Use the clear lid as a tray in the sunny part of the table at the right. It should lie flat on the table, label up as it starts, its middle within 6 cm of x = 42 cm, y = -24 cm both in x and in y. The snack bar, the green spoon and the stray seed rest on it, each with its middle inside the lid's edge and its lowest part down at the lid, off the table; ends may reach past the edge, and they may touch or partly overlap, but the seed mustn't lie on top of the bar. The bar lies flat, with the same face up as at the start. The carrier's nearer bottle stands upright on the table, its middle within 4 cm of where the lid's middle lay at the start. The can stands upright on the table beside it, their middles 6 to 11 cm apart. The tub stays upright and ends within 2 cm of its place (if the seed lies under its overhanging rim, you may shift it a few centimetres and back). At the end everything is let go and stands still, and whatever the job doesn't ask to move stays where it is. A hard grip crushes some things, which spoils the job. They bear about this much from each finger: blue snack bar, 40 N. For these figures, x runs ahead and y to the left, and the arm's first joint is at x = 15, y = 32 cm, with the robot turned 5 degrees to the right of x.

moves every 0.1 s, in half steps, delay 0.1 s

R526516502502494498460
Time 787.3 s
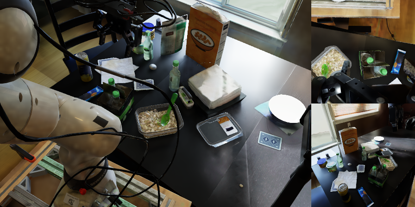C550 R468629410476595480413488547084e439541315

R550530501503488496460
R576546503505482497460
R591554501505480497460
R597556502505480497465
R575544501503484496474
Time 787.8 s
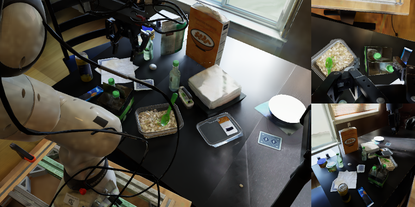C550 R477634411479596481409489541050e441540318

R575542501503482496483
R579542501503480494492
R589548501505478495500
R575540499505482497500
R577542499505482497500
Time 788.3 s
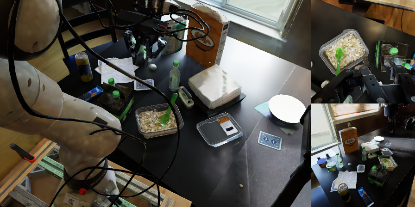C550 R490643412484597481405490531028e445538325

R581544499505482497500
R589548499505480495500
R575540499503482496500
R577542497503482496500
R583542500505480497500
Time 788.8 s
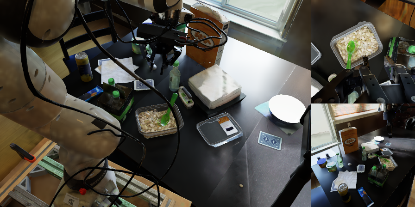C550 R502651412487598482403491522028e449538332

R593546501505478497500
R579536501505482497500
R583538502503482496500
R588540505503480496500
R596544504505478497500
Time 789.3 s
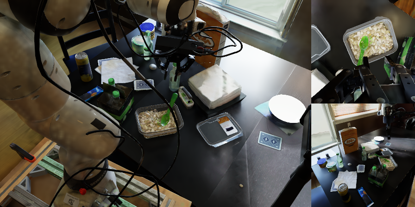C550 R514659412490598484401492512028e455537339

R583536502503482496500
R585538502503482496500
R589540503503480496500
R598544504505478497500
R585536502503482496500
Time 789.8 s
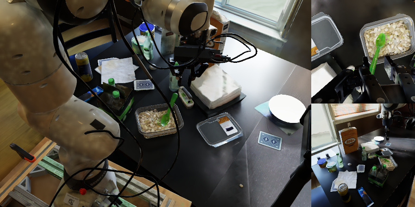C550 R527666412494599487400494501028e461539347

R587540502503482496500
R588542505505480497500
R594546507506478499500
R580538505504484499500
R582540506506484501500
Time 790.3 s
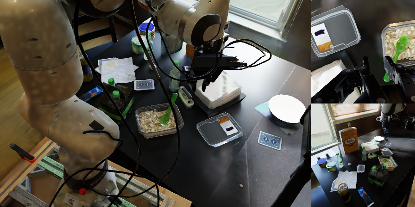C550 R541674412497599489401496490028e468541355

R586542508506482499500
R594546509508480499500
R580540507506484499500
R582544506506484499500
R586546508506482499500
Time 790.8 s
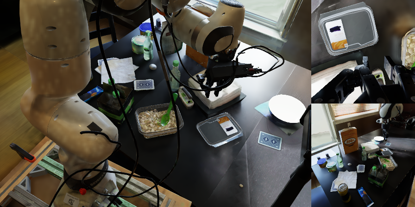C550 R554682412499600492402497481028e476546363

R594548509508480499500
R579540509506482501500
R581544512506482501500
R581546514508482501500
R583546516508482499500
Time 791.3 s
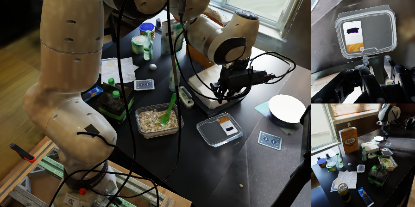C550 R566689412500600494404498471028e485552369

R577544513508484499500
R569538512506486501500
R559532514506486501500
R550526515506488501500
R542520514506490501500
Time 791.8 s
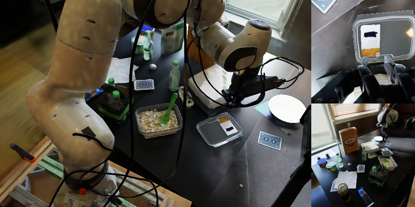C550 R577696412500600496407499463028e493559372

R536516513506492501500
R533514511506492501500
R529512510506494501500
R529512510506494501500
R527512508506494501500
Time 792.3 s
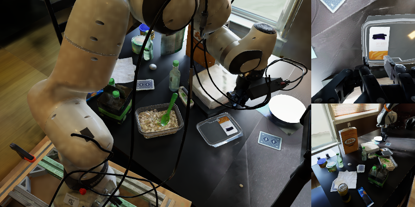C550 R582699413501600497408500460028e497562374

R523510509506494501500
R517508508506496501500
R513504508506496501500
R511502508506496501500
R511502508
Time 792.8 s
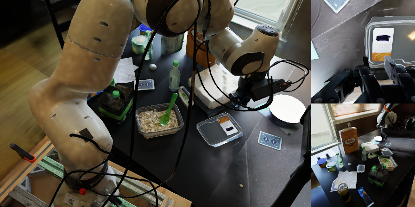C550 R584700413500600498409500459028e498564374

R511502508
R509502505
R508502503
R504502503
hold
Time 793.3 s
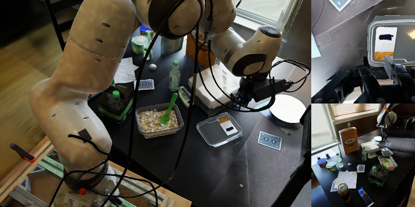C550 R585700414500600500410500457028e499564373

hold
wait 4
R500528500
R500558500
R500568498
R500582498498502500500
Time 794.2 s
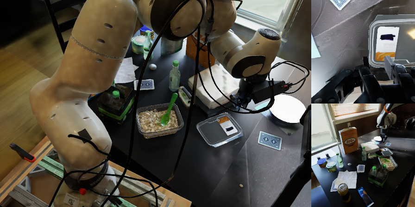C550 R585704414500600501410501457028e501566374

R502582500
R506574503
R506562503
R508550503
R508540503
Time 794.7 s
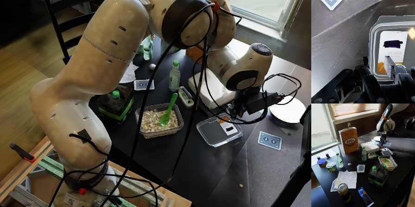C550 R584718414500600499409500458028e505574377

R508532503
R506524503
R504522503
R504520503
R502516502
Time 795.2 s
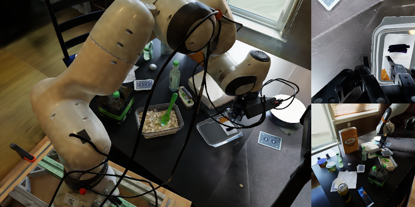C550 R585723414501600499409500458028e508578378

R502516502
R502518502
R502514502
R502510502
R504504503
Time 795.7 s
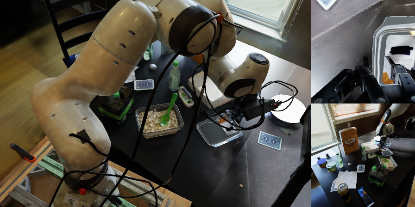C550 R585726414501600500409500458028e509580379

R502504500
R502504500
R500504500
R500504500
R500504500
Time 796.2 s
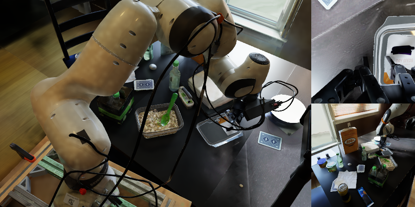C550 R585726414501600500409500458028e509580379

R500504500
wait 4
R500504500500500500473
R500502500500500500473
R498504498500500502476
R494504497500500502485
R491504495500500502493
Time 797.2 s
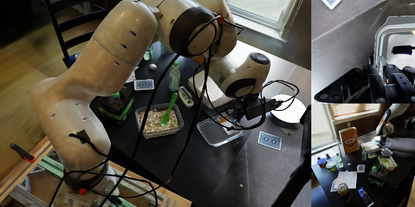C550 R586726415501600500409501458007e509580378

R491504495500500502494
R491504495498500502494
R491504495
R491504495
R491504495
R491504495
R491504495
R491504495
R491502495
R491502495
R498486486
R505468477
R518458460498502502494
R530448444498506502494
R545442428500508502494
R556438421500512502494
R555440429500512502494
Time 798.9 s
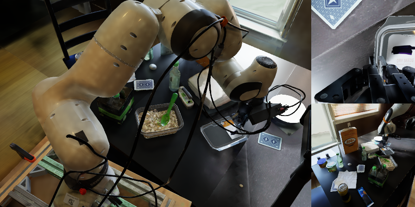C550 R590725407501600500408501461007e511580376

R556442431500512500494
R556444435500512500494
R558444434500512500494
R548448448500510502494
R550450447500510502494
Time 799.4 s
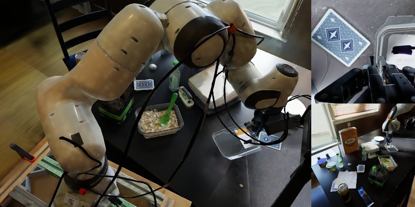C550 R600720393501600500405500469007e514579369

R555452443500512500494
R560454436500514500494
R564464430500514500494
R567472427500514500494
R571480425500514500494
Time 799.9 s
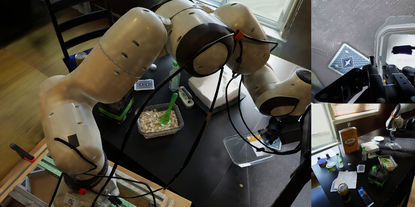C550 R609717381500600500403500477007e517580364

R559482444500510500494
R560486446500510500494
R562488446500512500494
R565488443500512500494
R553486457500510500494
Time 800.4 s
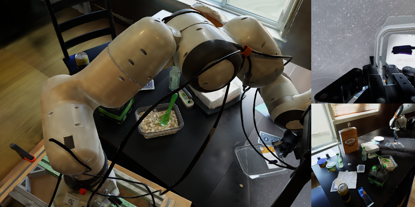C550 R618718368500600500401500485007e521585359

R550490461500508500494
R545492468500508500494
R544492472500506500494
R535486481
R530490488
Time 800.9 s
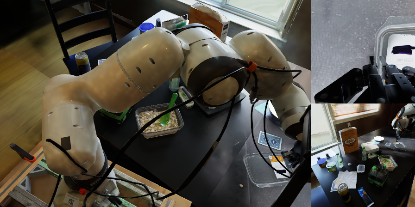C550 R624721360500600500400500490007e525591355

R523492495
R520494499
R518494501
R518492499500502498494
R518486499
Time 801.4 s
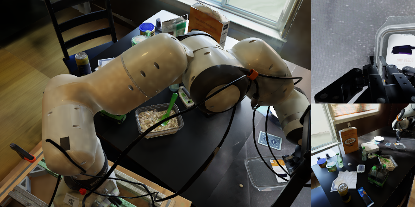C550 R626725358499600500400499491007e526595354

R518486501
R518490501
R516490500
R516490502
R516490502
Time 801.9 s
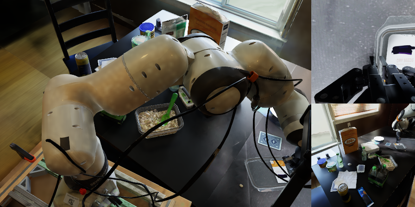C550 R626726358499600500400499492007e527597354

R514490502
R514490502
R514490502
R512490502
R508490499
R504492499
R502492498
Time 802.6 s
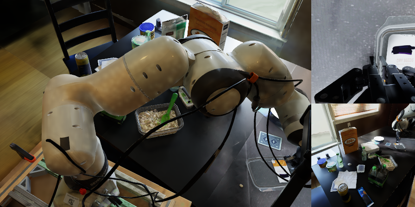C550 R628726358500600500400500492007e527598354

R500492498
R498492500
R498492500
R496494501
R496494501
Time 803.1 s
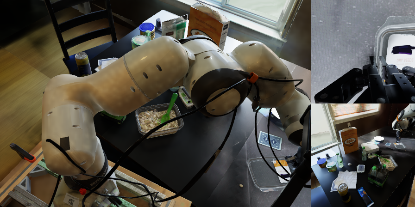C550 R629725358501600500400501492007e527598354

R496496501
R496496501
R498496502
R498496502
R498496500
R498496500
R498498500
R496498499
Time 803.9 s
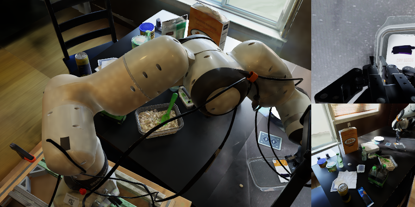C550 R628725358500600500400500492007e527598354

hold
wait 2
R496500499500500500522
R496500499500500500522
R498496500500500500520
R500494500500500500511
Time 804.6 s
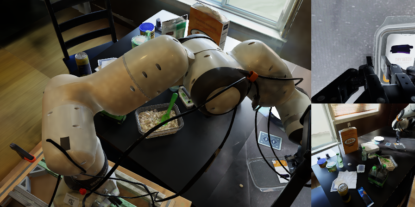C550 R628725358500600500400500492021e527597354

R500472502
R497450504
R482442512500502500500
R465440521502504500500
R441458534502508502500
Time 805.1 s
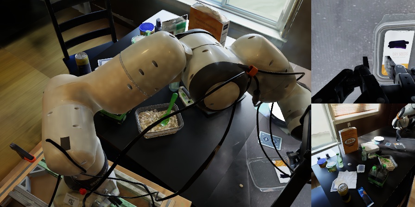C550 R628719359501600501400501492028e525593355

R423476546504510501500
R430490540504510501500
R427494544504510499500
R425494544505510497500
R422492549507512495500
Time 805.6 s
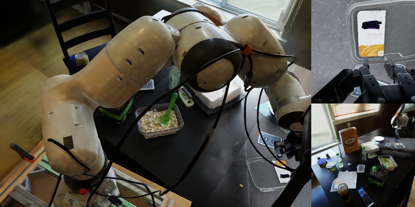C550 R616715367498600503400498497028e520582358

R437490542505510495500
R435486545505510495500
R435484547507510495500
R428482552507510495500
R443484542507508495500
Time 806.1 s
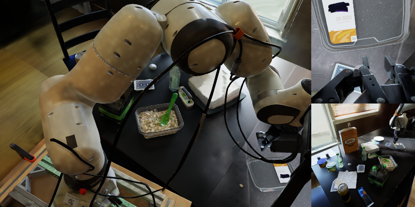C550 R602714375498600506400498503028e514574361

R441480544505510495500
R439476546507510495500
R432474551507512495500
R445478543505510493500
R445476545505510493500
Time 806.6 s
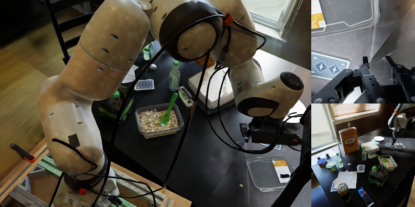C550 R589712383498600509400498509028e507566362

R443474546507510493500
R436474551507512493500
R449476543505510495500
R447474545505510493500
R445474549507510493500
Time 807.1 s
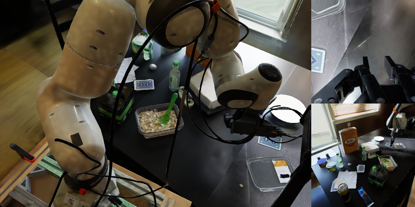C550 R577709391500599512401498515028e500560363

R438472554507510493500
R451476544505508493500
R449474545505510493500
R447474547507510493500
R440472554507512493500
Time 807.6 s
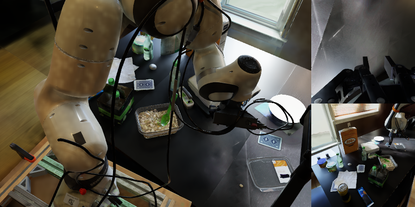C550 R564706399501599515402498520028e494555364

R455476544505510493500
R453474548505510493500
R451472549507510493500
R441472556507512491500
R455474546507510493500
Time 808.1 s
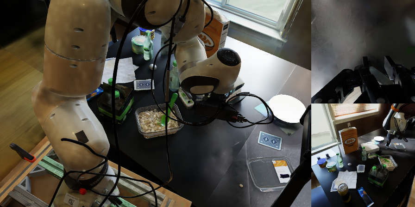C550 R552704407503598517404498526028e487551364

R452474550505510493500
R450472551507510493500
R443470557507512491500
R454472550507510491500
R452472552507510491500
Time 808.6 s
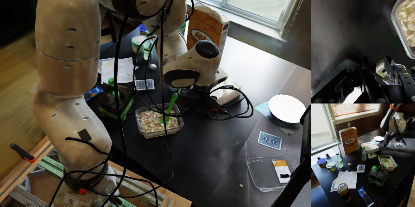C550 R539701415505598520405498532028e481548365

R452470552507510493500
R450470553507510493500
R456472550507510493500
R463474547507508493500
R472476540505508493500
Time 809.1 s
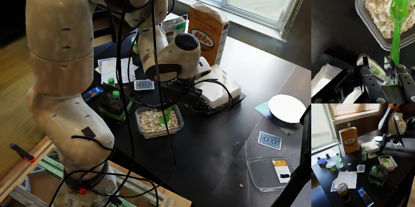C550 R527698423507597522407498537028e474546365

R481478536505506493500
R487480533505506493500
R494482527505504493500
R498482526505504493500
R500484526505504495500
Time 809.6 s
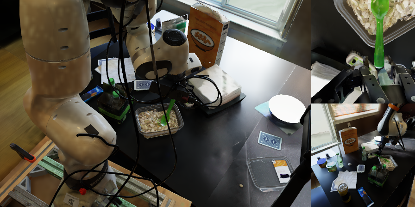C550 R521697426509597523408499540028e471545366

R498484528505502495500
R498482530505502495500
R500484526505502495500
R505484523505502495500
R511486520505502495500
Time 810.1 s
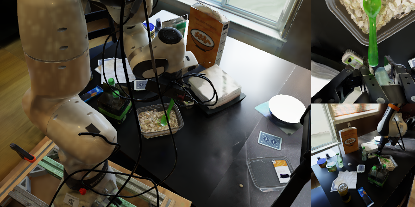C550 R519696428509597523409499541028e469545366

R514486518503502494500
R514488518503500494500
R514488518503500494500
R512490516503500494500
R510492514
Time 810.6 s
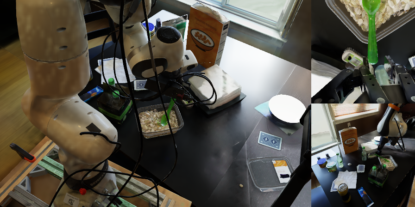C550 R519695429511597524409500542028e469544366

R507496509
R505500507
R504502503
R504502503
R502504500
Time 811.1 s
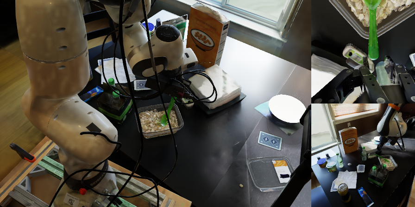C550 R520694430512596525409501542028e469544366

hold
R500504500
R500504500
R500504500
R500504500
R500504500
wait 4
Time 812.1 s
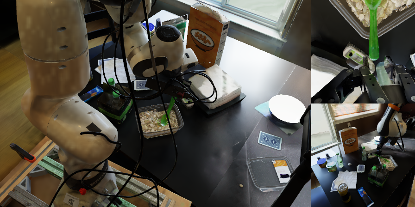C550 R520694430512596524409501542028e469545366

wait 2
R501522508502498500508
R502538512504496499508
R506552517506494499506
R508556515504494499500
R510544512
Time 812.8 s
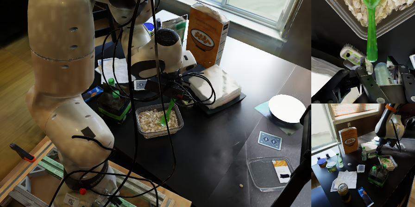C550 R519698432512596526409501541037e474547368

R510536512
R508526513
R504520513
R505518511
R505518509e538522501
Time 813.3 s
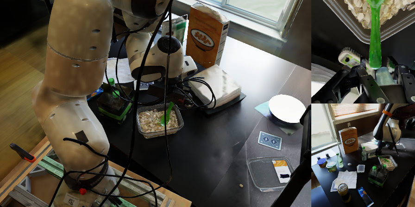C550 R521705434512596527409500541037e483552371

R505520507e538522501
R505520507502498498500e540522500
R505514505e533518497
R506508503
R504504501
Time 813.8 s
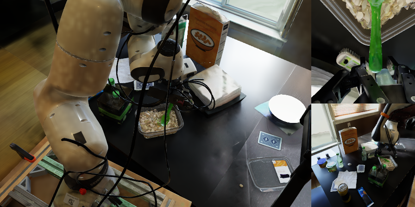C550 R521708435512595527409500541037e487555373

hold
R502496500
R500496500
hold
hold
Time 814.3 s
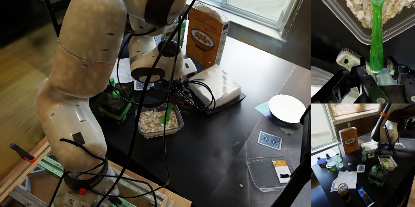C550 R521708435512595528408500540037e489556373

R499500496
hold
hold
hold
hold
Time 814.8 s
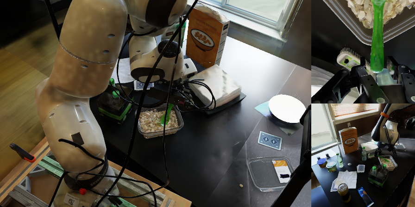C550 R521708435512595528408500540037e489556372

R500500498500500500464
R500500498500500500464
R500500498500500500467
R500500498500500500477
R498500498500500500479
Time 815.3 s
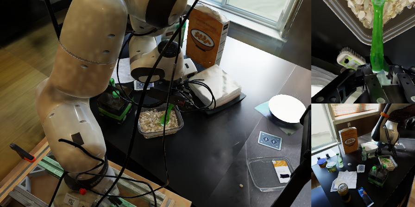C550 R521708435512595528408500540021e489556372

R498500498500500500479
R500488502500500500479
R501476504
R503466507
R503454508
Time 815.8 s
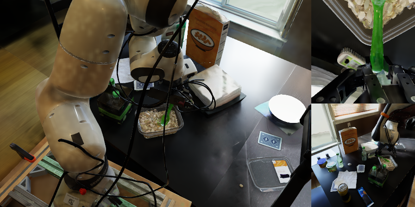C550 R522708435513595528408500540021e488556372

R503452510
R501450510
R501452506502498502490
R500456502
R500460500
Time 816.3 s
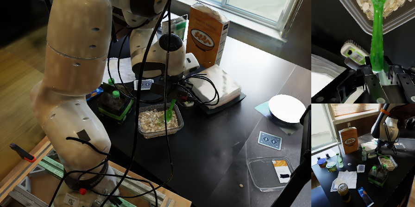C550 R524702436514595528408502538021e481552372

R498460498
R516458484497498506490
R533454468495494505490
R551458451493490507490
R559466442493490507490
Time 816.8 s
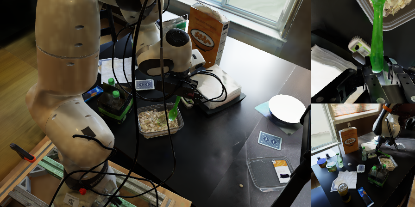C550 R529698433512596527406502535021e477549370

R561474438491490507490
R543480456493490507490
R546492458493488505490
R552500459495486505490
R563508452493484507490
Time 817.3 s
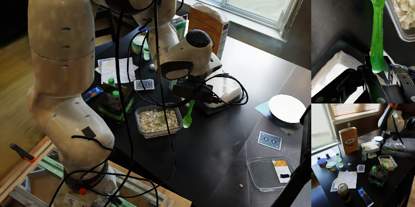C550 R539695423509597523405502530021e477547365

R558510460493488507490
R562520460493488505490
R564530461493486505490
R569538457491484505490
R560532464491486505490
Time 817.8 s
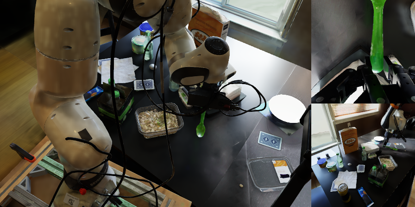C550 R549698413507598520403502523021e482549364

R564534463491486505490
R566532461491486505490
R573534454491484505490
R562528460493488505490
R565528457493488505490
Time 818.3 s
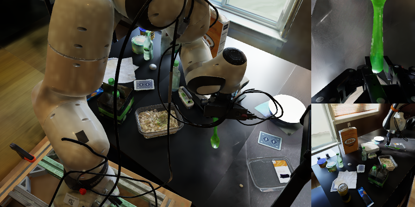C550 R560704405504599516401502515021e490553365

R569528455491486505490
R576528450489484505490
R564524461491488505490
R567524457492488503490
R569524453492486503490
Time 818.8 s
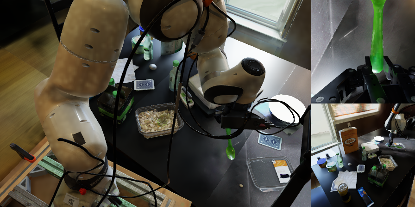C550 R571709396503599512400502508021e498559364

R576526446489484505490
R565520455491486505490
R567520453492488503490
R570520451490486503490
R572520448490486503490
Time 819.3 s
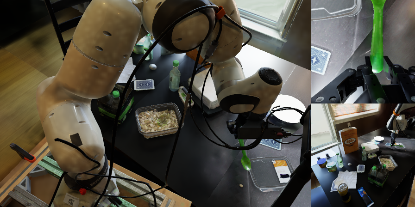C550 R582713387502600508400502500021e504564363

R556514462492488503490
R553518465492490503490
R547520470492490503490
R544520472492490503490
R535524479493492503490
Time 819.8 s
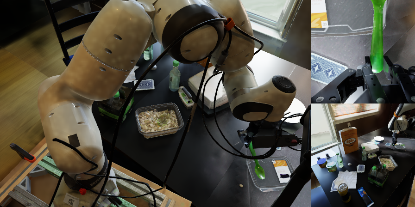C550 R591717380502600505400502494021e510569363

R527524484495494503490
R520524489495496503490
R515520494495496503490
R515518496
R512512498
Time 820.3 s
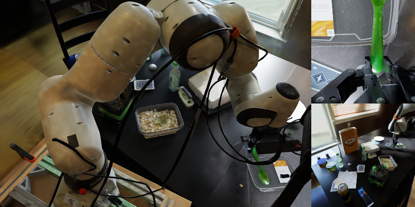C550 R594722377501600503400501492021e513574363

R512512498
R512512498
R512510500
R512506500
R512502500
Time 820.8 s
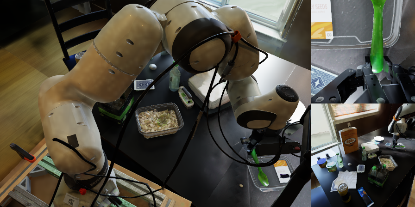C550 R594725377500600503400501492021e514576363

R512498502
R512496502
R508496499
R504498499
hold
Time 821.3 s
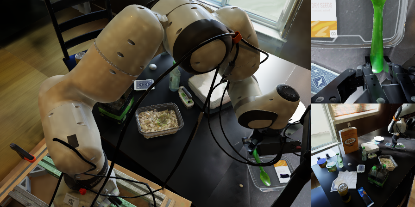C550 R595725377501600502400501491021e515576363

hold
hold
hold
hold
hold
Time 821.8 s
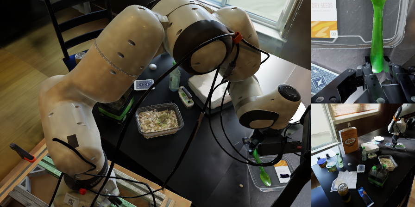C550 R595725377500600502400500490021e515577363

R500500500500502500514
R500498500500502500510
R500496500500502500510
R500494500
R498474498
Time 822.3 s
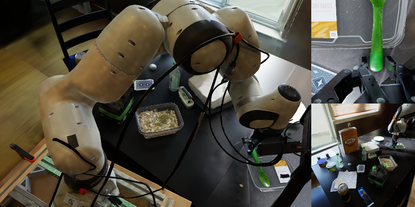C550 R595725377500600502400500491031e515576363

R498454498
R490440486
R481432477500498500500
R465442459500494500500
R449458444500492500500
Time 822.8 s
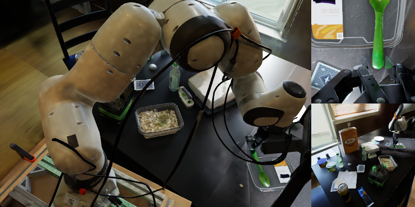C550 R597719375501600502400501491031e513573362

R436474428500488502500
R431482417500486500500
R435484420500486498500
R437484420501486496500
R440482427501486496500
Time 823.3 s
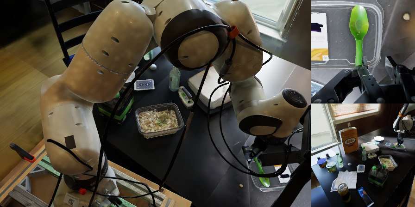C550 R589717361498600500401498488031e510567357

R445480436501486494500
R453480449501486494500
R460480458501488494500
R464480467503488494500
R469482473503490494500
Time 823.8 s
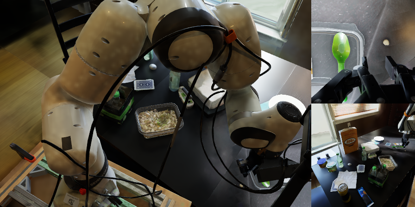C550 R582716350498600499401498484031e508564352

R473484478503490494500
R476484482503490494500
R478484485503492496500
R480484487503492496500
R480484487503492494500
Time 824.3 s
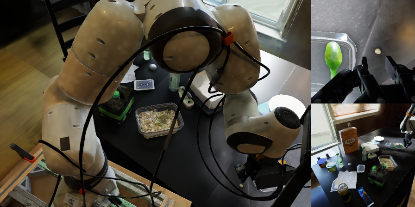C550 R579716345498600499402498481031e507562349

R481484489503492494500
R485486494503492494500
R488486500503494494500
R490486503503494494500
R489486505503494494500
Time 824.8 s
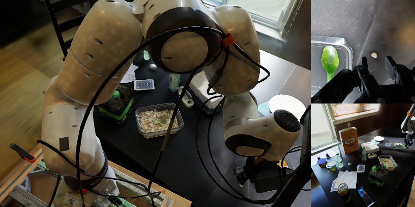C550 R578716343498600499402498481031e507561348

R489486505503494494500
R490486503503496496500
R492488501
R496492501
R500498500
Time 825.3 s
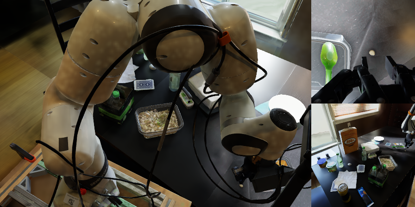C550 R576714344500600500402500478031e505560347

hold
R502506500
R504506501
R504506501
R504506501
R504506501
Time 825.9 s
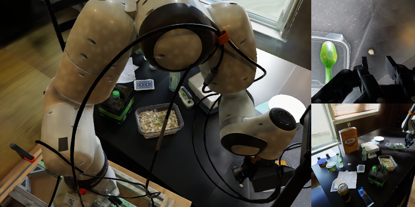C550 R576713344500600501402500478031e504559347

R504506501
R504506501
R504504501
R504504501
R506502501
R506500501
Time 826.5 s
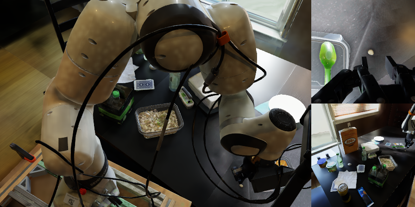C550 R576714344500600501402500478031e505559347

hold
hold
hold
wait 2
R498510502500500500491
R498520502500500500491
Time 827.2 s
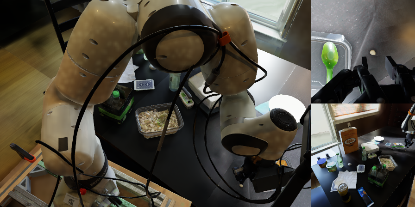C550 R577714344500600501402500478030e505560347

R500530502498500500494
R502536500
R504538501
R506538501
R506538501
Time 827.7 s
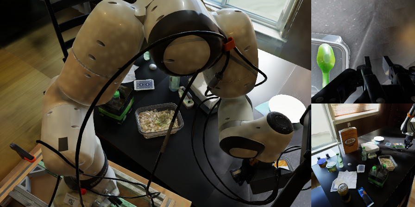C550 R576719344500600500402500478022e508563348

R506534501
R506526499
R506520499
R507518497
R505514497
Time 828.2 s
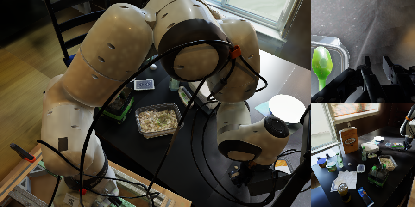C550 R576725344500600499402500478022e511566349

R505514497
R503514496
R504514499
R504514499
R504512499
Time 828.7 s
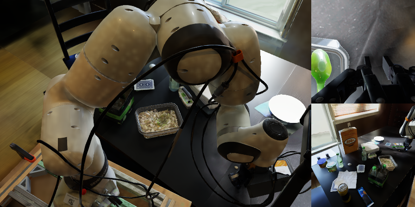C550 R576727344500600499402500478022e513568349

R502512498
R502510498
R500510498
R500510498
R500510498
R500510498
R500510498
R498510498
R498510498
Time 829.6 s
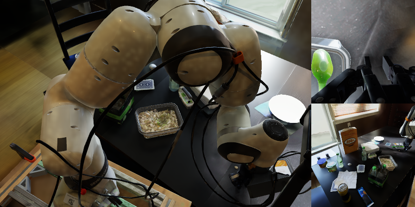C550 R577727344501600500402500478023e513568349

R498510498
R498510498
R498510498
R500488502
R499466508
R499462522
R497460534
R492462543
R488468545
R486472542
R484474538
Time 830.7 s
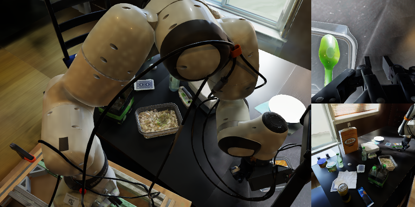C550 R578725350502600500403502476023e512567351

R485474534499504504500
R485474534499504504500
R487474535499506504500
R487474536499506504500
R487478536499506504500
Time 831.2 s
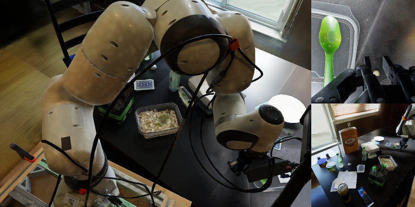C550 R578724356502600500403502476023e511567354

R487482536499506504500
R488492529499506504500
R489500521499506504500
R490502511499506504500
R493506505497506504500
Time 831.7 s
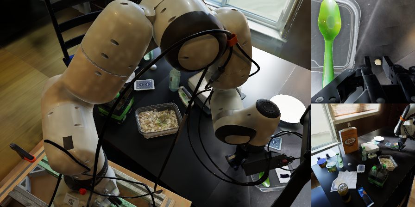C550 R577725361502600501403502476023e510567356

R495510503497504504500
R497508506
R499506506
R499506506
R497508506
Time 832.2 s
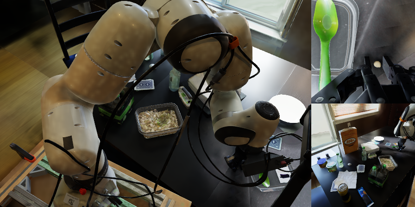C550 R577727361501600501403501476023e511569356

R497512506
R497512506
R497512506
R497512506
R497512506
R497512506
R497512506
R497512506
R497512506
R497512506
R497512506
R497512506
R497512506
R497512506
R497512506500504502478
R497512506500504502478
R495508505500504502481
R500500500500500500490
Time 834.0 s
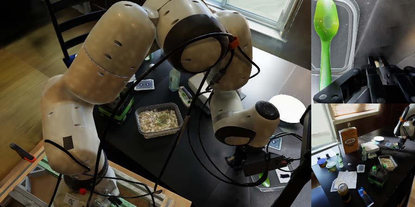C550 R577727361501600501403501476010e511569356

R500500500500500500491
R500500500500500500491
hold
R502482500
R504466501
R520452501
R532440501500504502491
R554438502500506502491
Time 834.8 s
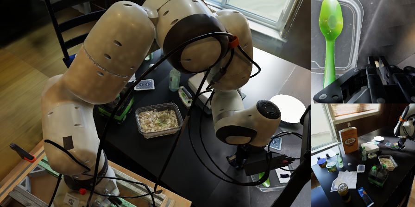C550 R579725362502600501403502476010e511568356

R571440500497508504491
R561452501497508504491
R566460501495510505491
R572470502495512505491
R570478502493510505491
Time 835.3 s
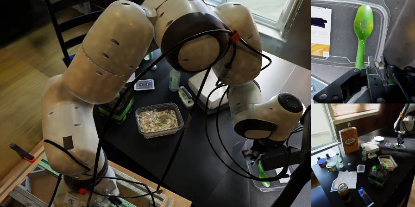C550 R591717363502600503402503479010e511568355

R572488502493510505491
R568498502493510505491
R550500501493508505491
R535516495492508503491
R522524489492508503491
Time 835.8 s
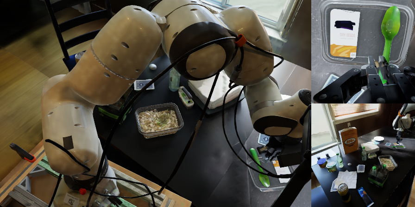C550 R603716364502600503401502483010e515573356

R512526488493508505491
R508524487493506503491
R505518491493506503491
R505514493494506501491
R505510493496504501491
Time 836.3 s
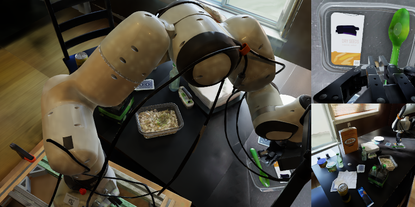C550 R605722363500600502401501484010e518579357

R505506493496504501491
R507506495496504499491
R507506495
R507502497
R505498497
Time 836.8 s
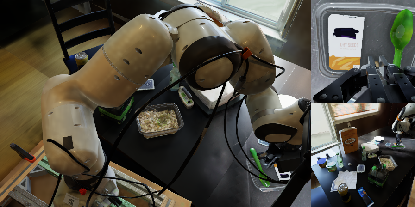C550 R605726363500600501401500485010e519581357

R507494497
R505494497
R505494497
R505494497
R505494497
R503494496
R503496496
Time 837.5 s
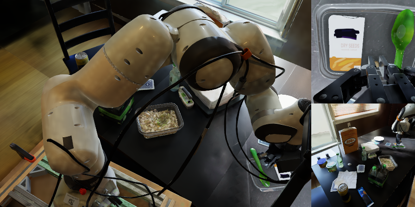C550 R605726363500600501401500486010e519581357

R500496498
R498496498
hold
hold
hold
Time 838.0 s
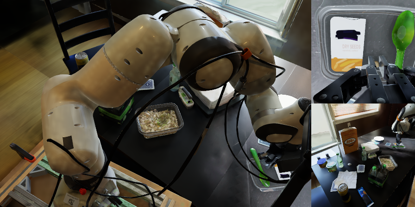C550 R606725362501600500401501486010e519581357

hold
R498498502
R498498502
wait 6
R496498499500500502514
R496498499500500502514
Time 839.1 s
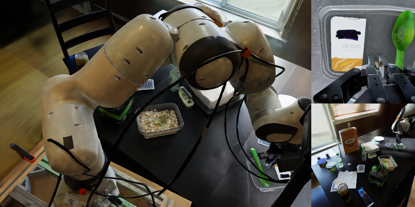C550 R606725362501600500401501486010e519581358

R496496499500500502513
R498494502500500500505
R496472501
R493452503
R477440509500504502500
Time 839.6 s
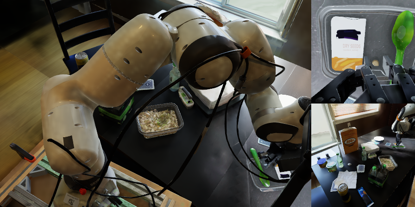C550 R606724362501600500401501486023e519580358

R460436512
R432446523500508502500
R411456528500510500500
R418470523500508500500
R416474524500508498500
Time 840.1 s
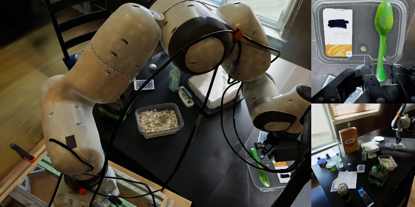C550 R599715366499600500400499490023e513572359

R414474524500510498500
R409472525501512496500
R430476520501508496500
R428474522501508494500
R424472523501510494500
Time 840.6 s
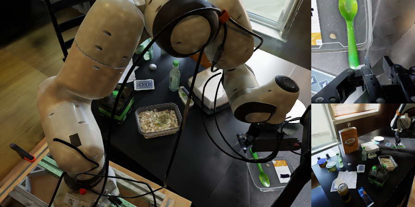C550 R585712372498600499400498496023e505564361

R415470526501512494500
R432474521501510496500
R430470522503510496500
R428468522503510494500
R420466525503510494500
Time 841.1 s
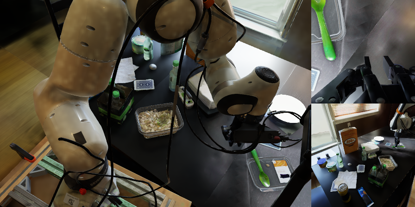C550 R572709377498600499400498502023e497557363

R437472519501508494500
R432470523501508494500
R430468524501510494500
R421464527501510494500
R439470520501508494500
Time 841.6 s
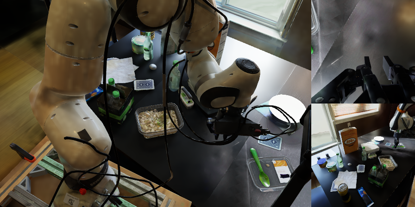C550 R558705382498600499400498508023e489551362

R436466521503508494500
R434464521503510494500
R426462526503510494500
R443468520503508494500
R438466523503508492500
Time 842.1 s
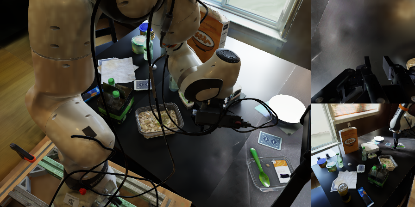C550 R545701387497600498401498514023e480546360

R436464523503510492500
R425460528503510494500
R442466524505508495500
R438464525505508495500
R434462525505510495500
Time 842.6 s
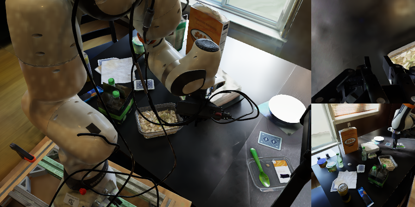C550 R532697392498600498402499519023e472542355

R425458530505512497500
R440464524505508497500
R436462527505508497500
R429460528504508499500
R419458531502510498500
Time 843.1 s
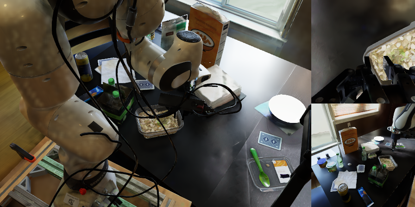C550 R521692397500600499403500525023e464539348

R436464525502508498500
R436462525503508496500
R432460527502508498500
R423458529502510498500
R440464524502508498500
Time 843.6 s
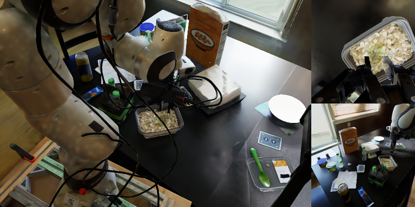C550 R508687402499600498405500531023e457538342

R436464525504508499500
R430464526504510499500
R419462533504512499500
R434466527504510499500
R431468529504510499500
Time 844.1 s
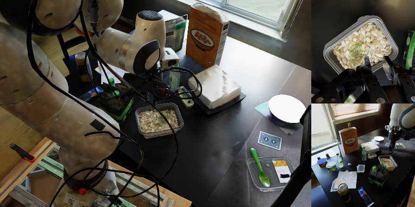C550 R495682407500600498407501536023e450537335

R429470530504510499500
R418470535502512500500
R436476527502508500500
R431478529502510500500
R431482531504510501500
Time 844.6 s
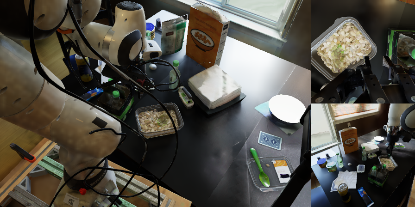C550 R482679412500600499409501542023e445538330

R427484532504510501500e490502482
R433484531502508500500e494502487
R442486526502508500500
R454488524502508500500
R462490523502506500500
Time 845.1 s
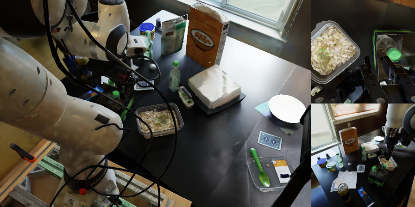C550 R470677416501600499411501546023e444538329

R469490522
R473490522502504502500
R475490523
R475490523
R475492523502504502500
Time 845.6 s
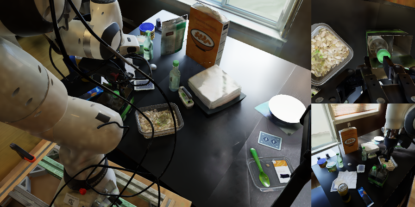C550 R466677418501600499412501548023e443538328

R475492521
R479494519
R486494516
R490494515
R492494515
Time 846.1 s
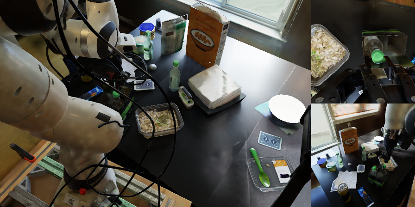C550 R463677419501600500413501550023e443538328

R492494515
R492494515
R494496511
R497498508
R499502504
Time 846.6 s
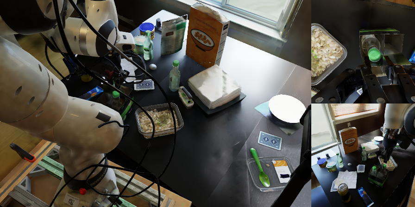C550 R462676420500600500413500550023e443538329

hold
R504502499
R504502499
R504500499
R504500499
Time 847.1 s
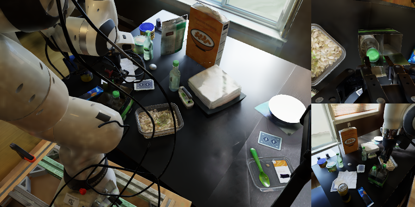C550 R462676420500600500413500550023e443538330

R504498501
hold
hold
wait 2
R500522502500498498529
R499540506500500498529
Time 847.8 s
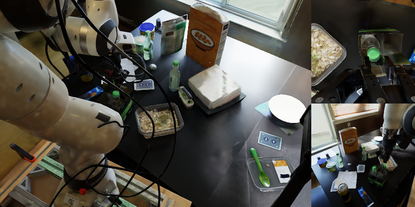C550 R462676420500600500414500550025e443538330

R499542506500500498525
R501552506500500500517
R501552504500500500508
R503548505
R501544504
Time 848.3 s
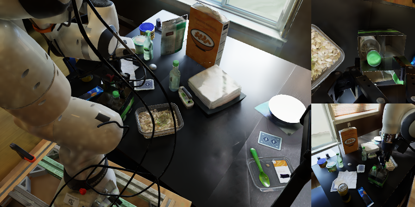C550 R462682421499600499413500550052e445537337

R503536505
R503530505
R503528505
R503526505
R503526505
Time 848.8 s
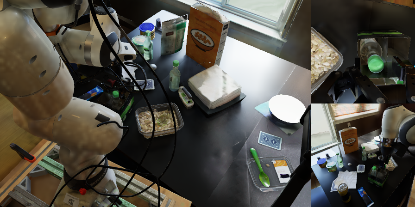C550 R462688421499600499413500550052e447538344

R503522505
R501516504
R501512504
R501506506
R501504506
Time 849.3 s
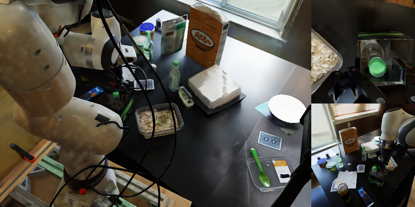C550 R462690421499600499413500549052e448538348

R501504504
R502504502
R500504500
hold
hold
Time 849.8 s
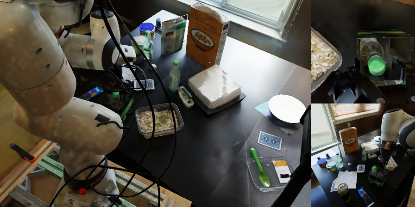C550 R462691422500600500413500549052e449538348

hold
hold
hold
R500500498500500498460
R500500498500500498460
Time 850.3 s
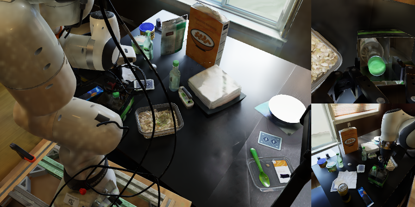C550 R462691422500600500413500550051e449538349

R500500498500500500460
R500500498500500500461
R500498498500500500470
R500498498500500500475
R500498498500500500475
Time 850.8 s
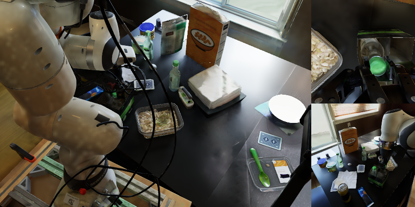C550 R462691422501600500413501550026e448538348

R500490498500500500475
R500482498
R500458498
R500434498
R500398500
R498368502
R493344505
R490332503504496503490
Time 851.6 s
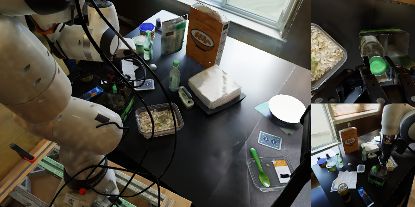C550 R463680421502600498414503551026e444538337

R490346497503496505490
R493366493503494505490
R507410477503494507490
R520448462503494508490
R543478456501494508490
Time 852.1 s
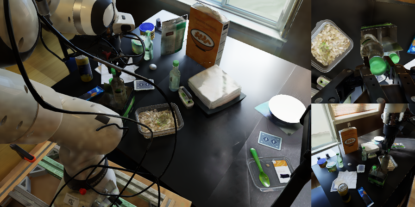C550 R465659420504600499415504552026e437541316

R563496452501494506490
R564500459499494504490
R573498468499494504490
R580496479501494504490
R589494484501494504490
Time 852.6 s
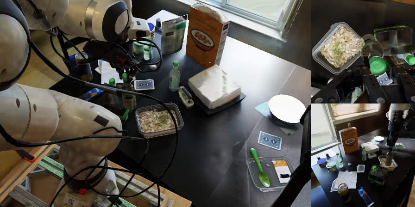C550 R476659412502600499415502553026e436543312

R572494494502494502490
R575496501502492502490
R582496508502492502490
R596496510502492502490
R581494512501494504490
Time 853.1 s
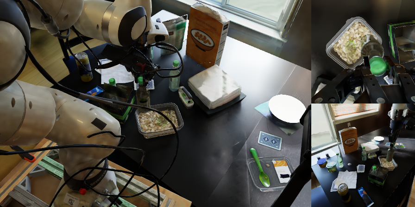C550 R490660408502600500415502552026e437542314

R585496514499494504490
R591496515499494504490
R603496517500494502490
R585496514500494502490
R589500513500494502490
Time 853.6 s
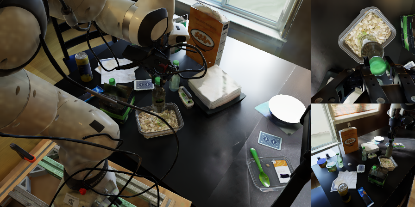C550 R504660408501600500415501552026e442539322

R593504513500494502490
R605506513500494502490
R587504512500494502490
R592510509498494502490
R596514510498494500490
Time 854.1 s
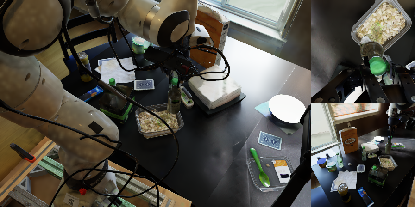C550 R519661408501600500415500552026e449538330

R606516507500494500490
R588514507500494500490
R590518505500494500490
R592524507500494502490
R600528506
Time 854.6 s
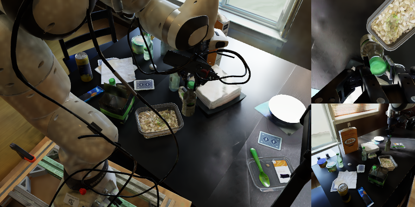C550 R533665407501600500415501552026e457538339

R584522508
R586530506
R588534507
R596540506
R580532505
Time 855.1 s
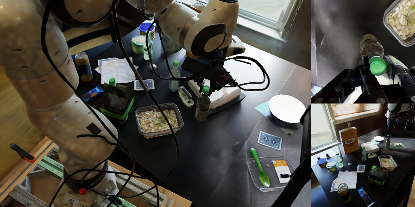C550 R546670406501600500414501552026e465539348

R582538504
R584542504
R589546503
R572534504
R564536505
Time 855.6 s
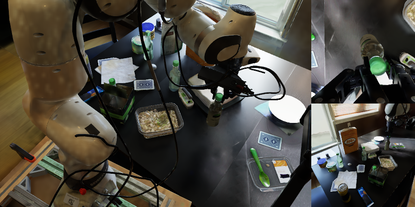C550 R558678404500600500414500552026e474543356

R553534508
R549534509
R539524508
R533524509
R525520512
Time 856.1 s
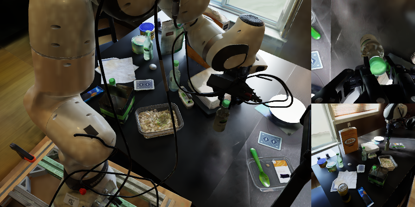C550 R565685402500600499414501552026e481547362

R520520513
R518518515
R518518515
R518512515
R516512514
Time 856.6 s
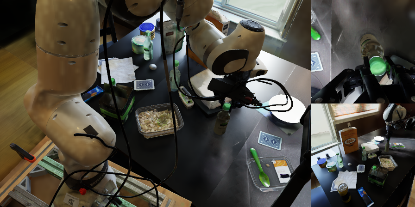C550 R566689402500600499414501552026e483549364

R516512514
R516510514
R514506514
R514502514
R514498514
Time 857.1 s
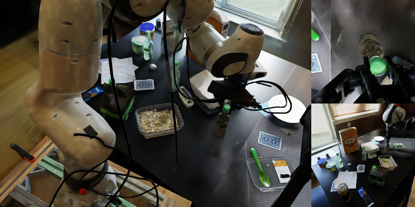C550 R566691402500600498414501552026e484550365

R514496514
R514496514
R512498512
R509500507
R504502503
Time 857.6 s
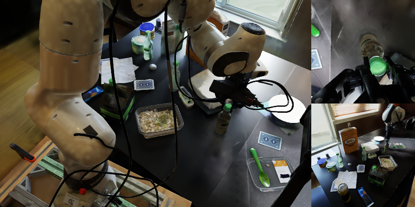C550 R568691404501600500414500550026e485551366

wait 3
R496498499
R496498499
R496498499
R496498499
hold
hold
R498498500500500500540
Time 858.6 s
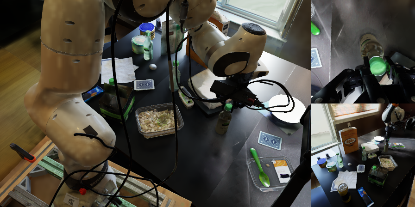C550 R568691404500600500413500550026e485551366

R498496500500500500540
R498494500500500500540
R496494499500500500540
R496468497500500500540
R494444497498500500532
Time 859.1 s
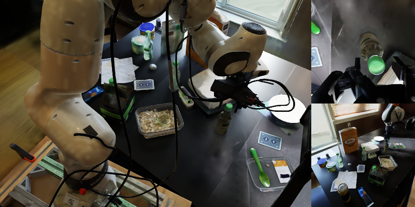C550 R568690404501600500413500550056e485550366

R488428500498500500524
R482420501498502500515
R458440510496502499507
R439466518
R417492527494504499500
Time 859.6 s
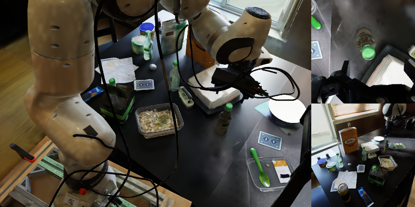C550 R567678407500600502413499549084e479546361

R402510533494504499500
R398516534
R400514536
R404512535499502494500
R408510535499502494500
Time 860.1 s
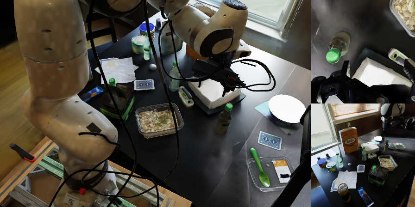C550 R550679415498600500413498549084e474544360

R430508522501504494500
R430508524501504494500
R428508526499504494500
R417508533499502494500
R432508527499502494500
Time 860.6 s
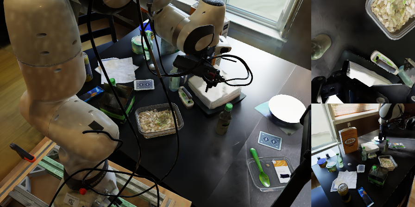C550 R537680421498600500413498549084e469542358

R429508528501502494500
R427506528501504494500
R419508533501504494500
R434506525501504494500
R430506526501502494500
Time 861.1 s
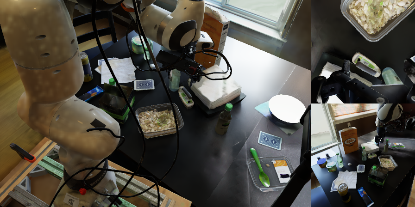C550 R523681428498600500413498549084e466541358

R427504528501502494500
R419504533501502494500
R434504525501504494500
R432504527501504494500
R429504528501504494500
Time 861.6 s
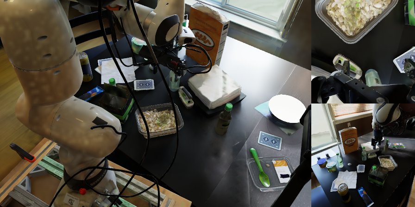C550 R510681435498600499413498549084e462541358

R421504533501502494500
R434504525501502494500
R432504527501502494500
R429504528501504494500
R421504533503504494500
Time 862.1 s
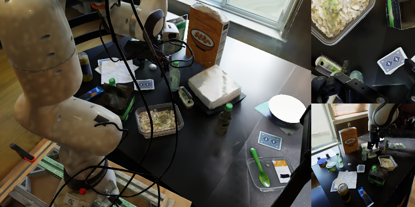C550 R497681442498600499413499549084e460541359

R436504527503504494500
R433506529503502494500
R433506531501502494500
R424506538501502494500
R439506532
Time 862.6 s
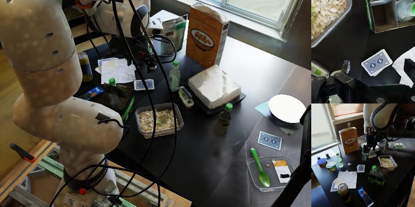C550 R483680447499600499413499549084e457541360

R434508537
R432510539
R423512546
R438514538
R436516539
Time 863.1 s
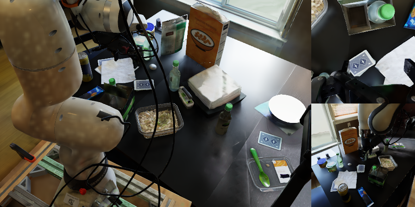C550 R469679454499600501413499549084e455541362

R434518539
R423516544
R436516535
R434516537
R432516539496504497500
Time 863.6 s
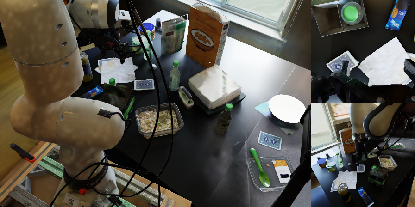C550 R456679460499600501413499549084e453542366

R423516544496504497500
R436518535496504497500
R434518537497504495500
R430518538497504495500
R421518543497504495500
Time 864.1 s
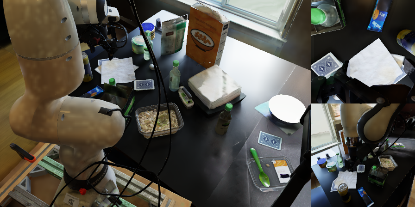C550 R444679467499600501413498549084e451544371

R434518535
R432520539
R434520539
R432520541
R436520537
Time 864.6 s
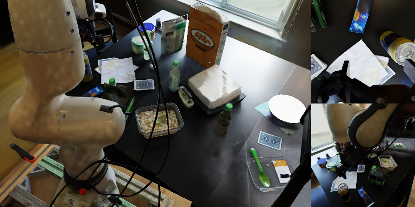C550 R431679473499600501413498549084e449547376

R443522532
R454522528
R462522523497502495500
R469520520497502495500
R475520517497502495500
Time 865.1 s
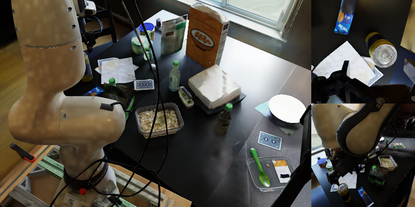C550 R421679478498600501413498549084e446549381

R478520513499502494500
R478520511499504494500
R479520509499504494500
R479520509497502495500
R483518508497502495500
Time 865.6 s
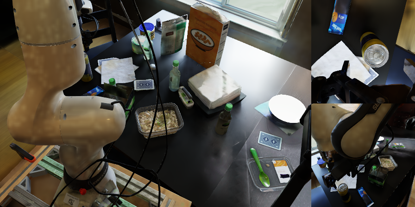C550 R418679481498600501413498549084e445551383

R489520505497502495500
R493520503499504496500
R494520501499504496500
R494520499499504496500
R494518501499502496500
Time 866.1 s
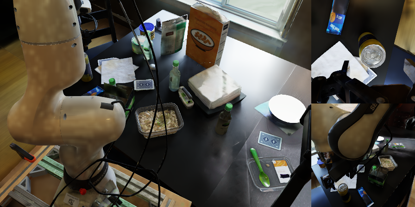C550 R417680481498600500413498549084e445551384

R496516501
R498512502
R502506502
R504502503
R506498503
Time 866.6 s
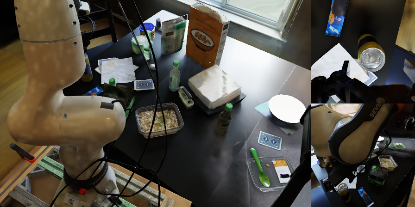C550 R416682481500600500413500550084e444553386

R504496501
hold
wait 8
R504524503
R507548507
R507550507
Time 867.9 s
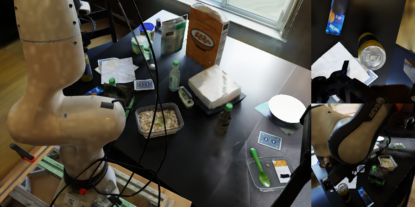C550 R416682482500600500413501550084e444553386

R505562511
R500562514
R496560516
R494554515
R493546517
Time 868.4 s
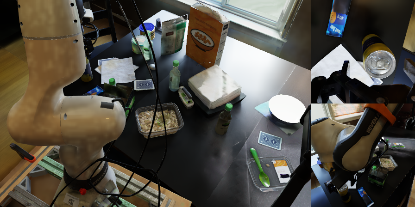C550 R418691481501600498413502550084e444556390

R493538517
R493534517
R493532517
R493530517
R493532517
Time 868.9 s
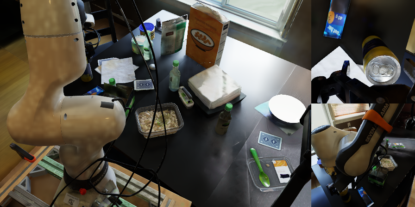C550 R418696481501600498413502549084e444558393

R494526515
R492522515
R492516515
R492514515
R494512515
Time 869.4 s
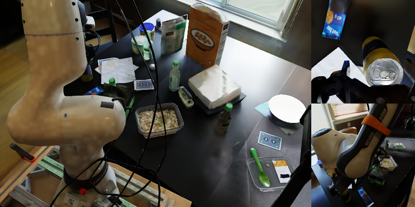C550 R418698481501600498413502549084e444560394

R494512515
R496512512
R497510508
R497504506
hold
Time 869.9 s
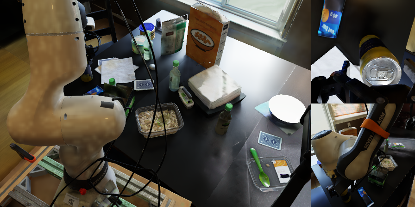C550 R417700483500600500413500550084e444561395

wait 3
R503498496
R503498496
R503498496
R501498496
R501498496
R501498496
R501498496500500498460
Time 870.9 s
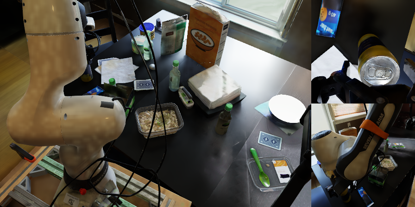C550 R417700484500600500413500550084e444561396

R501498496500500498460
R501498496500500498460
R501498496498500500460
R503498496498500500460
R503498496498500500460
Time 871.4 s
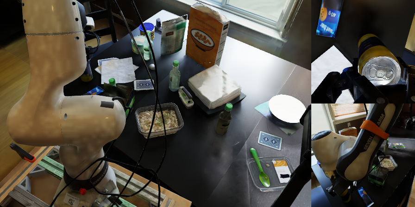C550 R417700484501600500413500550058e443561396

R503498496498500500460
R503498496498500500460
R503498496
R503498496
hold
hold
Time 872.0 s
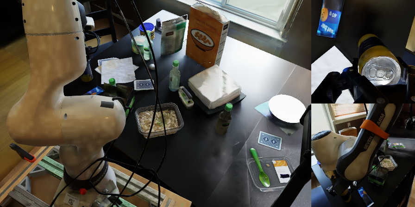C550 R417700483501600500413501550058e443561396

hold
hold
hold
R500476502
R500454502
R501434496
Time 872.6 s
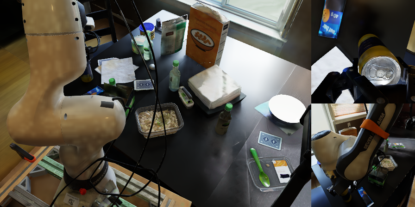C550 R418700483501600499413502550058e444560395

R499418492504502503490
R511422477
R526434461501502504490
R549452451501504504490
R570464449
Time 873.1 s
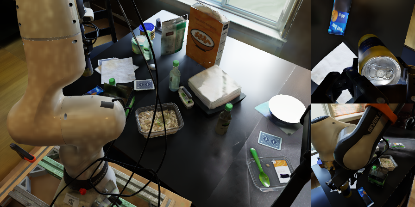C550 R420688481502600499415502552058e445555388

R577470452501502504490
R583472457503502505490
R582472461504502503490
R582472463506502503490
R558476476508500503490
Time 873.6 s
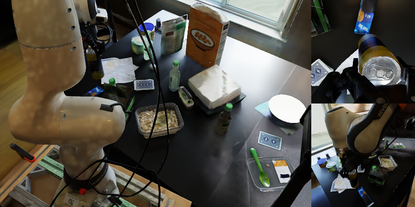C550 R436685472502600497417504556058e449549380

R558476476507500505490
R562478477507500505490
R574476476507500505490
R559480484508500503490
R563478485510500503490
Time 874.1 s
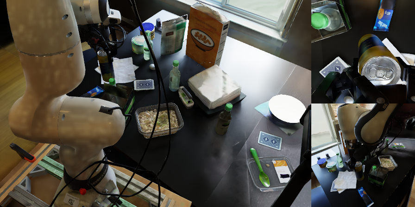C550 R449682465502600496419504558058e452545373

R565478481510500503490
R574476478510500503490
R561478484510500501490
R565476483510500501490
R567474481508500501490
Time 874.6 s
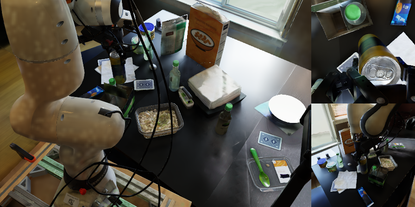C550 R463680459501600496420504560058e454543368

R576474479508500501490
R561476486508500501490
R563474483508500501490
R566472479508500503490
R577470473508500503490
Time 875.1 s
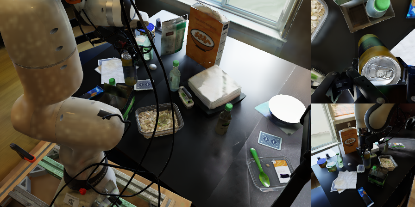C550 R475677454502600497422503563058e455541363

R562474479506500501490
R566472477
R566470473506500501490
R575468470504500501490
R562472477
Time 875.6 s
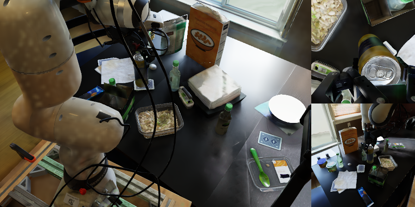C550 R488674448501600498424502565058e457540358

R566468475504500501490
R568468473
R577466469506500501490
R562470477
R566468473506500499490
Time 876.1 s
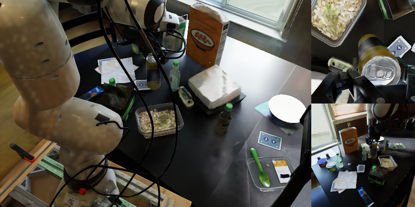C550 R500671441500600497426502567058e458539354

R567468471504500499490
R576464466504500499490
R564470475
R571472472504500499490
R575476468
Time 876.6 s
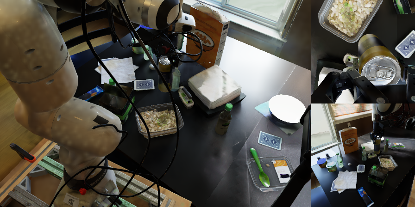C550 R512667434500600498428501569058e459539350

R584480464504500499490
R570482474
R573490472503500496490
R575498470503502496490
R584506464
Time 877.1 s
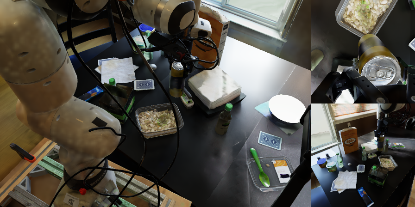C550 R523666426499600499430500572058e460538348

R572506474
R573522472503500496490
R572536474503500494490
R579548471503502494490
R565542481505500495490
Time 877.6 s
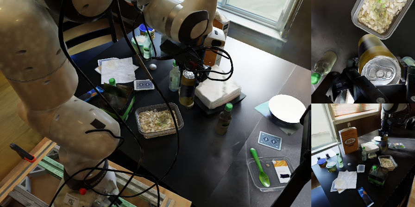C550 R532669417498600498433501574058e463539348

R561552480505500495490
R557560480505500495490
R558570476505502495490
R549558483505500495490
R547562484505500495490
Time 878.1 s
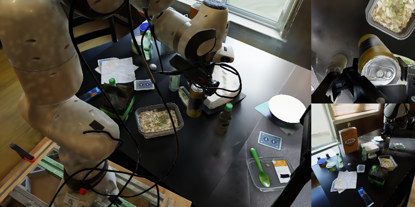C550 R539680410498600497435501576058e468541354

R542562488505500495490
R540560490505500495490
R538556489505498495490
R535542495505498495490
R530534502505498493490
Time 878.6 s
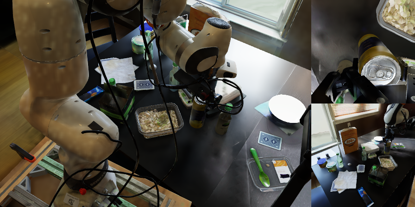C550 R543690406498600497437501578058e473544360

R527530508505496493490
R525526510505496493490
R523524511505496495490
R523524511505496495490
R523520511507496495490
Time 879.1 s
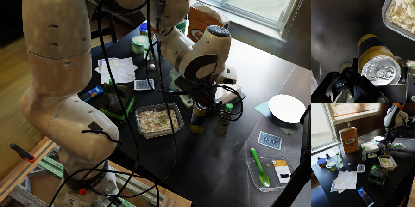C550 R543696404498600497437501578058e476546364

R524520514507496495490
R525520512505496495490
R524516514505496495490
R524510514505496493490
R526506516505496493490
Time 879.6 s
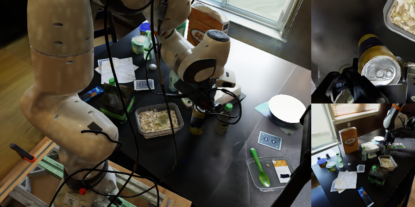C550 R543699404498600497437501578058e478547366

R526502516505496495490
R524502514505496495490
R524502514505496495490
R523502511505498495490
R517502508
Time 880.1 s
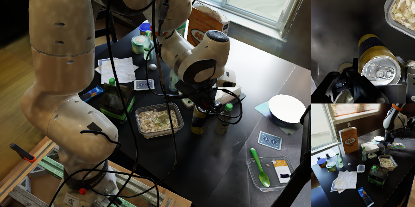C550 R545699405500600498436501577058e478548366

R509502505
R504502503
hold
hold
hold
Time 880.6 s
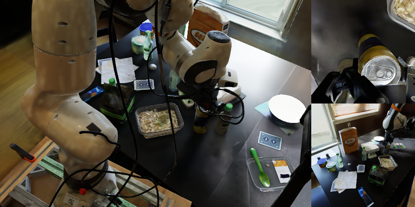C550 R547699406501600500436501577058e479548367

hold
R498498500500500500526
R498498500500500500526
R498496500500500500526
R496494497500500502519
R494468497500500502511
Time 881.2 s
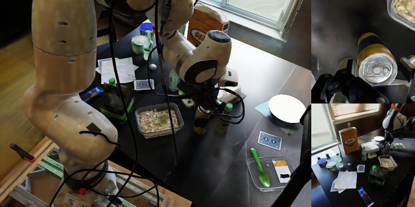C550 R547699406501600500436501577077e479548366

R493442495
R486422496
R480412495
R461426503
R440444512
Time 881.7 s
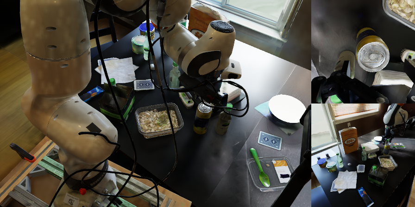C550 R548689408502600502435500576084e475545361

R416470522494502501500
R399488528494502501500
R401498528493502503500
R401500530495504503500
R403500531496504501500
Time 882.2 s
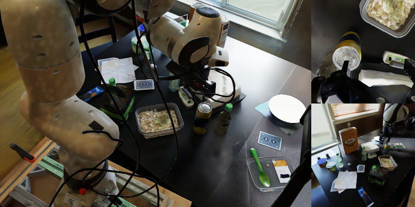C550 R536684415501600502434499575084e468542356

R401498530496504501500
R423498519
R423498519
R422498521496504499500
R411500528494504497500
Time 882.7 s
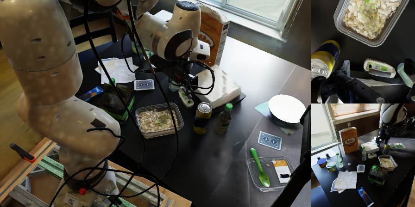C550 R522683423500600502434499576084e465541356

R426500520494502497500
R424502523
R422502523
R415502528
R431502518
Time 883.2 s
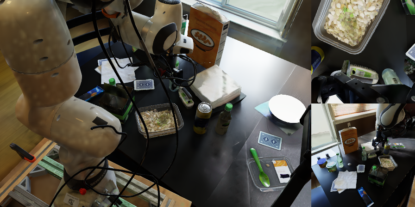C550 R509683430500600501434499575084e462540356

R428502522
R426502524
R417504529
R432504521
R430504524
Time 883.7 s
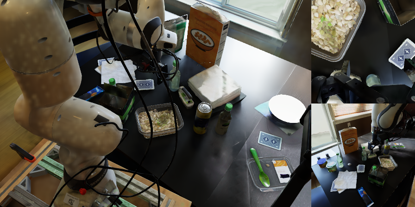C550 R496683438500600501434499575084e459540357

R430504526
R420506535
R437506527
R435508531
R433512533494504499500
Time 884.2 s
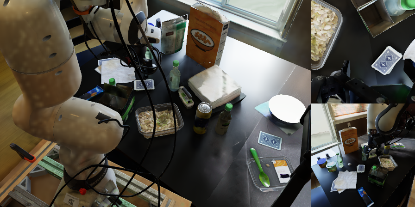C550 R483682444500600502434498575084e457540359

R424514538494504499500
R437514529494504499500
R433516531492504499500
R431514533492504497500
R420514537492504497500
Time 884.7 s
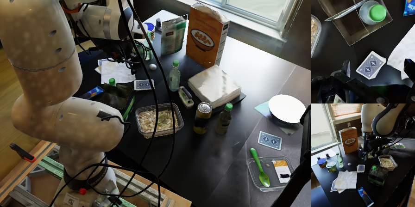C550 R471682451500600503434498575084e455541362

R436514527492504497500
R434516527492504497500
R431518529492504497500
R423518533492502497500
R438518523492502497500
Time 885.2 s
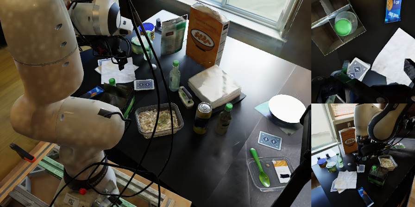C550 R457683458500600503434497575084e453542366

R435528517490504497500
R432538512490504497500
R434540509492504497500
R429554500492504497500
R428564494495504495500
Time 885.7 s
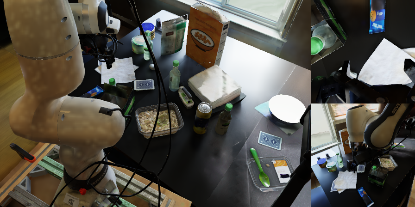C550 R445686462499600502433498575084e451545372

R430570492495504495500
R432578484497502495500
R439582477
R447580474
R457572474
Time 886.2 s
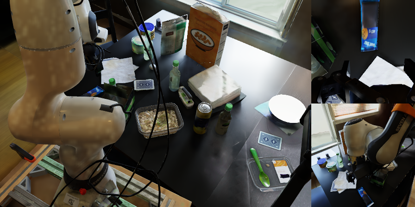C550 R432696460499600501433499574084e448548379

R468564471
R478554473
R486546474
R490540474
R493534477
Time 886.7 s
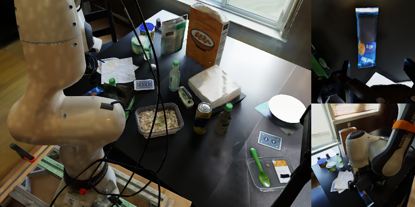C550 R426704457499600500433499574084e447552385

R493532477
R493530477
R493530477
R493530477
R497526479
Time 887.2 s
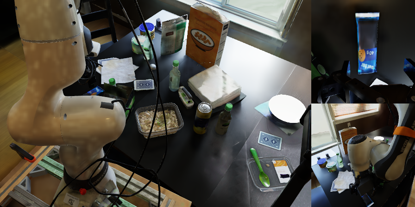C550 R424708456499600500433499574084e445553387

R501522482
R502518484
R504516484
R502512486
R499508490
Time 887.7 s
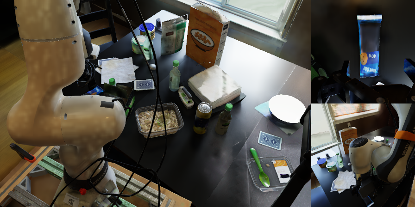C550 R424710454500600500434500575084e445554388

R501504496
hold
hold
hold
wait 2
R500520500500500502486
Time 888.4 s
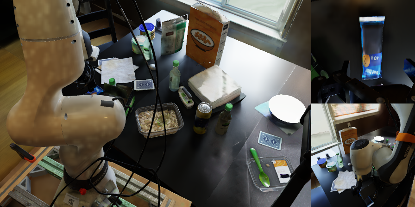C550 R424711453501600500434501575084e444555388

R502540500500498502486
R502542500500498502489
R502550500
R501548504
R499544508
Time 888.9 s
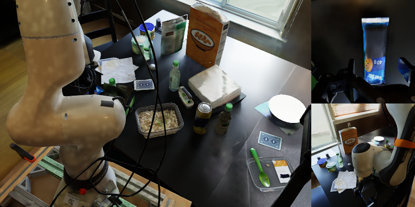C550 R424716452500600500434500575070e444557391

R499540510
R496534512
R496528512
R496526512
R497524510
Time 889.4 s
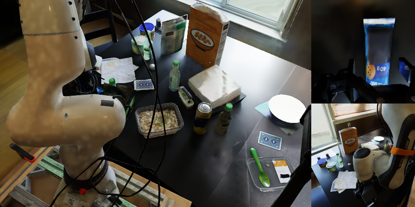C550 R425722452500600500434500575070e443561396

R499524510
R499522510
R499516510
R499510510
R497506508
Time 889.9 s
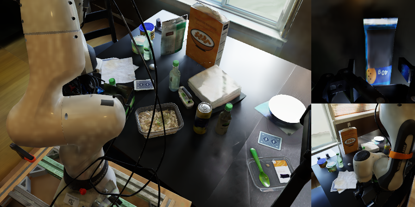C550 R425725452500600500433500575070e442564398

R497504508
R497504506
R499502504
hold
hold
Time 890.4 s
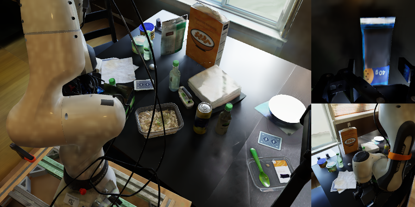C550 R424726453500600500434500575070e442564398

hold
hold
hold
R500500498498500500462
R500498498498500500462
R500498498498500500465
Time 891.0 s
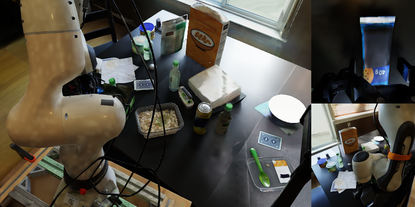C550 R424726454500600500434500575062e442565399

R500500498498500500474
R500498498498500500483
R500500498500500500490
R500500498500500500491
R498500498500500500491
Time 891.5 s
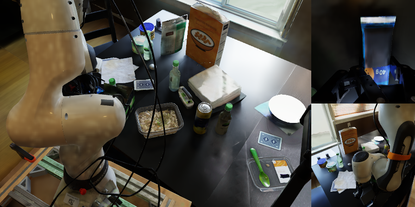C550 R424726454500600500434501575041e442564398

R500476498
R500452498
R506406499500494500490
R510364499500492500490
R523334493502486502490
R537318483502482502490
R534362477502486502490
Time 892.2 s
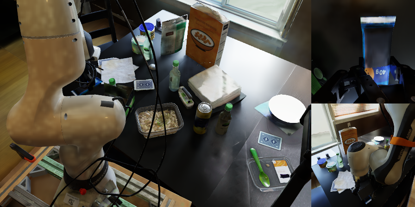C550 R425711456501600499431502573041e444556389

R544370464500484502490
R547372456500482502490
R564368447499478504490
R579360441502476502490
R597370427504476503490
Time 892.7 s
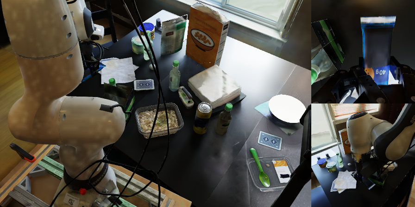C550 R434687453502600498425503566041e448543368

R607384414504476503490
R604416412504478503490
R595442417504480503490
R584462423503482505490
R559476440503486505490
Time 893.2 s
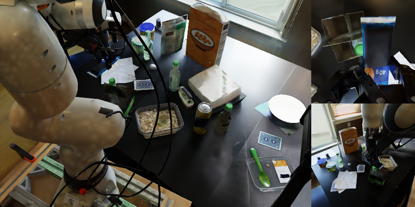C550 R453670441502600498418503557041e448538345

R559484444505488505490
R563488444505488505490
R571490439505486505490
R562490448504488503490
R564492447504488503490
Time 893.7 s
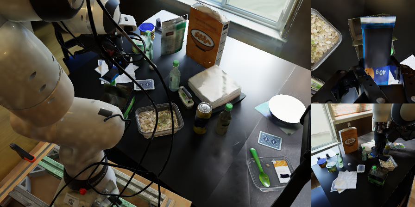C550 R465668432501600498415502552041e449537335

R568492445504488501490
R577494440504486501490
R566494449506488501490
R566494449506488501490
R570496447506486501490
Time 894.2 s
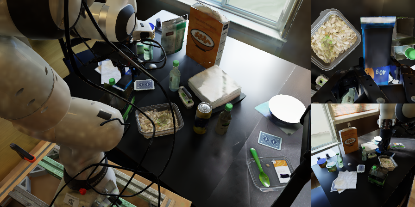C550 R477668423500600497412501548041e449538329

R577496442504484499490
R565496453504488499490
R565496453506488499490
R568498451506486501490
R578500447506484501490
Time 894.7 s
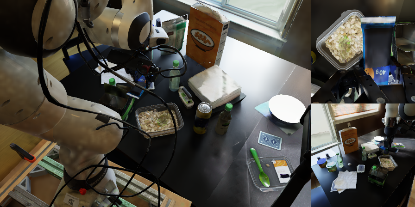C550 R490669414501600497410502544041e448538325

R565498455506488501490
R567500455506488499490
R569500455506486499490
R578502451506484499490
R566502461506486499490
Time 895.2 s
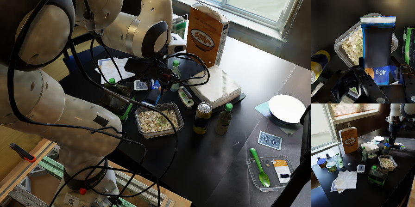C550 R502670405500600497408501539041e449539323

R570504462506488499490
R576504464507486497490
R588506462507486497490
R579506471507488497490
R583508469505488497490
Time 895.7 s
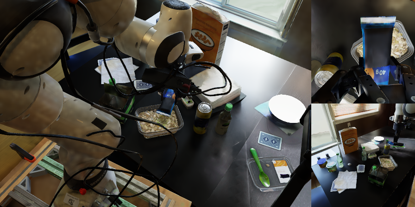C550 R514671396499600498406500534041e450539323

R587510468505486497490
R596512461505484497490
R583512467505486497490
R587514468503488496490
R591516469503486494490
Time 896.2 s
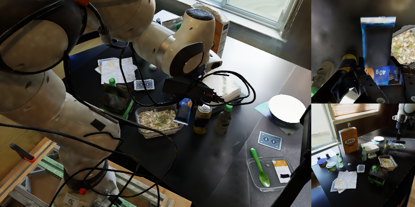C550 R526672389498600499404499529041e454538326

R600518466503486494490
R585516470503488496490
R587520470505488497490
R591524473505488497490
R599528470505486497490
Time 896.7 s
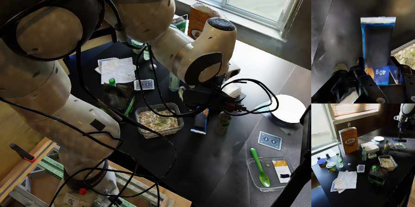C550 R539675382499600498403499524041e460538333

R584524476503488496490
R588528476503488496490
R592532479503488494490
R601536474503486494490
R590530477501488494490
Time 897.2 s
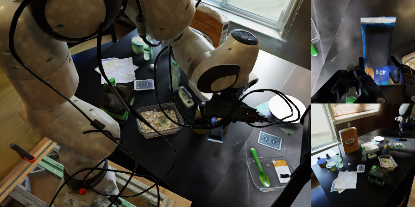C550 R552679376498600500402498519041e468540343

R592534475501488494490
R597538473501488494490
R606542469501486494490
R591536473501488494490
R592540475499488494490
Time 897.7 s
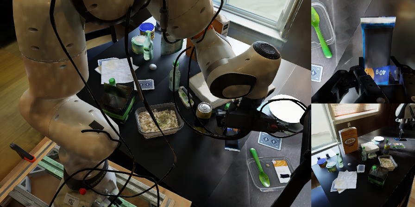C550 R565685371498600500401498514041e477544355

R594544477501486494490
R600548476501486494490
R588540480503488494490
R588544478503488496490
R592548481503488496490
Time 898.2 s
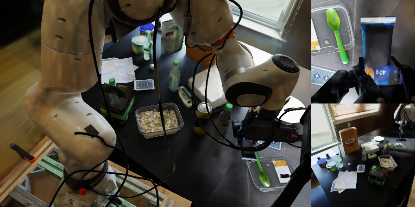C550 R578692366499600499400499508041e488552363

R598550480503488496490
R583544484502490498490
R583548482504490499490
R587550484504488499490
R595554483504486499490
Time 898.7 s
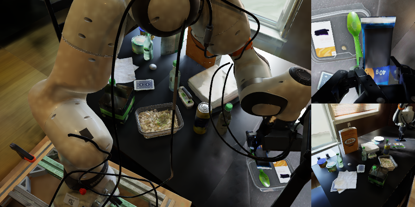C550 R590700362499600498400499503041e499560366

R583546486505488497490
R585550486507490497490
R587554486507490497490
R591556487506488499490
R576546489506490499490
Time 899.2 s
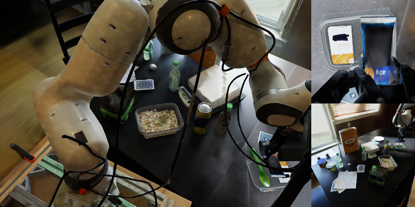C550 R602708359499600497400499498041e509570366

R570548492507490497490
R563546495507492497490
R557544498507492497490
R546534501507494497490
R536532501507494497490
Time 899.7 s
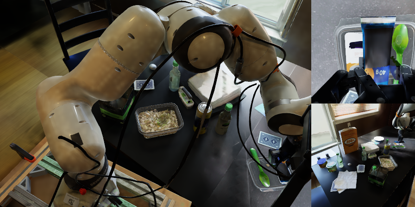C550 R611715356499600497400499494041e516580365

R530530504507494497490
R524530503507496497490
R522528503507496497490
R522526503507496497490
R522520503507496497490
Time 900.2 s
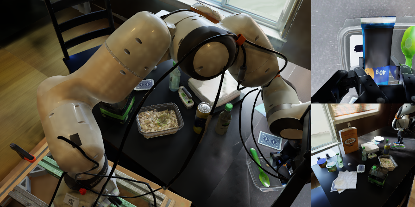C550 R613720356499600497400498493041e519585364

R520520503507496495490
R518522503507498495490
R518518503509498495490
R518514501507498495490
R520510501507496495490
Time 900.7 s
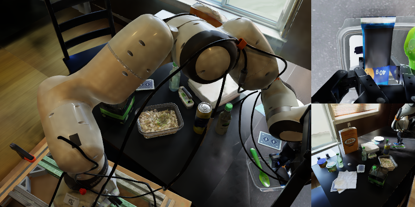C550 R614723356498600497400498493041e520587364

R520506501507496495490
R520504503507496495490
R518504503507498495490
R516504500507498495490
R512504498
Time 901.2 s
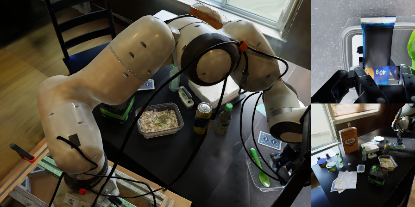C550 R615723357499600499400499492041e521588364

R506504499
hold
hold
R499500504
hold
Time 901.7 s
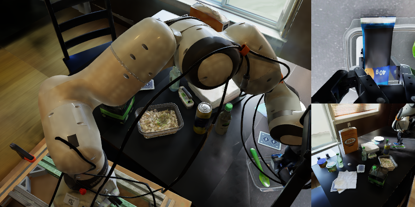C550 R616724357500600501400500492041e521588362

hold
hold
R498498500498500500517
R498498500498500500517
R498496500498500500516
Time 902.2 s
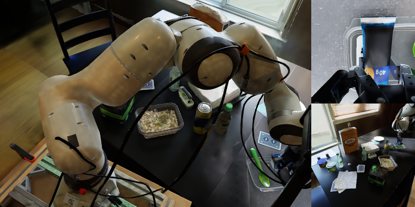C550 R616724357500600501400501492045e521588362

R498494500498500500508
R496466497
R496438497
R496396497
R488366496
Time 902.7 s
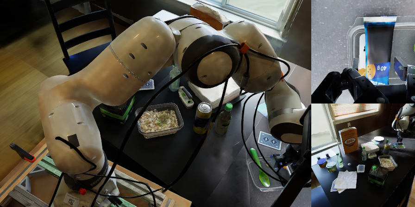C550 R618721357502600501400502491057e520587363

R477352495499502506500
R469352493499502508500
R463396493497504508500
R463440493497504508500
R463478493497504508500
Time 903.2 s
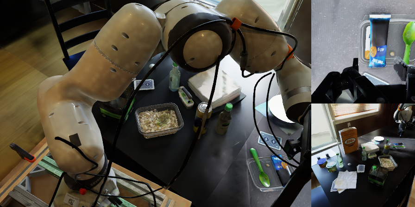C550 R621698358504600502401504490057e515575361

R465498491495504507500
R469502492495504507500
R473498492495504505500
R479492493497504506500
R486488496
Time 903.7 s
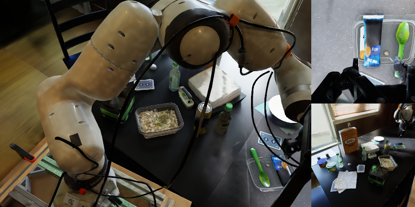C550 R617698357501600500400501491057e513573361

R492488497
R498492498
hold
hold
R502504500
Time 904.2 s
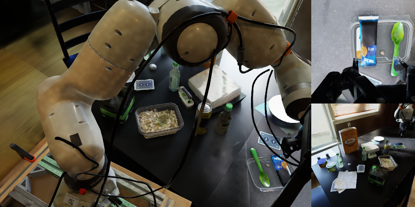C550 R616696356500600500400500492057e512572361

R502504502
R502504502
R502504502
R502504502
R504504501
R504504501
R504504501
R504504501
R504504501
R504502501
R504502501
R504500501
R504500501
R504500501
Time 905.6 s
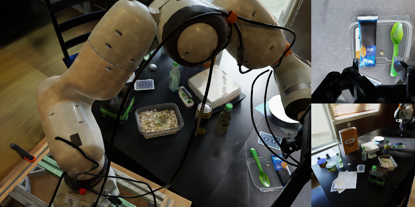C550 R615696356499600500400500492057e512572361

R504500501
R504500501
R504500501
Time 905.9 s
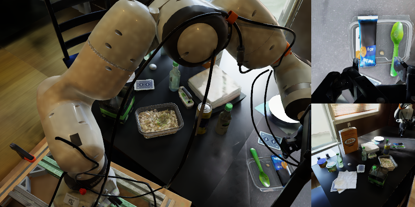C550 R616696357500600500400500492057e512572361

done
